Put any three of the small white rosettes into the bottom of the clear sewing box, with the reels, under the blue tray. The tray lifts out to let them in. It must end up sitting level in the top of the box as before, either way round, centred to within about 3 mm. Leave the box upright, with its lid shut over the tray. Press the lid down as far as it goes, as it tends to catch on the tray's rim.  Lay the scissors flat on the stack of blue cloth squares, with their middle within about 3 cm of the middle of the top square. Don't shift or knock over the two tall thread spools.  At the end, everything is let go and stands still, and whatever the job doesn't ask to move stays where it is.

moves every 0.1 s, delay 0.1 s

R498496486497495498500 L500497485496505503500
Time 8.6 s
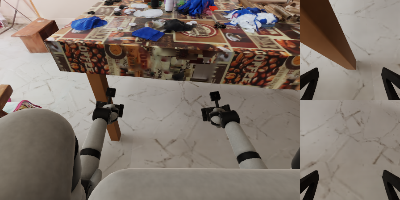C546 R588658383517568572597476500089e575601267 L449655388492567574598517496089e454602270

R496492472493490496500 L498492472493509505500
R498495470492490496500 L496494471494510506500
R498499467492490496500 L495497468493510506500
R494497464491488495500 L499495465491511506500
R495496469492489496500 L499495470493509505500
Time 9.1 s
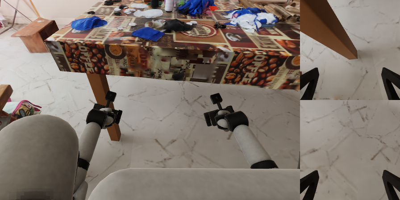C546 R587653371511574567595472516089e584600258 L449652375496574568595523480089e446601261

R497497469492490496500 L497495470493510506500
R496495465491489495500 L499495465491511506500
R495496468492490496500 L498495469492510506500
R496496469491489496500 L498494470493510506500
R496493466490488496500 L499492466491512506500
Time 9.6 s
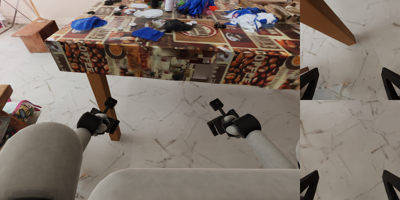C546 R584649357505581559588468536089e596594249 L448649360499581559588528462089e433595253

R497492473493490496500 L499493472493510505500
R498490473492490495500 L497489474492510506500
R497486470489487494500 L499484470490512507500
R498487480493490496500 L498486480494510506500
R500486485494490496500 L497485485494511506500
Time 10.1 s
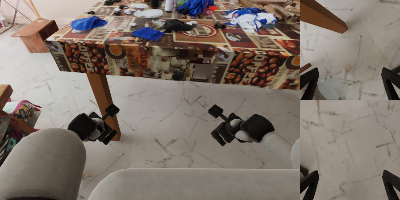C546 R581643343500588547576469557089e608582247 L450644346502588547576529442089e421584249

R498483481492487495500 L501483480491514505500
R496477481491483495500e530445516 L501475481492517506500
R499477485492482495500e531421529 L499474487493518506500e468425526
R501473491494482494500 L499473491494519506500
R503471493494482493500 L495466497495518507500
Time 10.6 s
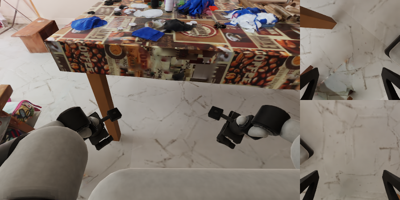C546 R578635334495594533557476578089e619560252 L452637335507595531557522421089e409563254

R502466499495482494500 L496463502496518507500
R500463503495482495500 L500461503495519506500
R499461505496482495500 L500458507497519506500
R497463503495482495500 L501458508497519505500
R497464502495482495500 L502459506496519505500
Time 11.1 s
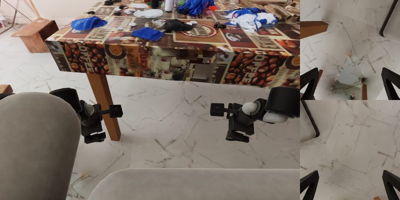C546 R576620331494598518528484595089e621533259 L453622332507598517527514405089e407534262

R497463503495482495500 L501460504495518505500
R497465501494482495500 L502461502495518505500
R497466500494482496500 L502462502495518506500
R497467498494482496500 L502464501494518505500
R498467498494482495500 L503464501494519505500
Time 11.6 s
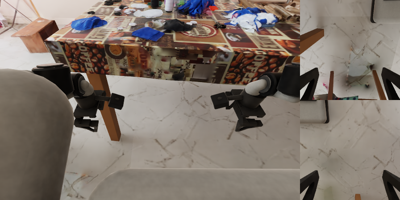C546 R574604330496600504496496600089e619522258 L455606331504600503495503400089e408522261

R501478502497489496500 L500476503498511504500
R502492502500497498500 L497489503501503502500
L497497502
L498498502
L499498501
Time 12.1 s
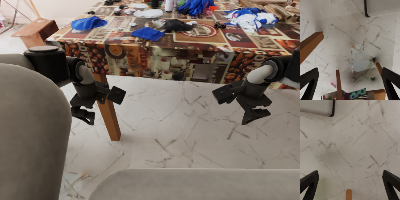C546 R573597330500600501484499599089e619518258 L456598332501600499482499402089e409519261

L499497501
L499498501
hold
hold
R500493501e500493500 L500492500e500493500
R500486501e500486500 L500485500e500486500
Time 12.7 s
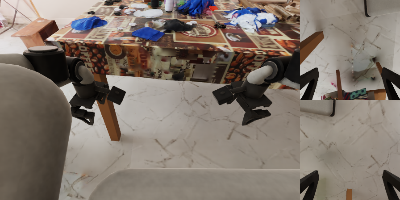C546 R574597329500600500484500599089e619518258 L456598331501600499482499402089e409518261

R500478504e501481501 L499480501e500481501
R498477504e503479503 L498480502e498479503
R497479499e503477504 L499479500e498476504
R497478498e502475503 L499479498e498475503
R498476501e503476504 L500477502e498476504
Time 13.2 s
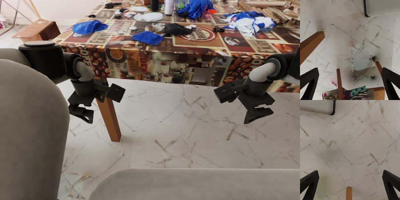C547 R578599326501600501484499599089e621521252 L459600327501600499482500402089e413521255

R498476501e503475504 L500477501e497476504
R497478499e503475504 L499479499e498476504
R497478498e502476502 L499478499e498476503
R499476503e503477503 L499478501e498477503
R498476502e503476504 L499478500e498476504
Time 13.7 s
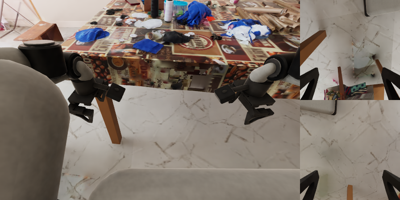C546 R579596330501600500483500599089e623517257 L460596331501600500483500401089e415518258

R497478498e502476503 L500479497e499475503
R499477501e503476503 L500477501e498476503
R499476501e503475504 L499476502e498476504
R497477499e502475503 L500478499e498476504
R497477500e503476504 L500479500e498477504
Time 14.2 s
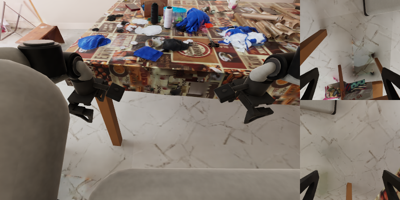C546 R575598333501600501482499598089e620519260 L456598333501600500483500401089e411520260

R499477500e503475504 L500478500e497476505
R498477499e503475504 L500479499e498475504
R497477500e503476504 L500479500e498476504
R498478499e503475505 L499477501e497475504
R498477498e503474504 L499475503e497475504
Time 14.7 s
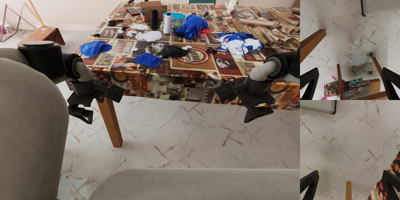C547 R575596325500600501483499598089e620518252 L457597324501600499483499401089e411518252

R499476500e502475503 L500479498e498476503
R500477501e502476503 L500479500e498477504
R499478499e503475504 L500477502e498476504
R499476500e502474503 L500478499e498476503
R499476500e501475502 L499476501e499476502
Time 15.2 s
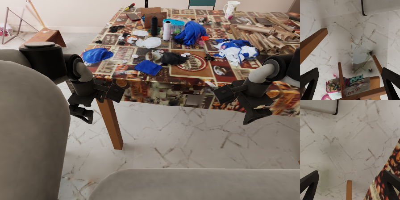C546 R573594329500600500483500598089e618516256 L455595329501600499483499401089e409516257

R499476502e502477503 L499478501e498477503
R499476502e503476503 L500478500e498476504
R498477500e502476503 L501478499e498476503
R499477501e502477503 L500477501e498477503
R500477502e503476503 L499477502e498476504
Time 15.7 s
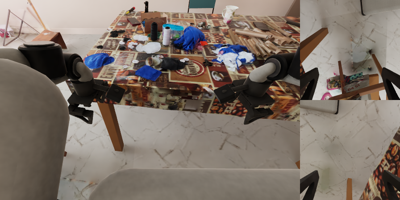C546 R574595326501600500483500599089e619516253 L456595327501600499483499402089e410516255

R499477501e503476504 L500478501e497476504
R498478499e503475505 L500478500e497475505
R498477500e503474504 L500478500e497476505
R497476500e502475503 L500478500e498476504
R498476502e503476504 L500478501e498477504
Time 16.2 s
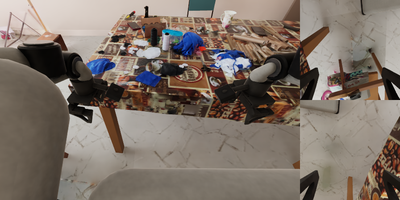C546 R574595329501600500483500599089e619516256 L455595329501600500484500401089e410516257

R497476502e504476505 L500478500e497475504
R497478499e503475504 L499478500e498476504
R499477500e502476503 L500478499e498476503
R500476503e503477503 L500478501e498477503
R498477501e503476504 L500478501e498476504
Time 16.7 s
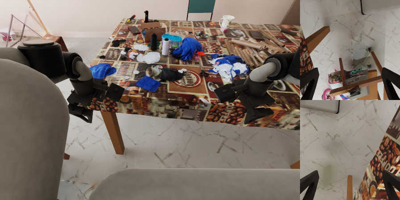C546 R575596327500600501482500598089e620517254 L456596327501600499484500401089e411518254

R498485497e502482502 L500484500e498483503
R499490502e502490503 L500490503e497491504
R500496502e503495504 L500497501e497496505
R499498501e503496504 L501502497e497497505
R498499500e503496504 L500501498e497497505
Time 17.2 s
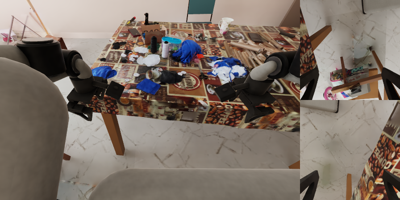C546 R573595329501600501484499599089e616517255 L454595331501600501482501402089e408518258

R498498500e503496504 Le497496504
R498498500e504496504 Le497496504
R498499500e504496504 Le497496504
R498500498e503496504 Le497496504
Re503496504 Le497496504
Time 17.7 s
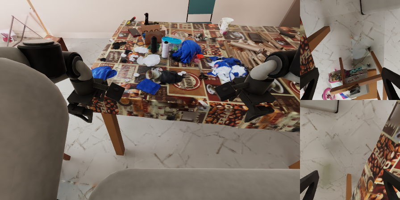C546 R572595329500600500484500599089e616517255 L454596330501600499482500402089e408518258

R500498502e504496504 Le497496504
Re504496504 Le497496504
Re503496504 Le497496504
Re503496504 Le497496504
Re504496504 Le497496504
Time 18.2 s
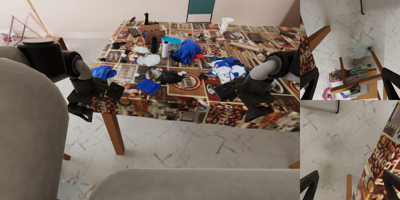C546 R572595329500600500484500599089e616517255 L454596330501600500482500402089e408518258

Re504496504 Le497496504
Re504495504 Le497496504
Re503495503 Le497496504
R501499498 L500499498
R502498501 L498498501
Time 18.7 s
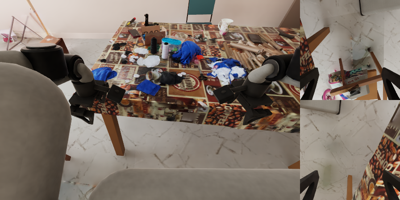C546 R572595327500600499482501598089e617516256 L454596328502600498483499401089e408517256

R501499503 L499499503
R501500502 L499500502
hold
hold
hold
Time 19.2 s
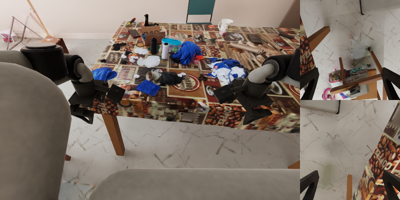C546 R572595328500600500483500598089e617516256 L454596328501600499483499401089e408517256

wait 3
B505500499
B510500499
B515501500
B518501500
B519501500
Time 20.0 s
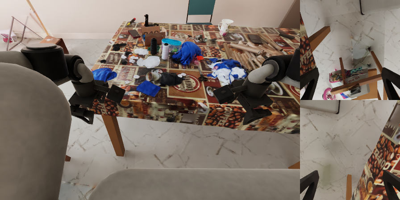C546 R572598332500600500483500599089e617519259 L454598332501600499483499402089e408520261

B519501500
B519501500
B519501500
B520501500
B520501500
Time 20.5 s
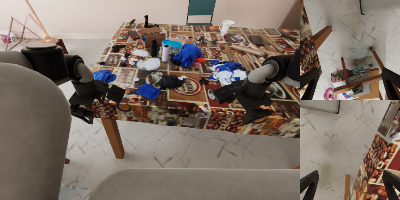C546 R574598331500600500482500598089e620519259 L456599331501600499483499401089e410520259

B520501500
B519501500
B519501500
B519502500
B519502500
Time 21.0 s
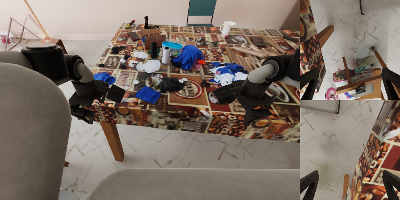C546 R573597329500600500483500598089e618518257 L455597330501600499483499401089e409519258

B519502500
B520501500
B519501500
B520501500
B519501500
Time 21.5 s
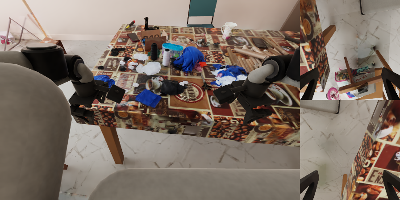C546 R575595331500600500483500599089e620516259 L457596332501600499483499402089e410517260

B519501500
B519501500
B519502500
B520502500
B520502500
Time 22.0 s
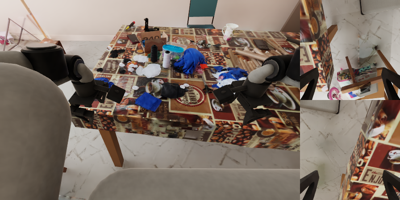C546 R574597327500600500483500599089e619518255 L456598328501600499483499401089e410519256

B520501500
B520501500
B519501500
B519501500
B519501500
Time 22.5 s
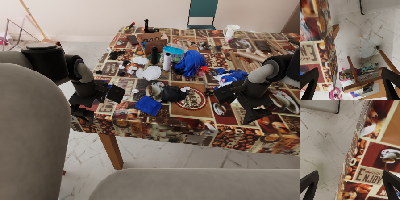C546 R570598332500600500484500599089e614519259 L452598334501600499481499402089e404520263

B519501500
B519502500
B519502500
B520502500
B520501500
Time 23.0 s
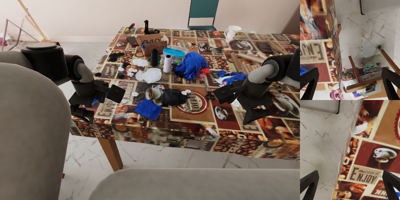C546 R574595325500600500484500599089e618516252 L456595326501600499482499402089e409517255

B520501500
B520501500
B519501500
B519501500
B519501500
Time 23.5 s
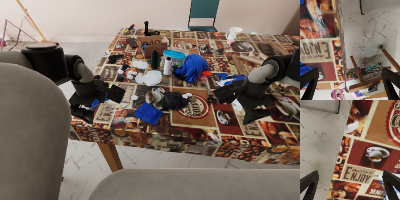C546 R575601332500600500484500599089e619522259 L457601333501600499482499402089e410523262

B519502500
B519502500
B519502500
B519501500
B520501500
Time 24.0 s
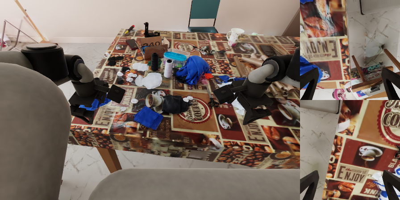C545 R573596329500600500483500599089e618517257 L455597330501600499482499402089e409518259

B520501500
B520501500
B519501500
B519501500
B519502500
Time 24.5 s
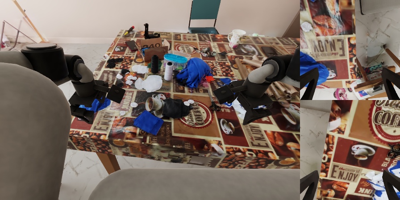C547 R575599328500600500484500599089e620520256 L457600330501600499482499402089e410521259

B519502500
B519502500
B520501500
B520501500
B520501500
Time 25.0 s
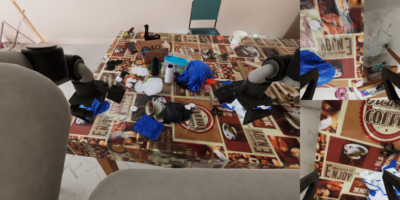C546 R574598330500600500483500598089e619519258 L456598331501600499483499401089e410520259

B519501500
B519501500
B519501500
B519502500
B520502500
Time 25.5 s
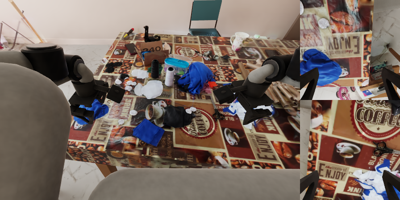C546 R575598331500600500481500598089e622519259 L457598329501600499485499401089e412520257

B520502500
B520501500
B519501500
B519501500
B519501500
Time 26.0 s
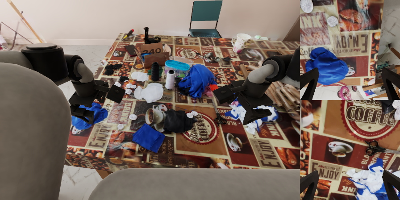C546 R573597330500600500484500599089e618518258 L455597332501600499482499402089e408519260

B519501500
B519502500
B519502500
B519502500
B520501500
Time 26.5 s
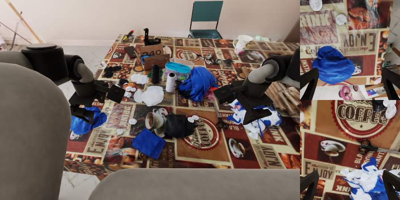C547 R574597328500600500483500598089e620518256 L456597328501600499483499401089e410519256

B520501500
B520501500
B520501500
B519501500
B519501500
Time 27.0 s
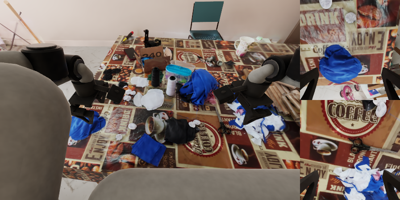C546 R577597329500600500483500599089e622518256 L459597330501600499483499402089e412519258

B519502500
B519502500
B519502500
B519501500
B519501500
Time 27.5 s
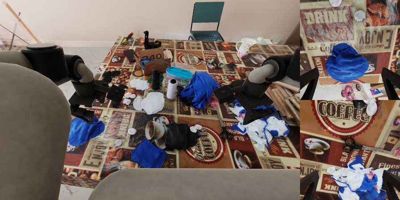C546 R573599331500600500482500598089e619520259 L455599330501600499484499401089e409521258

B519501500
B520501500
B520501500
B520501500
B520502500
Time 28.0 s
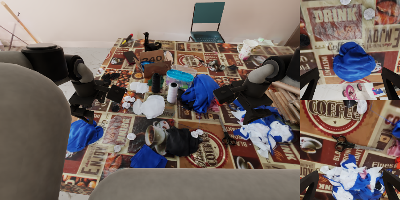C546 R570602328500600500482500598089e615523256 L452603328501600499484499401089e406524255

B519502500
B519502500
B519501500
B519501500
B519501500
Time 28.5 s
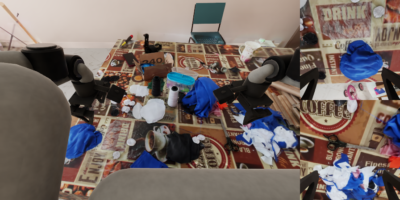C546 R573598329500600500481500598089e619519258 L455599328501600499484499401089e410520256

B519501500
B519501500
B520501500
B515501500
B510501500
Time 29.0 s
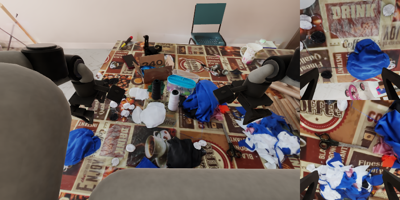C546 R572598329500600500483500599089e617519256 L454598330501600499483499402089e407520258

B505501500
hold
hold
hold
R501505497500492500500
R502510495500484500500
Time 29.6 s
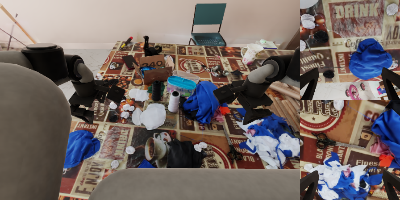C546 R573596329500600500481500598089e619517256 L455597329501600499483499401089e409518257

R505516492499476500488
R508519491499473500488
R508522489499471500485
R507521489499471499492
R507521490500471499488
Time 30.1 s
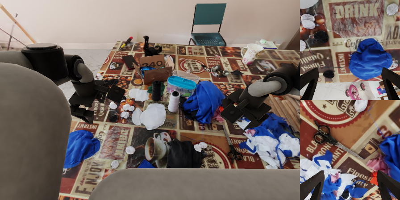C546 R574605325499600500439500580071e619517255 L455597329501600499483499401089e409518257

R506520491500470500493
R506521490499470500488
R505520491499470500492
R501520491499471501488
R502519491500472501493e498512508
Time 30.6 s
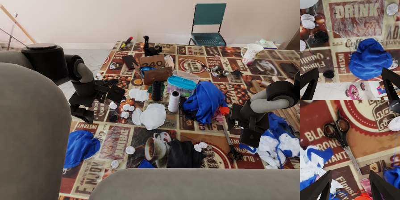C546 R578615320501600500407501538051e620522257 L455597329501600499483499401089e409518257

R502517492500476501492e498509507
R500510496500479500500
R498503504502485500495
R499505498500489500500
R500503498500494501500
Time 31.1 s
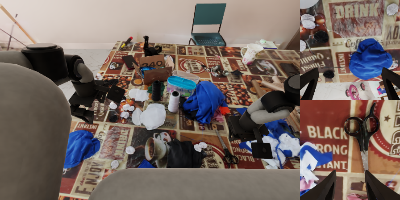C546 R579622317501600500400501503039e620527259 L455597329501600499483499401089e409518257

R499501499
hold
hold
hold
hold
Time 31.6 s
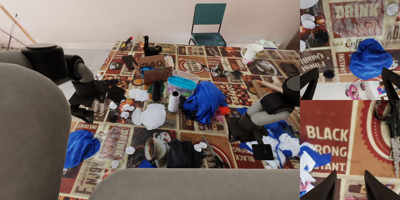C546 R578623317500600500400500500039e620528260 L455597329501600499483499401089e409518257

hold
R493499494499496500500
R485499490499492499500
R474499484500488500500
R468500480500485500500
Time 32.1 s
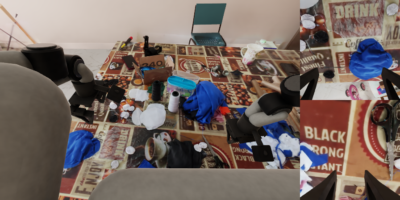C546 R575622315500600500400501493039e620528260 L455597329501600499483499401089e409518257

R471500480499486500500
R476500485499489500500
R484500490500492500500
R487500491500494500500
R494500494500497500500e497496503
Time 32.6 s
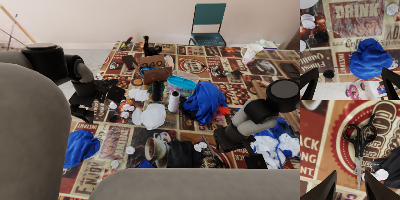C546 R564622308500600500403500474039e620532261 L455597329501600499483499401089e409518257

R497500497e497495502
R500497504
R500497508
R499499503
R499499503
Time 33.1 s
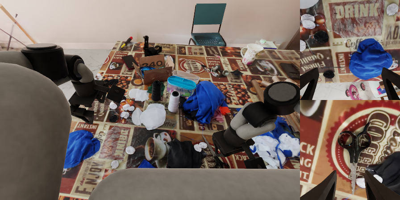C546 R563623306500600499404500472039e619531261 L455597329501600499483499401089e409518257

R500499502
R500499502
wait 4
R500502500500500500495
R499505500500500500495
R498507499499500500492
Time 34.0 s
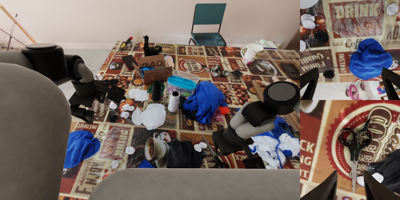C546 R563623307500600500404500472035e619531262 L455597329501600499483499401089e409518257

R497508497499500500495
R498508497
R498508497
R498509497e497500504
R498509497e497499504
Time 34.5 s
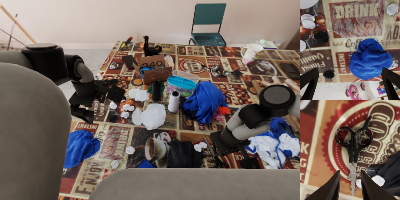C546 R562627307500600500404500472028e619534263 L455597329501600499483499401089e409518257

R498505500
R498501504
R499505499
R499507498
R498507497
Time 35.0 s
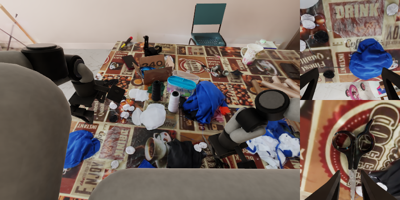C546 R562630307501600500404501472028e618535264 L455597329501600499483499401089e409518257

R498506497
R498505498e498498503
R499506497e497497504
R499504499
R499503502
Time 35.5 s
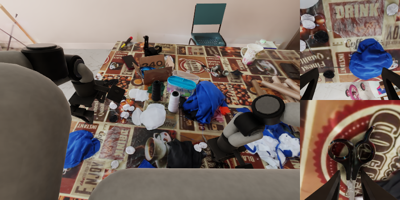C546 R561633306501600499404500472028e617536265 L455597329501600499483499401089e409518257

R499504499
R499505498
R500500500
hold
R500499499
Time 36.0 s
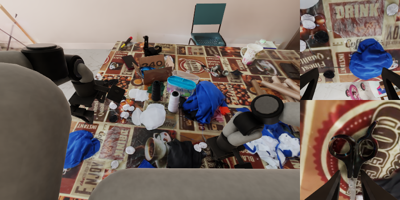C546 R561633307501600500404501472028e617536265 L455597329501600499483499401089e409518257

hold
R500499498
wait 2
R500499498500500500495
R501499498500500500495
R500500499500500500490
R499500499500500500490
R499499499500500500490
R500499499500500500491
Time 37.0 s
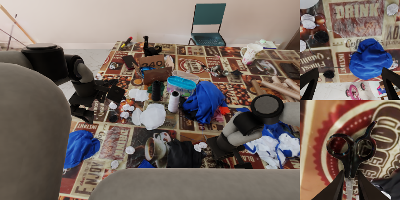C546 R561633307500600500404500472019e617536265 L455597329501600499483499401089e409518257

R500500499500500500495
R501500500500500500495
R501495500500500500495
R501492500500500500505
R500485499
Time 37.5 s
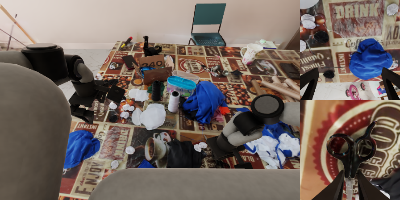C546 R561633307500600501404500472019e617535265 L455597329501600499483499401089e409518257

R500480499
R501486500
R503495499
R502499498
R501499498
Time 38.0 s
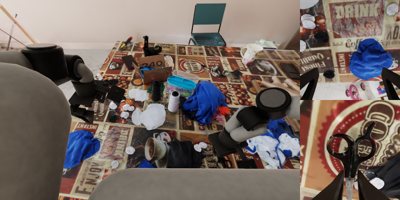C546 R561628307500600501404500472019e617532264 L455597329501600499483499401089e409518257

R501499498
R501499498
hold
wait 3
R496490498500499500500
R491480497500498500500
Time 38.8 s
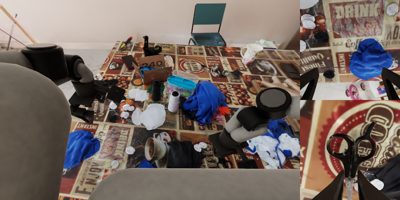C546 R561627307500600500404500472019e617532264 L455597329501600499483499401089e409518257

R478480494500497500500
R470486491
R463491487500497501500
R460493488500497502500
R461496490e490506519
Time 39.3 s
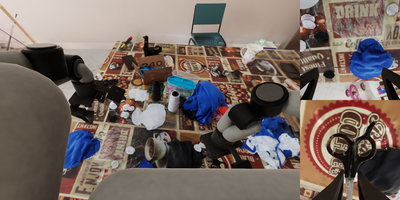C546 R550620302502600500405502468019e616532267 L455597329501600499483499401089e409518257

R460498489500498501500e488506521
R461497493
R462497495
R461499487500499501500
R460499485500498502500
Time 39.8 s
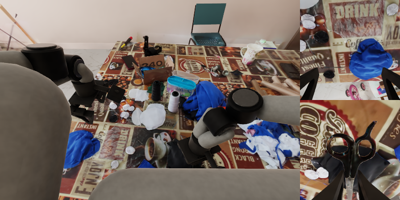C546 R533619298502600501406502467019e611537276 L455597329501600499483499401089e409518257

R459499485499498502500e480512525
R460499485e476508527
R461499491501498501500
R461499492502498501500
R462501486500497501500
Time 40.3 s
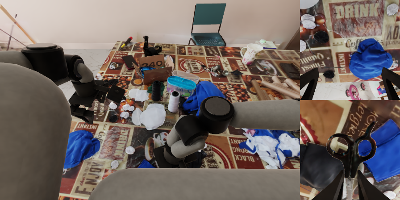C546 R515619292501600500407501464019e601544287 L455597329501600499483499401089e409518257

R464505486e468506525
R469508489499498501500e469500523
R473505493
R480502497
R490507497e488496508
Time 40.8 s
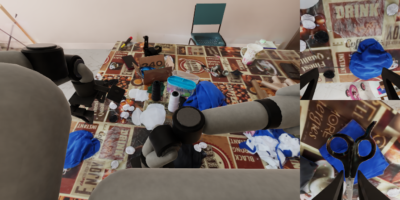C546 R501622287500600500408500461019e589549296 L455597329501600499483499401089e409518257

R498512498500499500500e491494506
R498512500
R496508500
R496508500
R497508499
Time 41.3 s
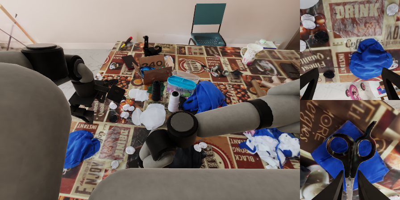C546 R500627286501600499408501460019e586549298 L455597329501600499483499401089e409518257

R497508499e495499503
R497508498e495498503
R497505500
R496501503501500501516
R497500501501499501516
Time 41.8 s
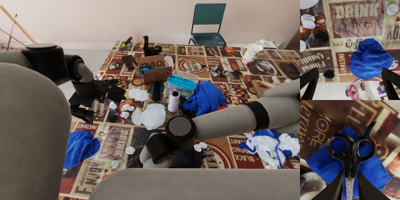C546 R500630285501600498408500460021e585549298 L455597329501600499483499401089e409518257

R497500501501499501511
R497500501
R497500501
hold
hold
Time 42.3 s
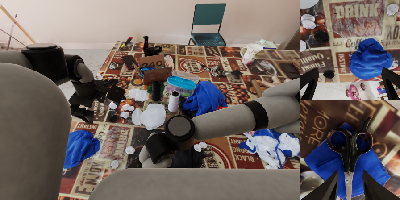C546 R500630286500600499409500460034e585549298 L455597329501600499483499401089e409518257

hold
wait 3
R500487500500502500500
R500474500500504500500
R500454499500517500500
R502444504500530499500
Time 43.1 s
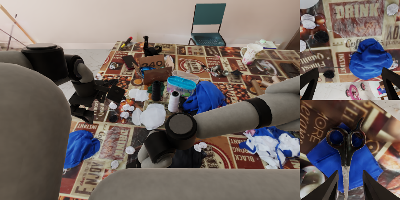C546 R499623285499600500407499464034e586546298 L455597329501600499483499401089e409518257

R510446513499535499500e517461492
R518455524499536499500e518454489
R526470543502536499500
R529481547501535499500
R533494548499533499500e518478483
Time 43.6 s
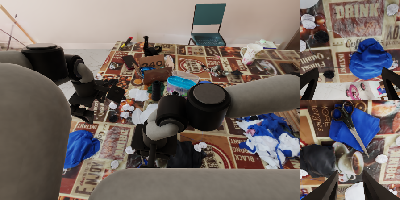C546 R505602297499600501402499522034e594532294 L455597329501600499483499401089e409518257

R533498550499530500500e513478486
R534499553500529499495
R533497554500529500495
R532499550499528500495
R533502548498528500500e503499499
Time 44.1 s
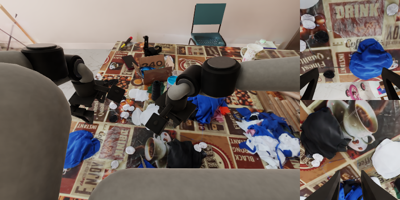C546 R520600323500600501425499566028e600526288 L455597329501600499483499401089e409518257

R532502548498528500500e500500502
R531499550499528500500
R529498550500529501500
R527502545498529501500
R525504542498533501495
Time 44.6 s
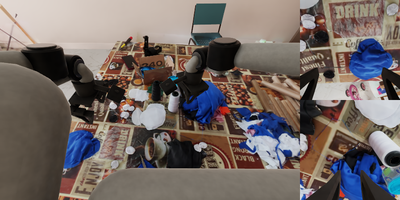C546 R537601349501600502467499594027e599528290 L455597329501600499483499401089e409518257

R523504541498535501495
R512507526498534502500
R504509512498533502500
R496509501498528502500
R494507499499523502500
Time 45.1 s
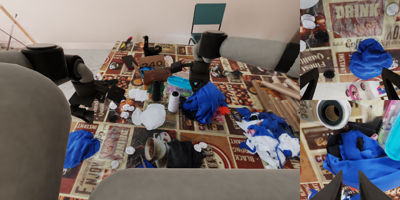C546 R547603365502600501526499597022e592534297 L455597329501600499483499401089e409518257

R496509498499514502500
R497512497499506502500
R499509497498503501500
R499503497
R498500498
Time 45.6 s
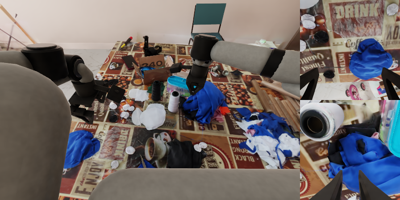C546 R546607365501600500542499591022e589539300 L455597329501600499483499401089e409518257

R498499498
R498499498
R498499498
R498499498
R499499499
B506502500
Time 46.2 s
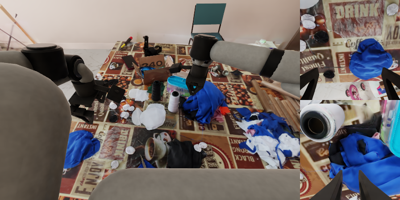C546 R546607364501600500542500591022e589539300 L455597329501600499483499401089e409518258

B510502500
B515502500
B518502500
B519502500
B519502500
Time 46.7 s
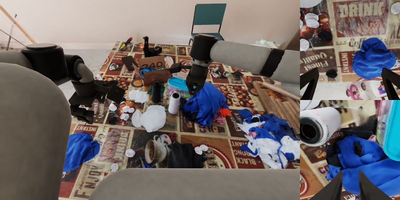C547 R548613364500600499543501590022e591544299 L458602330501600499482499402089e411524259

B519502500
B519501500
B519501500
B519501500
B519502500
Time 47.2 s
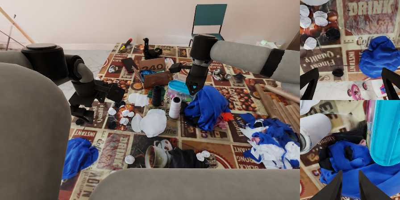C546 R548604364500600499543501590022e591536299 L458593329501600499482499402089e411515258

B519502500
B519502500
B519502500
B519502500
B519502500
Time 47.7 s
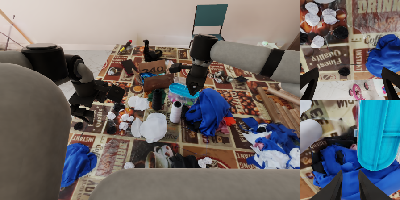C546 R549607367500600499543501590022e592538302 L459596332501600499483499402089e412518260

B519501500
B519501500
B519501500
B519501500
B519502500
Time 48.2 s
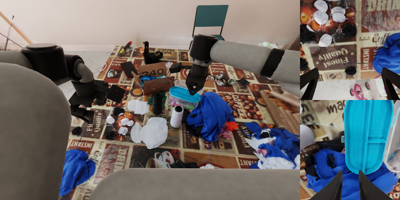C547 R549607366500600499542501591022e592539301 L459597331501600499483499401089e412518259

B519502500
B514502500
B509501500
hold
hold
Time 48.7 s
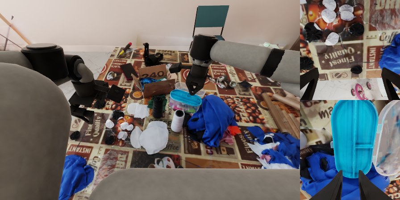C545 R547609365500600499542501591022e591541301 L457598329501600499484499401089e412520257

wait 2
R500508501
R500516502501501501500
R499519503
R499513501
R498508503
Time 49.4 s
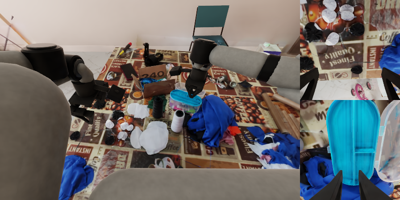C545 R547614365499600498544502590022e591544301 L457598329501600499484499401089e412520257

R499507504
R500509504
R500508502
R500507503
R500506504
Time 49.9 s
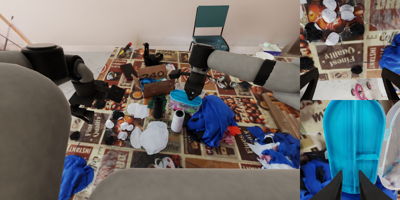C545 R547617365499600498544502590022e590547301 L457598329501600499484499401089e412520257

R500508503e498500501
R500507503e498499501
R499503500501499500495
R498500501501498499495
R498501500501499500490
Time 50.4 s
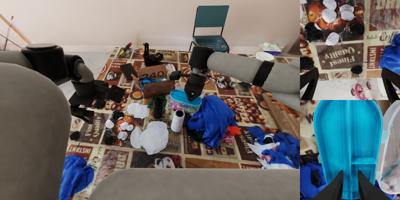C545 R548619366499600500544501590019e590547301 L457598329501600499484499401089e412520257

R498501500500499500492
R499501500500499500493
R498500500500499500495
R499500500500499500495
hold
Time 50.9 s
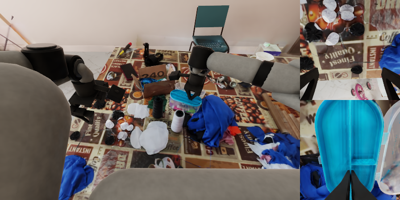C545 R547619367499600500543500590002e590547301 L457598329501600499484499401089e412520257

hold
hold
R500500500500500500505
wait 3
R500495500 L500496501500507500500
R500492500 L500491502500513500500
R500478500 L500490507500518501493
R501465500 L498491510500520501493
R507455499 L500494513501522501484
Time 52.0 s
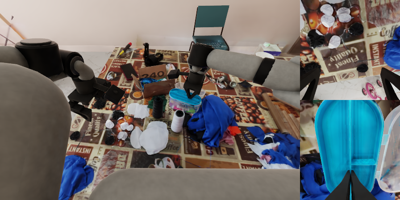C545 R546615366498600500542501591001e591544301 L458596330501600499465499406084e412519257

R517454496 L503496514501522500488
R534466487 L504501515500522500481
R547477481 L504505515499522500488
R557489476e537476465 L505514513500522500484e503518518
R558493476e535478462 L506521512500521500491e505518518
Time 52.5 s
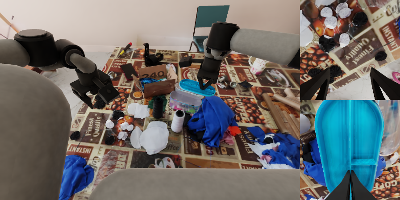C545 R557600360498600500541501591001e600532294 L458597337500600499432499427055e411526262

R558492477 L506531511501517500495
R557494477 L506537512502512499500
R557496475 L505544502500509499500
R558495476 L504543498499508499500
R554494477 L504533499500507499500
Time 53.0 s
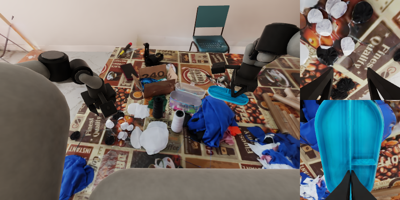C545 R583598348498600499541501591001e614523275 L458614341499600500417499445047e413537268

R551494479 L503528500500505499500
R541495482 L504520500500503499500
R535495485 L504514500
R525496489 L503507500
R520497491 L502503500
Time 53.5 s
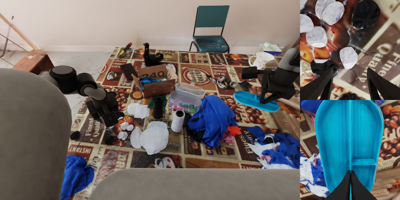C545 R602596340499600500542501591001e618515260 L459624341499600500414499449047e414545270

R511498495
R507499498 L502501500
R503499499
R503499499
R502499499
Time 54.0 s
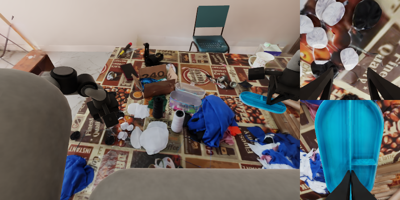C545 R606596338499600500542500591001e618514258 L459625341499600500414500449047e414545270

R502499499
hold
hold
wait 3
L500502500
L500505500
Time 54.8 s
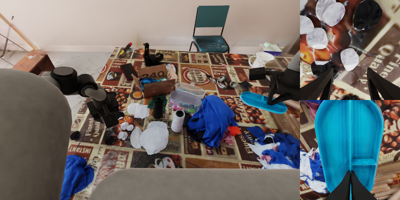C545 R606596338499600500543500591001e618513257 L459625341500600500414500449047e414546270

L500507500
L500508500
L500507500
L500507500
L500507500
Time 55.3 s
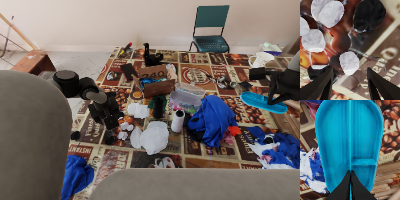C545 R606596338499600500543500590001e618513257 L459629341500600500414500449047e414548270

L500507501
L500506500
L500506500
L500506500
L500505500
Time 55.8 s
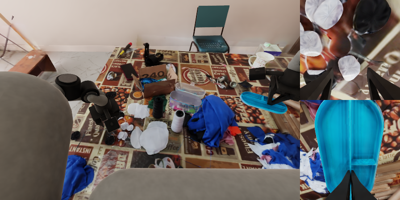C545 R606596338499600500543500590001e618513257 L459632341500600500414500449047e415550270

L501504500
L501504500
L500505500
L500505500
L500505500
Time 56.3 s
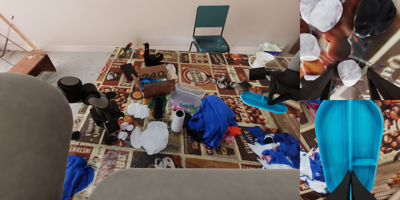C545 R606596338499600500543500590001e618513257 L459635341500600500414500449047e415552271

L500504500
L500500500
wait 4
L500501500
L500501500500500500495
L500501500500500500495
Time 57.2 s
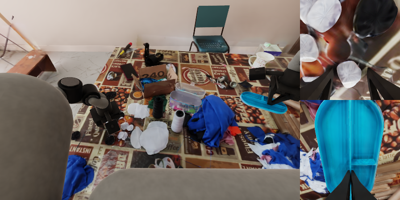C545 R606596338499600500543500590001e618513257 L459635341500600500413500450047e415552271

L500501500500500500492
L499501499500500500492
L500501499500500500492
L500501499500500500492
L500501499500500500492
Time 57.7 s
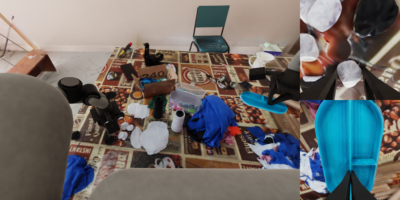C545 R606596338499600500543500590001e618513257 L459635342500600501413500450034e415552271

L500501499499500500492
L500501499499500500495
L500501499500500500495
L500497499500499500506
L500493499
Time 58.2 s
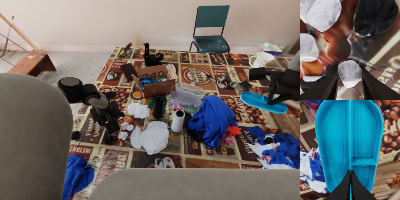C545 R606596338499600500543500590001e618513257 L459635342500600500413500450032e415552271

L499486499
L499479500
L497484501
L496491502
L497496501
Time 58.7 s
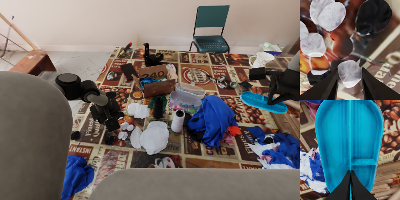C545 R606596338499600500543500590001e618513257 L460631341501600500413501451032e415549270

L497496500
L497496500
L497496500
L499498500
hold
hold
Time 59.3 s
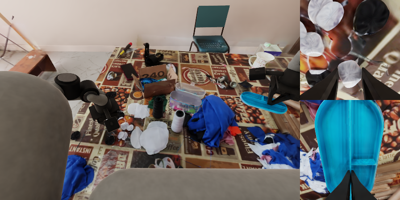C545 R606596338499600500543500590001e618513257 L460631341500600500413500450032e414548270

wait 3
L500485500500499500500
L500471500500497500500
L501454503500495501500
L501445504500494501500
L513443509502493500500
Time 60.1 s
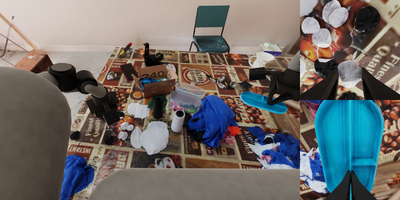C545 R606596338499600500543500590001e618513257 L461618340501600498416499445032e414543270

L522447512502492501500
L531465512501493500500
L537479514501495499500
L539487514500496499500
L527493509e512497518
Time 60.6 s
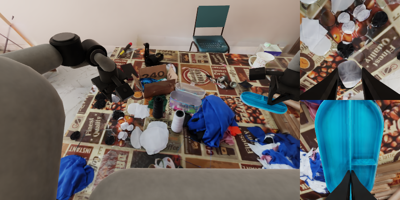C545 R606596338499600500543500590001e618513257 L472599346499600499425499434032e416538274

L527495511502498499500e513493518
L528495517503495500500
L539495519502496499500
L529499510
L526500510501498500500e517492519
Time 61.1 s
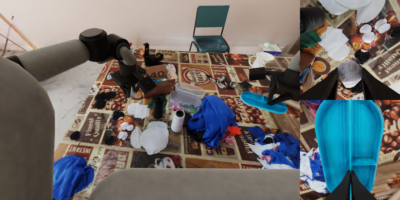C545 R606596338499600500543500590001e618513257 L487598351501600498428499430032e423540284

L529499514501496501500e522487522
L539495518502497499500
L532492514503499498500
L529498511502499499500e521493517
L529500514501496501500e527489520
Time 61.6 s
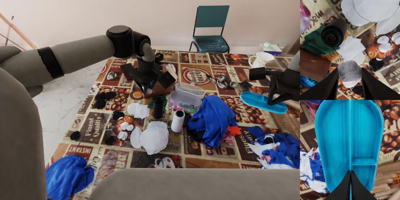C545 R606596338499600500543500590001e618513257 L500598355500600498432499426032e432539294

L538497517501496500500
L534494511
L532497509501499499500
L529500513501496500500e529489515
L536500515502495500500e537486517
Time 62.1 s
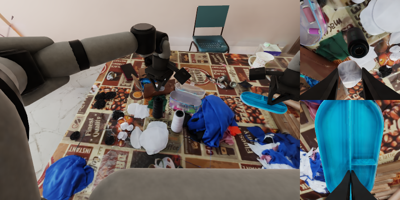C545 R606596338499600500543500590001e618513257 L512599361500600497438498422032e444538301

L533495509
L532497511502498499500
L533503513501496499500
L538504515501494500500e542497512
L531502508e532492508
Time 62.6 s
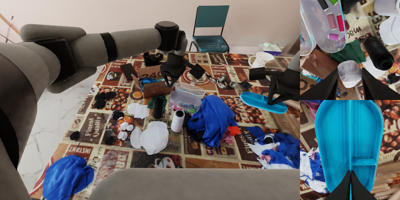C545 R606596338499600500543500590001e618513257 L526599367499600498445498416032e458536307

L526510506501497499500
L523521508501494499500
L522528509501492500500
L518532502501495499500
L510531500501497499500e515511501
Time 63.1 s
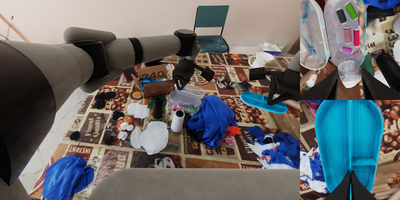C545 R606596338499600500543500590001e618513257 L536607371500600498454498411032e471538310

L503530500501497500500e510509500
L502523501
L505517500
L506514500
L503512501
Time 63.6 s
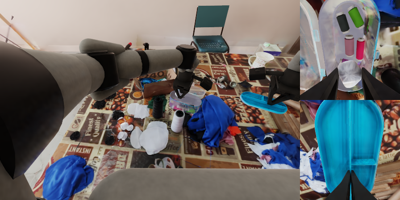C545 R606596338499600500543500590001e618513257 L537619371500600498458498409032e475543310

L502510501
L503506501
L504506501
L504507501
L504509501
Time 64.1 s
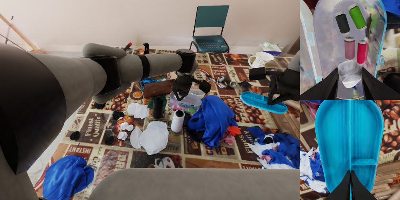C545 R606596338499600500543500590001e618513257 L537623371500600498459498409032e476545310

L503509501
L504505501501502500514
L504502501501502500507
L504500501
L503500501
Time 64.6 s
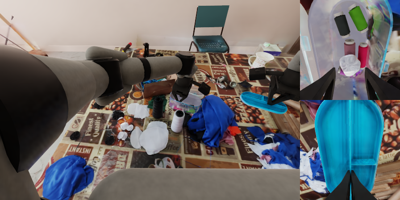C545 R606596338499600500543500590001e618513257 L537625371500600498459498409040e477546310

L503500501
L503501500
hold
hold
hold
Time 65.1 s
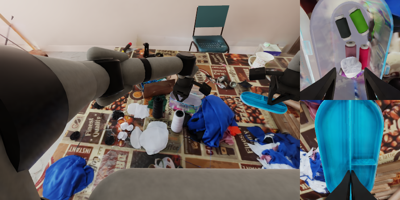C545 R606596338499600500543500590001e618513257 L538625371500600499457499410039e477546310

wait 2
L500487500
L500475500
L500457501500498500500
L496448502499496500500
L487451490500494500500
L479458476500493500500
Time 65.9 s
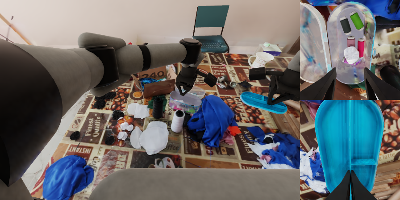C545 R606596338499600500543500590001e618513257 L539610370501600500458500409039e474539310

L469477462499494501500
L462488458499494501500
L460497454498494501500e456481484
L461498454499494501500e459483481
L462496455500495501500
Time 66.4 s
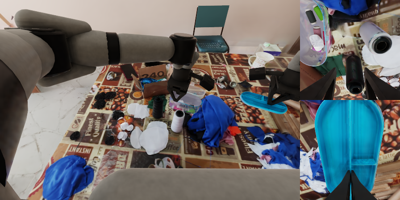C545 R606596338499600500543500590001e618513257 L527602349500600499464499407039e455530305

L464496454500495500500
L462499453499495500505
L463498454499495500505
L463499453499495501500
L463499453500495501500
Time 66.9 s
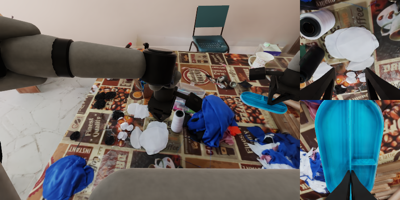C545 R606596338499600500543500590001e618513257 L511601326501600500468500405043e437524293

L463499451499495501500
L464498452499494501500
L464500453499494501500e488453453
L465500455500495501500
L468504463503495500505
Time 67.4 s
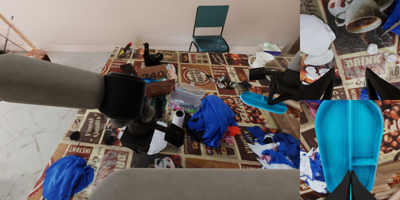C545 R606596338499600500543500590001e618513257 L495603299500600496473496404043e427514277

L470512466504494500505e502471458
L481527476501494500500
L492536491501495500500
L498539498500497500500
L500536491497497501500
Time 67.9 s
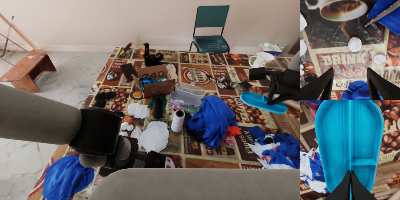C545 R606596338499600500543500590001e618513257 L485615288501600502481502402047e427508268

L499525494498498501500
L500516496e504512515
L499507498e504502507
L500502498
hold
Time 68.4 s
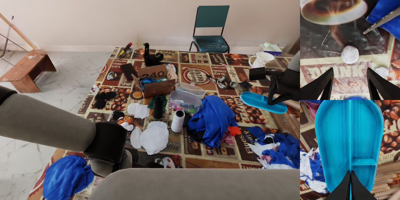C545 R606596338499600500543500590001e618513257 L484625286500600500483500402047e428517278

L501498499
L500498499
hold
hold
hold
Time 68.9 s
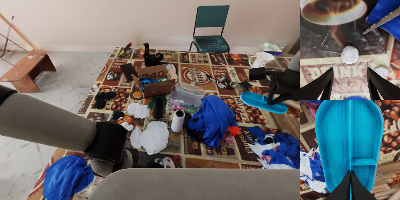C545 R606596338499600500543500590001e618513257 L484625286500600500483500401047e428517278

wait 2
L500503500
L500506500
L501507500
L501508499
L501508499
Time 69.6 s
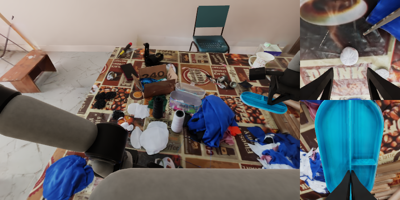C545 R606596338499600500543500590001e618513257 L484627286500600499483499401047e428518279

L500508500
L500508501
L500508501
L501508501
L501505501
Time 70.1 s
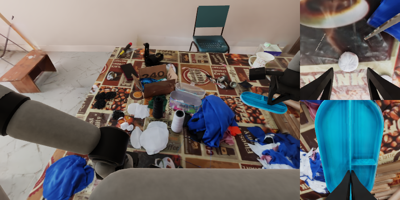C545 R606596338499600500543500590001e618513257 L484631286500600499483499401047e429522281

L500505501
L500506501
L500507501
L500506502
L500505502
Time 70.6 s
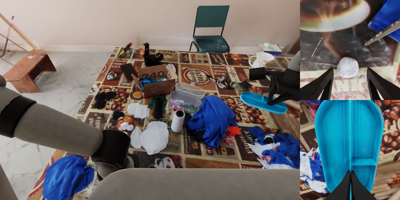C545 R606596338499600500543500590001e618513257 L485634286500600499483499401047e429524282

L500505502
L501505501
L500506502
L500500500500500500500
hold
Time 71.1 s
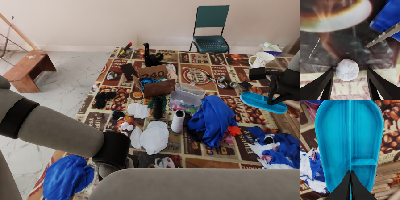C545 R606596338499600500543500590001e618513257 L484635286499600499484499401047e429526283

L500499500
L499498501
hold
L500500500
L500501500
L499501500500500500495
L499501500500500500495
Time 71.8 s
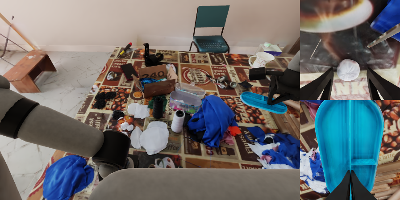C545 R606596338499600500543500590001e618513257 L484635286500600499483499401046e429526283

L500500501500500500492
L500500500500500500492
L500500500500500500492
L500500500501500500492
L500500500500500500492
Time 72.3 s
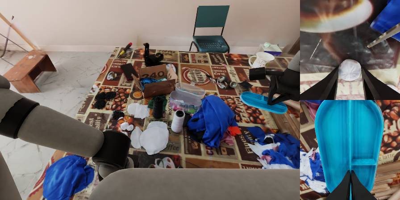C545 R606596338499600500543500590001e618513257 L485635286500600499483499401032e429526283

L499500500500500500492
L499500500500500500495
L500500501501500500495
L501496501501500500506
L500492499
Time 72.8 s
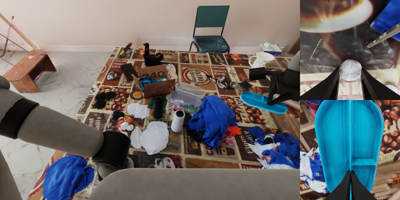C545 R606596338499600500543500590001e618513257 L485635286500600499483499401029e429525283

L499485500
L498480502
L498487500
L498495499
L498499498
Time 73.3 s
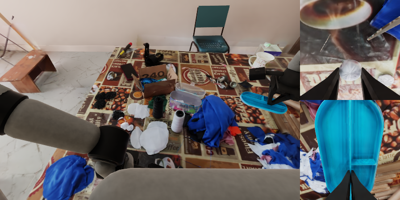C545 R606596338499600500543500590001e618513257 L485629287501600501483501401029e428521280

L498500498
L498500497
L498500498
L498500498
hold
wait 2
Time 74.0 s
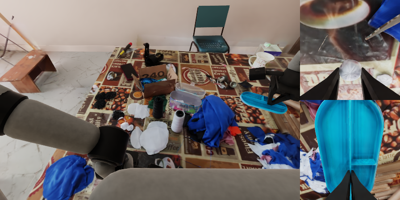C545 R606596338499600500543500590001e618513257 L485629286500600500483500401029e428519279

L500487499
L500474500499501500500
L502457504500503500500
L502447508502503500500
L511445518503504499500
L516449527504505499500
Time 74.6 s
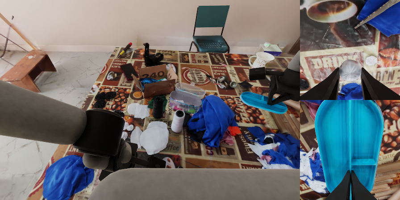C545 R606596338499600500543500590001e618513257 L485612285499600496481496402029e429506270

L522464532503505499500
L522479528501503500500e519484515
L523488526500503500500e523488523
L525491530501504500500
L527495532501504499500
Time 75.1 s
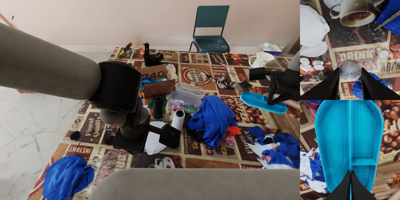C545 R606596338499600500543500590001e618513257 L494599300499600499478498403029e435497270

L526500528499504500500
L517501514499503500500
L519500516500503499500
L521501521
L527500530500503499500e523504525
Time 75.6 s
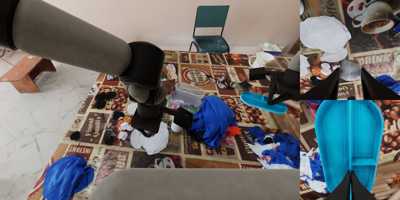C545 R606596338499600500543500590001e618513257 L503598312499600499474499403029e442498280

L519501515499503500500e517501515
L520501516500503500500
L524500522500503499500
L528499530500504499500
L519500517500504499500
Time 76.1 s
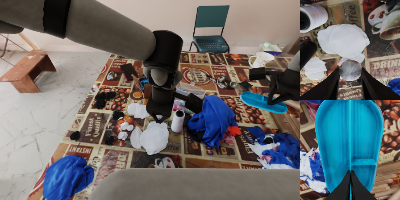C545 R606596338499600500543500590001e618513257 L511598324499600499473498404029e451500289

L521500517501504499500
L524500523501504499500
L529499532501504499500
L520500518500503499500
L521501517500504500500
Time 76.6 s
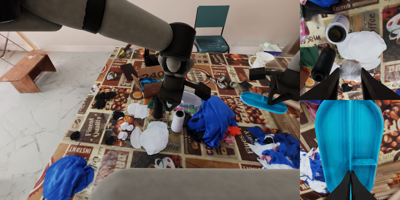C545 R606596338499600500543500590001e618513257 L520598336499600499471499404029e459504296

L525500522501504500500
L530499530502504499500
L521500516500504499500
L520501517500504499500
L524501523500504499500
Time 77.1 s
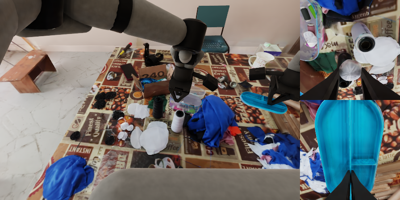C545 R606596338499600500543500590001e618513257 L528598346499600498469498405029e468507300

L530500530501504499500
L522501515501504500500
L522504515501504500500
L524506522500505499500e521519509
L528507528500505499500e528523510
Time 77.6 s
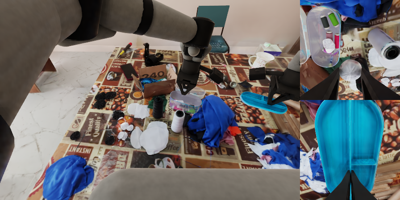C545 R606596338499600500543500590001e618513257 L537599358499600499466499406029e477513304

L520506513500504499500
L517517507500505500500
L516526509500506500500
L515531509500505500500
L512531502500505499500
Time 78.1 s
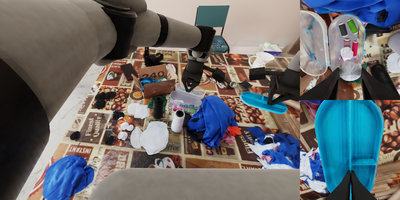C545 R606596338499600500543500590001e618513257 L543606367499600499462499408029e486522307

L509529499500504499500
L506525499501503499500
L505520500
L506515500501503500500
L505513500
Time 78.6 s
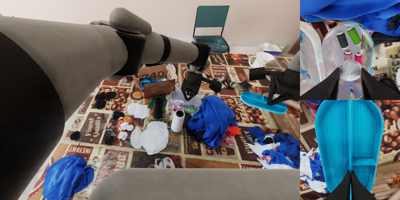C545 R606596338499600500543500590001e618513257 L544619367499600498459498409029e489530308

L505510500
L505509500
L505508501
L505507500
L506507500
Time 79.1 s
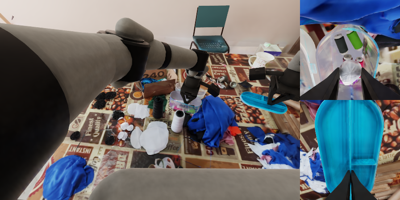C545 R606596338499600500543500590001e618513257 L544623366498600497459497409029e490533308

L505506501
L505503501502502499514
L505501501502502499507
L504500501
L503500501
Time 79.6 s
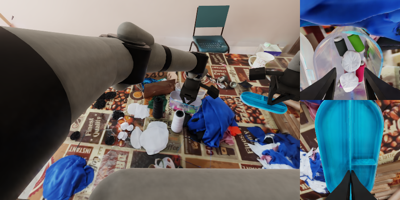C545 R606596338499600500543500590001e618513257 L545625367499600498459497409038e491535308

L503500501
L504500501
L503499501
L503499500
L502499500
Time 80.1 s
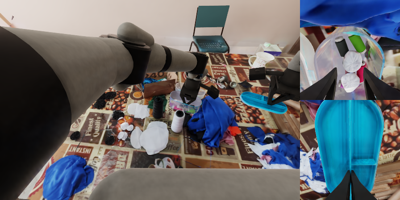C545 R606596338499600500543500590001e618513257 L545626367499600499458498409037e491535308

hold
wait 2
L501487500
L501475500
L499459501
L494451503
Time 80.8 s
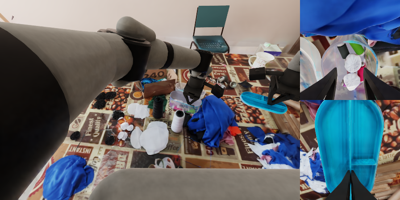C545 R606596338499600500543500590001e618513257 L548620366500600499455499411037e490531308

L486448498500497501500
L483449489
L471466475499497500500
L460482466500496500500
L454495462500496501500
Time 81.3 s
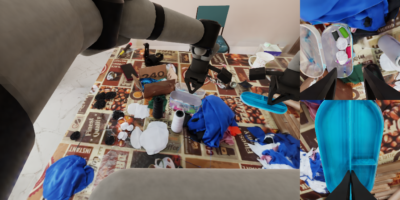C545 R606596338499600500543500590001e618513257 L543599358500600499454499411037e479515305

L454497461500496501500e452483486
L458495461500497500504e454485483
L458497461500497500500
L457498461500496500505
L458498459500496500500
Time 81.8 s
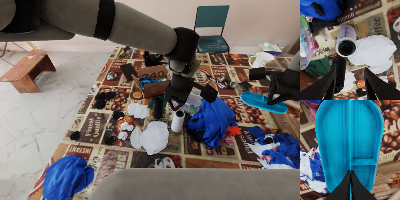C545 R606596338499600500543500590001e618513257 L524600336500600499455499411040e458507297

L459500459500497500500
L459502459500497501500
L460506459500496501500
L462508460501497500500
L462513461
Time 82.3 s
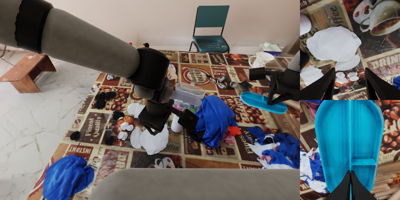C545 R606596338499600500543500590001e618513257 L505603313500600499456499410041e443501284

L464515463
L467517463
L468518462
L468518463
L469518463
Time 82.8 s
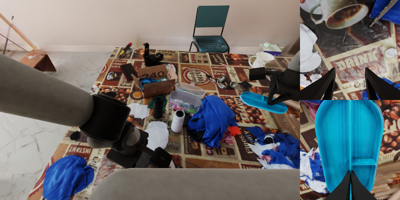C545 R606596338499600500543500590001e618513257 L488612292499600499457498410041e432501269

L471517466
L473516469
L478514475
L477516470497494500500
L485516478496494500500
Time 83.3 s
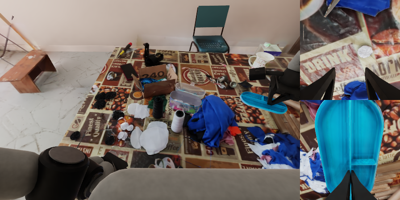C545 R606596338499600500543500590001e618513257 L475621278499600502455502411041e421508251

L494514488497497500500
L498508497
L497503499
L497500501
L497500501
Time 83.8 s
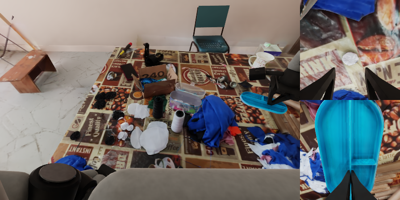C545 R606596338499600500543500590001e618513257 L474625273501600499457500410041e419512247

L497500500
L497500501
L497500500
L498500500
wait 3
L499503500
L499506500
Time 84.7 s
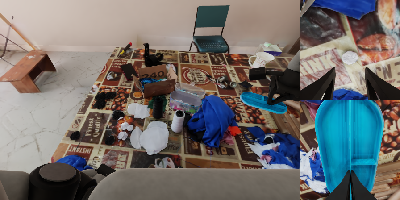C545 R606596338499600500543500590001e618513257 L473625273500600499458499409041e419512247

L500508500
L502507499
L502507500
L502507500
L501508500e496512504
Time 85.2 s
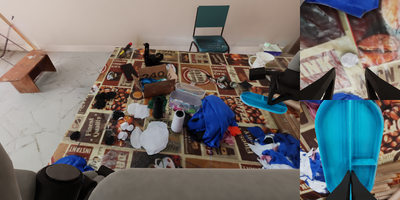C545 R606596338499600500543500590001e618513257 L472628273499600499459499409041e418515251

L501508499e495512503
L500506497
L501506496
L501506500
L501506501
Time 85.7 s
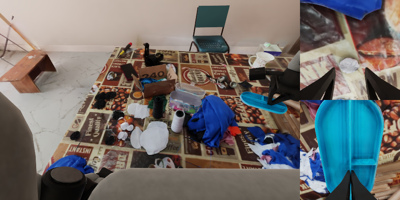C545 R606596338499600500543500590001e618513257 L472632273500600499459499409041e417519254

L502505500
L502505500
L502505500
L502505500e497509501
L502505500e497509500
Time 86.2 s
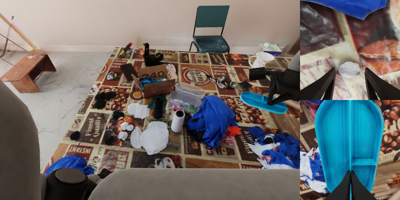C545 R606596338499600500543500590001e618513257 L473634273500600499458499409041e417521256

L500505498
L500500500
L500500500500500500500
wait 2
L501501498
L501502498
L501502498500500500495
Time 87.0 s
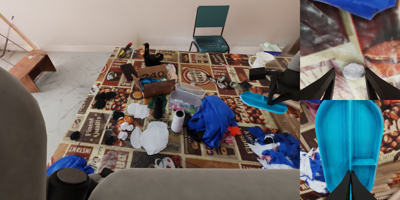C545 R606596338499600500543500590001e618513257 L473635274500600500459500409042e416523256

L500502498499500500495
L499502498499501500492
L499500499500501500492
L500500499500501500492
L500500500500501500492
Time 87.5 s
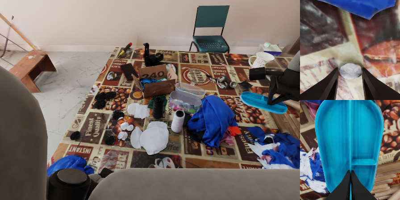C545 R606596338499600500543500590001e618513257 L472635274499600500460500408032e416523256

L501500499500501499492
L501500500500501499495
L501500499500501500495
L501496499500501500506
L501492499
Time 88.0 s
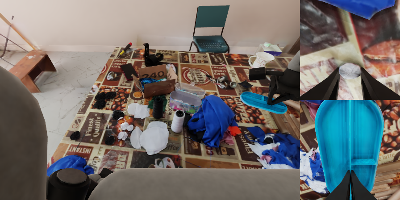C545 R606596338499600500543500590001e618513257 L472635274499600500460500408029e416523255

L501485500
L502480502
L501486502
L500494502
L501498500
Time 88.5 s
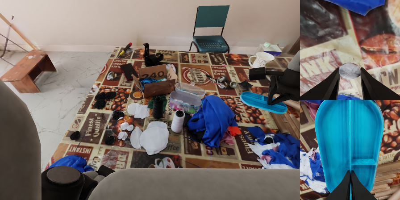C545 R606596338499600500543500590001e618513257 L472630274499600500460500408029e417518250

hold
L501499500
L501499500
hold
hold
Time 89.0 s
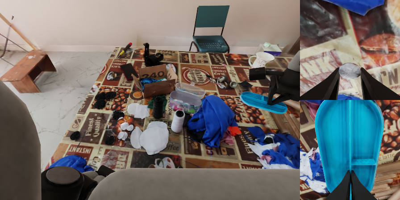C545 R606596338499600500543500590001e618513257 L472630274499600500459500409029e417517250

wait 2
L502488502
L504476504
L514469521
L523469535
L527474541502503500500
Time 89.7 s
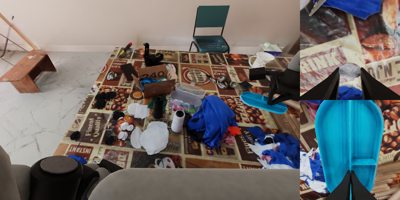C545 R606596338499600500543500590001e618513257 L476621277500600498461498408029e419512248

L525481534502503500500
L521487523
L515493511
L514492514
L516491516
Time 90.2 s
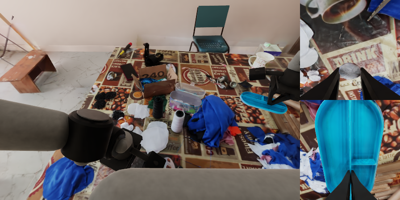C545 R606596338499600500543500590001e618513257 L486612293500600501458501409029e423511264

L523486527499501500500e516494531
L514494513e515490521
L515490518
L521487524
L524486528
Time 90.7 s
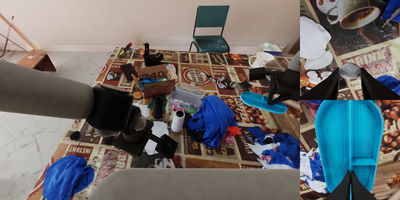C545 R606596338499600500543500590001e618513257 L494607302500600500458500409029e428510273

L513493514e514494515
L514495514e515493514
L518492522
L526488532501502499500
L516495515
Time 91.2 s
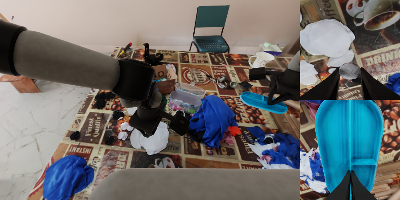C545 R606596338499600500543500590001e618513257 L502602314500600500458500409029e435509283

L516497515
L520497521
L526495529
L518498514
L518500514
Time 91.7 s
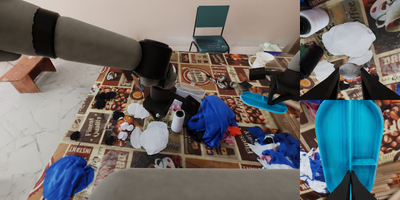C545 R606596338499600500543500590001e618513257 L511599327499600501457501410029e442510290

L521500521
L526499529
L519500516
L519501517
L521501523
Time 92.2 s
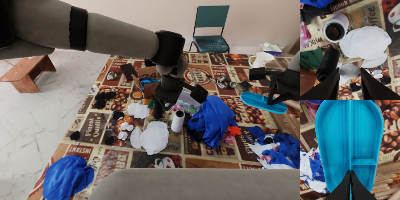C545 R606596338499600500543500590001e618513257 L518599337499600499458499409029e449513297

L526500532
L519501517
L519502516
L522501522
L526500531
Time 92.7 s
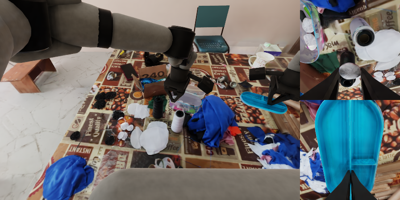C545 R606596338499600500543500590001e618513257 L526599349499600499457499410029e458517302

L520500517
L520502515
L522503522
L526503530
L520503515
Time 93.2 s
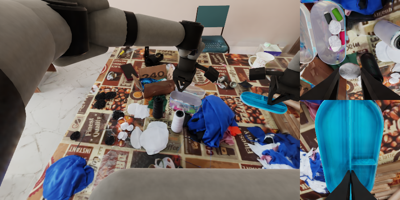C545 R606596338499600500543500590001e618513257 L534599362499600500458500409029e469521307

L518514508
L516526511
L515530513
L512531504
L510528499
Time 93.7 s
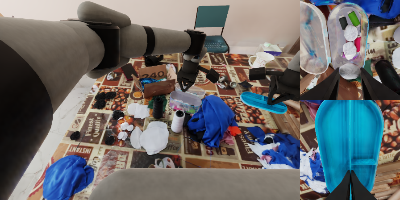C545 R606596338499600500543500590001e618513257 L540608369499600499457499409029e479529309

L506526498
L504523499
L504518500
L505515499
L505512499
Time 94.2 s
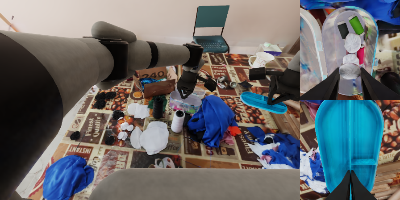C545 R606596338499600500543500590001e618513257 L541618369499600499457499410029e482535310

L504510499
L504506499
L504506499
L504507500
L504509500
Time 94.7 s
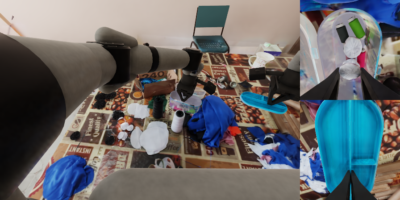C545 R606596338499600500543500590001e618513257 L541622369500600499457499410029e482538310

L504508500
L504505499500500499514
L504502499501500499507
L504501500
L502501500
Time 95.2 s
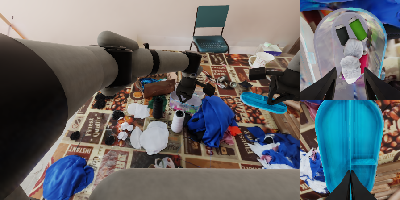C545 R606596338499600500543500590001e618513257 L541624369500600499457499410037e483539310

L502501500
L503501500
L502501499
hold
hold
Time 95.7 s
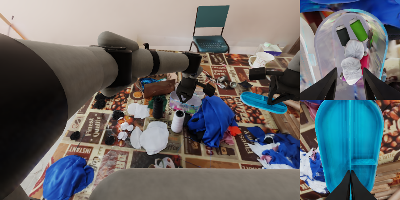C545 R606596338499600500543500590001e618513257 L541625369500600500457500410036e483539310

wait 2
L501488500
L501476500
L500458501
L494448503
L486449497504499499495
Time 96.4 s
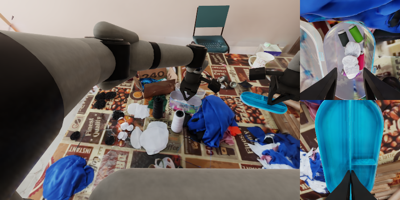C545 R606596338499600500543500590001e618514258 L544615368501600499456500410036e480534309

L481455487507499497495
R489500506 L469474476513498494492
R478501511 L459489470519497492492
R461502519 L457498467518498492492
R452500524 L460499471516498493492
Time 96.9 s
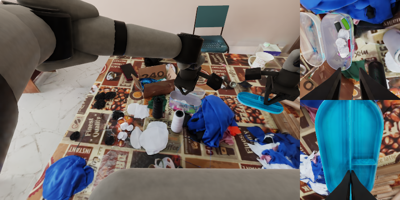C545 R602597340500600499545501589001e618516261 L535600355511597520456523413023e460522305

R448499526 L471497482512497495492
R449499525 L478499486508498496492
R451499525 L488499495504499498494e485504493
R452499525 L493499499501499500495
R451499524 L496500503500499501495
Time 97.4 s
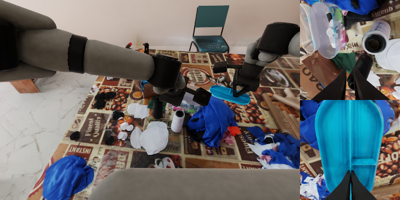C545 R580597351499600500544501590001e612524278 L526600346518592536459540418009e445522298

R450500523 L497498503500499500495
R449501522 L497498503
R450501523 L497498503
R453505520 L498499501
R457509518
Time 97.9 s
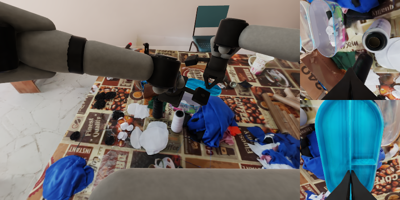C545 R557598362499600500544500590001e599531294 L525600347518592536460540417000e444522298

R470518512
R480524507
R492527502
R498525501
R499518501e496506502
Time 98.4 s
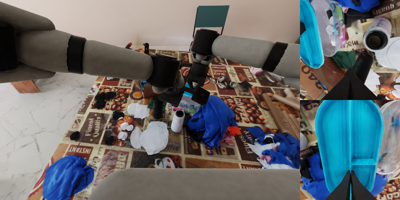C545 R547608366499600499543501590001e591538301 L525600347518592536460540417000e444522297

R498512502e495502502
R496504501
R495500501
R496500500
R497500500
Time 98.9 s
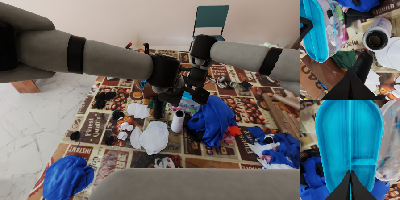C545 R548612367499600500544500590001e590540302 L525600347518592536460540417000e444522297

R497500500
R497500500
R497500500
R498500500
hold
hold
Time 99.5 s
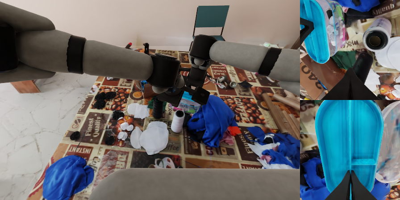C545 R547613367499600500543500590001e590540302 L525600347518592536460540417000e444522297

hold
R502503501503500498500
R504507501506499497500
R504510499506499496500
R506510499506501496500
R507508501504502497500
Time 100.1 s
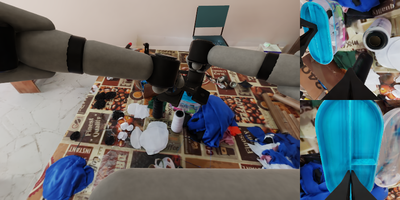C545 R546615367502600507541493591001e590542301 L525600347518592536460540417000e444522297

R504507499
R504504501
R504503502
R503502500e500497500
R502501498e500496500
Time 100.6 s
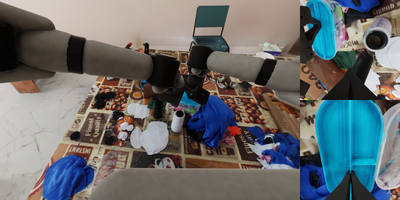C545 R547618367503600509541490591001e591545301 L525600347518592536460540417000e444522297

R500500496
R500499497
R499500496498500501500
R500501496496501501500
R501502496495501502500
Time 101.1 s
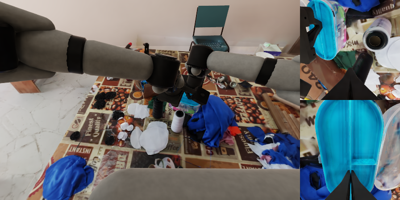C545 R546618366503600509542491590001e590544301 L525600347518592536460540417000e444522297

R501501498495500502500
R499501498495500503500e496490502
R500502499495500502500
R500502500497500501500
R499502500
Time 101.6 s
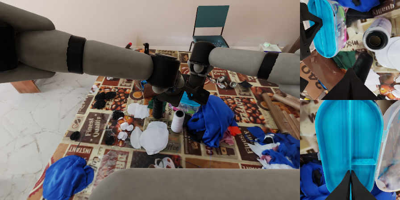C545 R547619366500600502543498590001e589541302 L525600347518592536460540417000e444522297

R499503499
R500503500
R500503499499500501514
R499503499499500501513
R500502499499500500509
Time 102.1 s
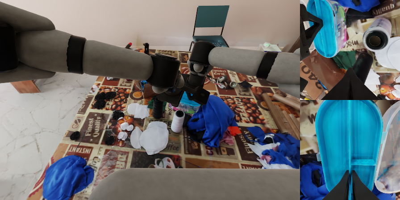C545 R547619366500600501542499591009e589540302 L525600347518592536460540417000e444522297

hold
hold
hold
hold
hold
hold
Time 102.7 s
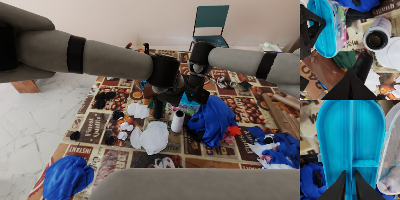C545 R547619365499600500543500590013e589541302 L525600347518592536460540417000e444522297

hold
R500500500500500500495
R500499501500501500495
R500496500500501500495
R501493500500501500495
R501488500
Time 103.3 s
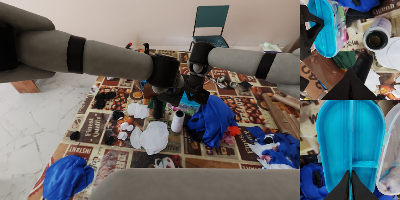C545 R547619366499600500542500591003e589540302 L525600347518592536460540417000e444522297

R501484500
R501484500
R503487499
R504496498499501499505e499490500
R503502498e499494500
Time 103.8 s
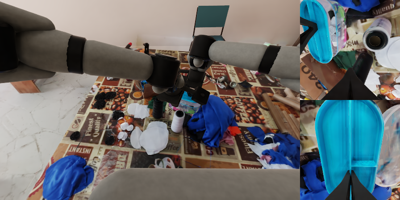C545 R546614366499600500542500591001e589538302 L525600347518592536460540417000e444522297

R503506500
R499506501
R498506500
R499503501
hold
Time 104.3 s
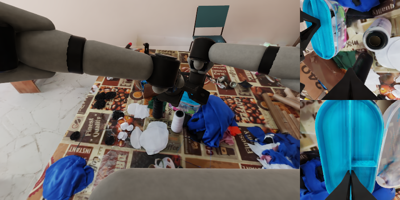C545 R547616365500600499543500591001e588537302 L525600347518592536460540417000e444522297

hold
hold
hold
hold
hold
hold
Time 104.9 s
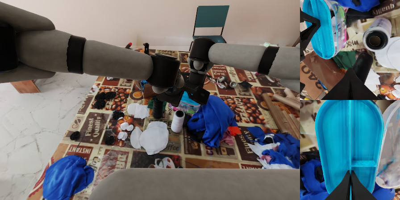C545 R547617365501600500543500590001e588538302 L525600347518592536460540417000e444522297

R499501500501502501500
R497502500501503502500
R498504498
R500504498
R501502499
hold
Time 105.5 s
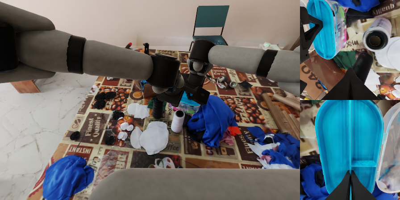C545 R546618365499600501544500590001e588540302 L525600347518592536460540417000e444522297

hold
R501498501
hold
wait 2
R500499500503500498500
R500500500505500497500
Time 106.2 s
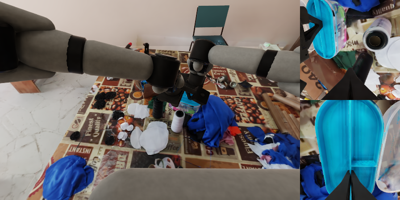C545 R546618366500600502545499589001e589540302 L525600347518592536460540417000e444522297

R499501499505500498500
R502502499504500498500
R503502499
R504502499
R503502499
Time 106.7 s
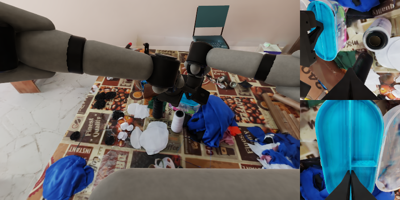C545 R545618366502600508544492589001e589542302 L525600347518592536460540417000e444522297

R502502498e500494500
R502503497499501500500e499492501
R502502498497500501500
R502502500497499501500
R501502499496499501500
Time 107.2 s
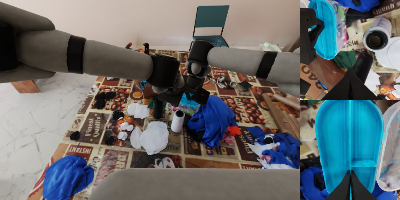C545 R546619365502600506546494589001e589540302 L525600347518592536460540417000e444522297

R498502500496499502500
R498502500496499502500
R499502500
R500503500
R500503500
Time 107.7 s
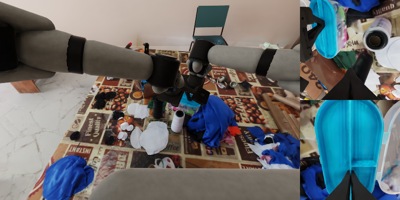C545 R546619365499600501546500589001e588538303 L525600347518592536460540417000e444522297

R500503500
R500502501500499500514e498495501
R499502501500499500513e498495501
R499499501500499500509
hold
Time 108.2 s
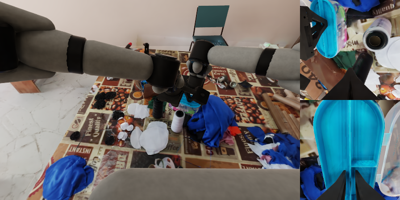C545 R546620365499600500546500589013e587538303 L525600347518592536460540417000e444522297

hold
hold
hold
hold
hold
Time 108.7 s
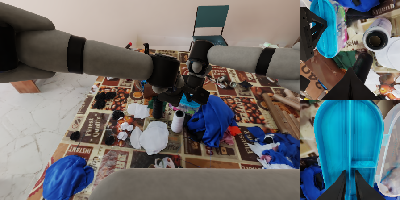C545 R546620365499600500545500589013e587537303 L525600347518592536460540417000e444522297

hold
R500491499500500500505
R500482499500500500505
R504472508501501503520
R511469515500502505518
R518482526500503511514
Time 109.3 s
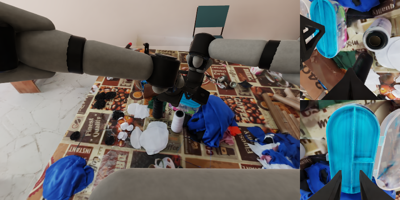C545 R545614366496600500543502590029e587534303 L525600347518592536460540417000e444522297

R520494534501503515505
R518503522501503510500
R519510518500503509505 L508500510498501501500
R514508525500502513505 L515501519496501502500
R516506526500502511500 L518500518497502502500
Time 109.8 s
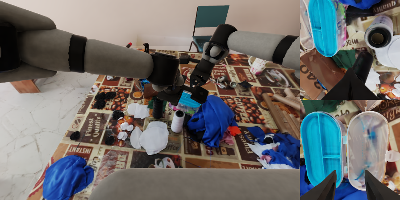C545 R551611379474597501545511589040e589534302 L524601350515593534461537416000e446522298

R514508523500502511500 L523502516496504502500
R509508525500501514500 L525504521494504502500
R510507522500501511500 L523508524496502502500
R509508514499501507500 L521516516497502501500
R500505506499500504500 L516523508498502501500
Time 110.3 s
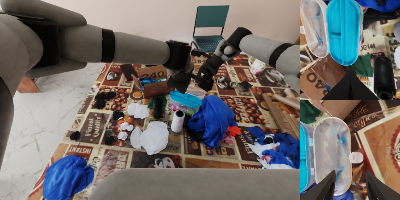C545 R559613392456590504546519587042e585539305 L533603362513595527458530414000e456525304

R497502502 L512524506
L509523504
L507522502
L506515502
L506512502
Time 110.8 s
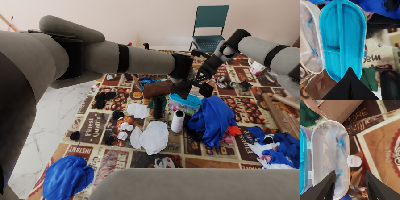C545 R558614393454588503545521587042e583541306 L536614365512596525457527414000e462533307

L506511502
L506511501
L505508501
L505506501
L505507501
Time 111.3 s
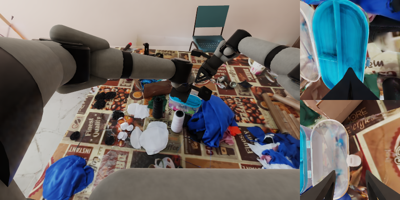C545 R558614393454589503545521587042e583541306 L536619366512596525457528414000e464536308

L505505500
L504505500
L504505500
L504505499
L503504498
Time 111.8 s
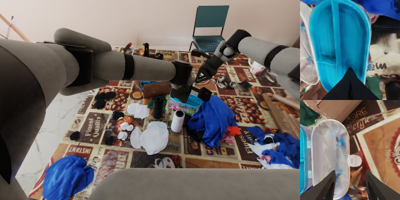C545 R558614393454589503545521587042e582541307 L537620367512596526457528414000e465537308

L503504497
L503504497
L503504497
L502504498
L502504498
L502504497
R494510502 L502504497
R488520504 L503504497
R484526502 L503504497
R482525500 L502504498
R488512497 L502504497
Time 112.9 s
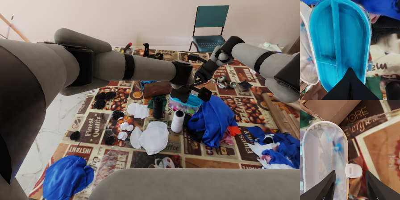C545 R555621394454589502545521587042e579544308 L537620367512596526457529414000e465537308

R492504494 L502504497
R496494494 L502504497
R498489495 L502504498
R497485495 L502504498
R498484495 L502504498
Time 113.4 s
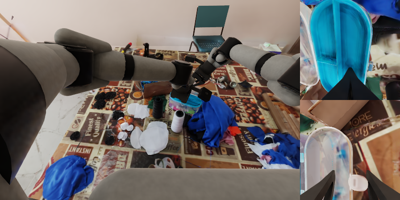C545 R553620393454589504545519587043e581544307 L537620367512596526457529414000e465537308

R495482493499500500500 L502504498
R496482492500500499500 L502504498
R494481491502500499500 L502504498
R496482490503500498500 L502504498
R495482487504500498500 L502504498
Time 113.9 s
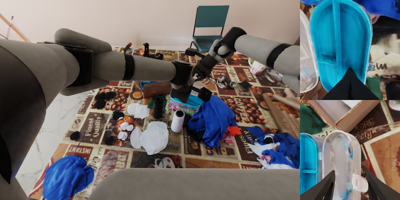C545 R551611390455589506544516588043e587540304 L537620367512596526457529414000e465537308

R497483487505501497500 L502504497
R500484488506502496500 L501492497
R501487488505502496500 L499481497
R500490487504502497500 L496470491
R500492488503502497500 L491466487
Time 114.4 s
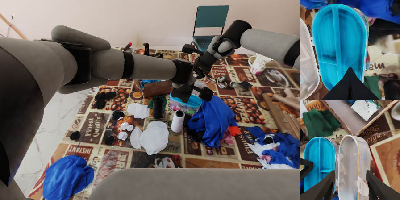C545 R547603385459590515544506589043e595535299 L538617365513596525456528415000e463535308

R500493488503501497500 L488467486
R499493487502501497500 L486471483
R498494486501501496500 L483473479
R498494485501501496500 L481476476
R498496490e505500496 L486484487
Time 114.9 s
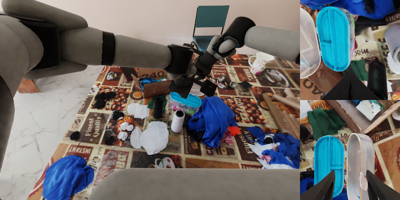C545 R545600379463591519545499590043e599533295 L533602355514596525455528415000e455524303

R499498489499501496500e503500498 L483489486
R498499486499502494500 L478488480
R495497482499501493500 L474484475
R497498487498500496500 L482489489
R497500487497501495500 L479492490501499500520
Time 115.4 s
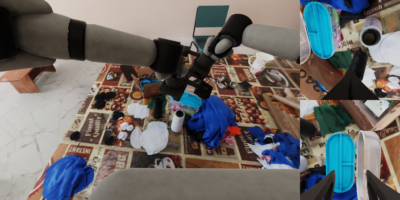C545 R542598373469593519545496589043e600532295 L524596346513596525455528415000e445517296

R495502482495502494500 L473491486500499500520
R490503477494500493500 L468489482500499500515
R486504477493499493500 L466489490501499499527
R489506478493500491500 L464492492500500499526
R492505484495500493500 L472494498500499500516
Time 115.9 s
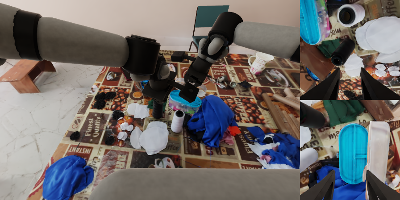C545 R540600364481597511546499589043e597531296 L511592339513596524456528415035e435511286

R491510484495500492495 L479495501501499501518
R493514484495500491495 L485496501501501500516
R492513486495499493500 L488498500500501500510
R494511490497500494500e485494507 L492498502
R498511492497501494500e486493506
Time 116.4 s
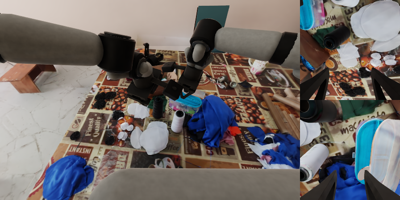C545 R537605358492600504545500589038e591532301 L502590339513596525457528414059e430508278

R496509492497500495500
R495506495498500496500
R499506495498500496500
R501502496499500497500e492490502
R502496497e494484500
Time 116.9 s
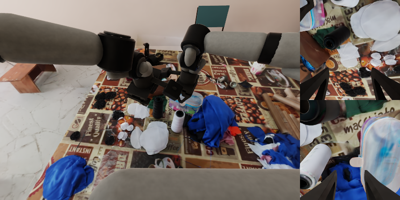C545 R535609355498600500546501589038e586531303 L502590339514596525456528415059e430508278

R499489501
R498489502 Le504494499
R498496499 Le504494499
R499498498e497493500 L502498501
R499499498e497493500 L504499500
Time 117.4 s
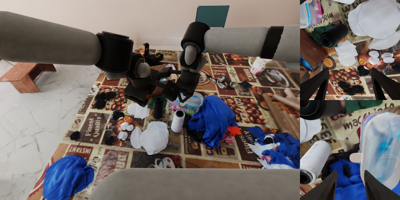C545 R536607355500600500546500589038e585527302 L500591339512596525456527414059e430507277

L502500499
hold
hold
hold
hold
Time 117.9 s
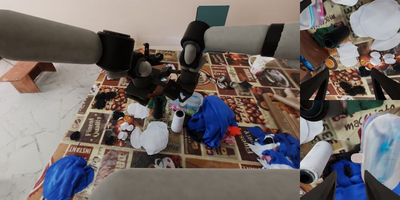C545 R535607355500600500546500589038e584526302 L501590339513596525456528415059e431507277

hold
hold
R502500503
R503500506
R502500506
R502501507
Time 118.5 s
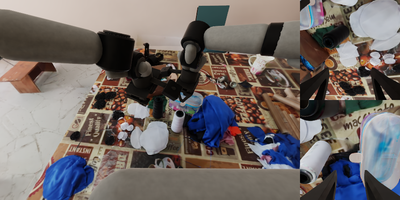C545 R536607356500600500546500589038e583525302 L501590339513596525456528414059e431507277

R502502507e493491500
R503502506e493491500
R501501504
R497504502
R498505501
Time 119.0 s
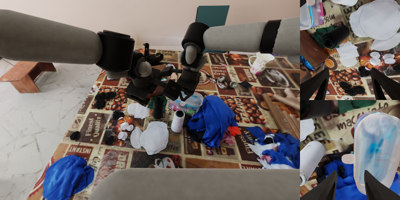C545 R537608358500600500546499589038e582523303 L501590339513596525456528414059e431507277

R499506500
R500506501
R500507501
R500507501
R500507501e496500501
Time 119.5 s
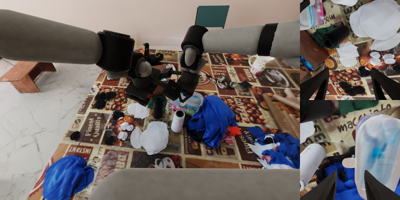C545 R537611358500600500546501589038e581524303 L501590339513596525456528414059e431507277

R500500500
R500500500
hold
hold
R501505497
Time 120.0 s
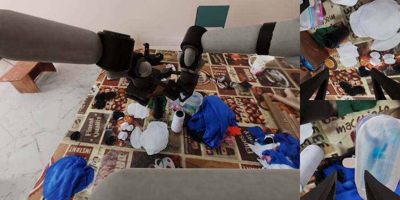C545 R537611359500600501546500589038e580523303 L501590339513596525456528415059e431507277

R502508495
R503509495
R502511493
R503513491
R503516490
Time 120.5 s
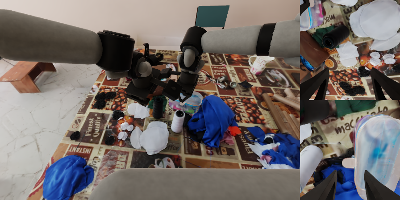C545 R537611359501600503545497589038e580524303 L501590339513596525456528415059e431507277

R503516489
R503516489497501501500
R503516489497501501500
R503515489496501501500
R503515489496500501500
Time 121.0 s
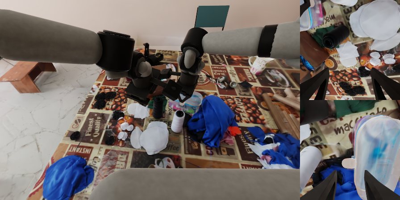C545 R537611359500600505545496589038e581524303 L501590339513596525456528415059e431507277

R503515490496500501500
R503515490496501501500
R503515490496501500500
R503515490496501500500
R504515490496501500500
R505515490496501500500
R505506490496501500500
R505497490496501500500
R503480490496501500500
R504463494
R515452498500501500505
R526452496501500501505
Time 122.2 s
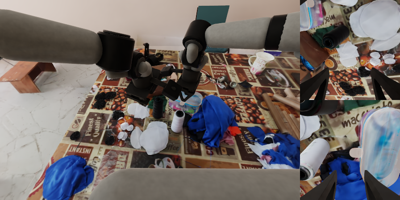C545 R537604355500600500545500589039e583519300 L501590339513596525456528414059e431507277

R545468492501501500517
R556482490501501499514
R553491488500501499518
R546491490501501499511
R531491495502501500511
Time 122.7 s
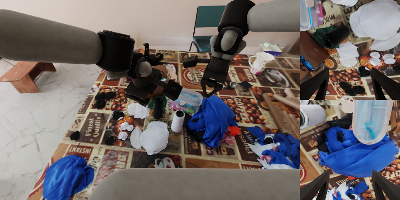C545 R557593350500600499545501589062e593507288 L501590339513596525456528415059e431507277

R523494496501501500505
R512497498
R505498499
R501498500
R501498500
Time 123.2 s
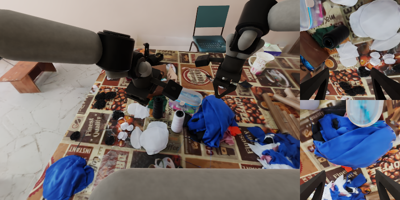C545 R565591349500600500546500589069e597504282 L501590339513596525456528415059e431507277

R501498500
R501498500
hold
hold
hold
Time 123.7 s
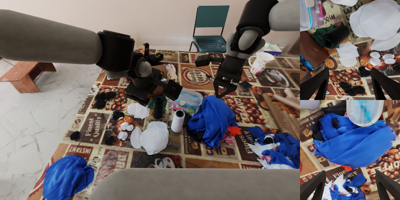C545 R565591349500600500546500589069e597504282 L501590339513596525456528415059e431507277

hold
hold
hold
hold
hold
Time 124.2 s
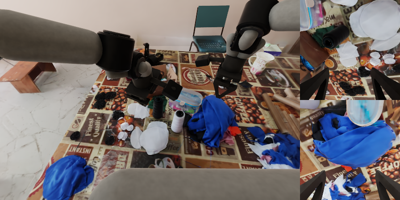C545 R565591349500600500546500589069e597504282 L501590339513596525456528415059e431507277

hold
hold
hold
hold
hold
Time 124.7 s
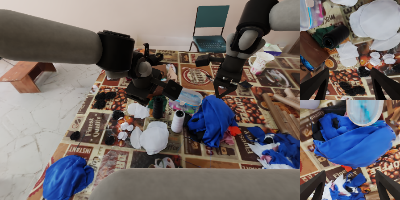C545 R565591349500600500546500589069e597504282 L501590339513596525456528415059e431507277

done
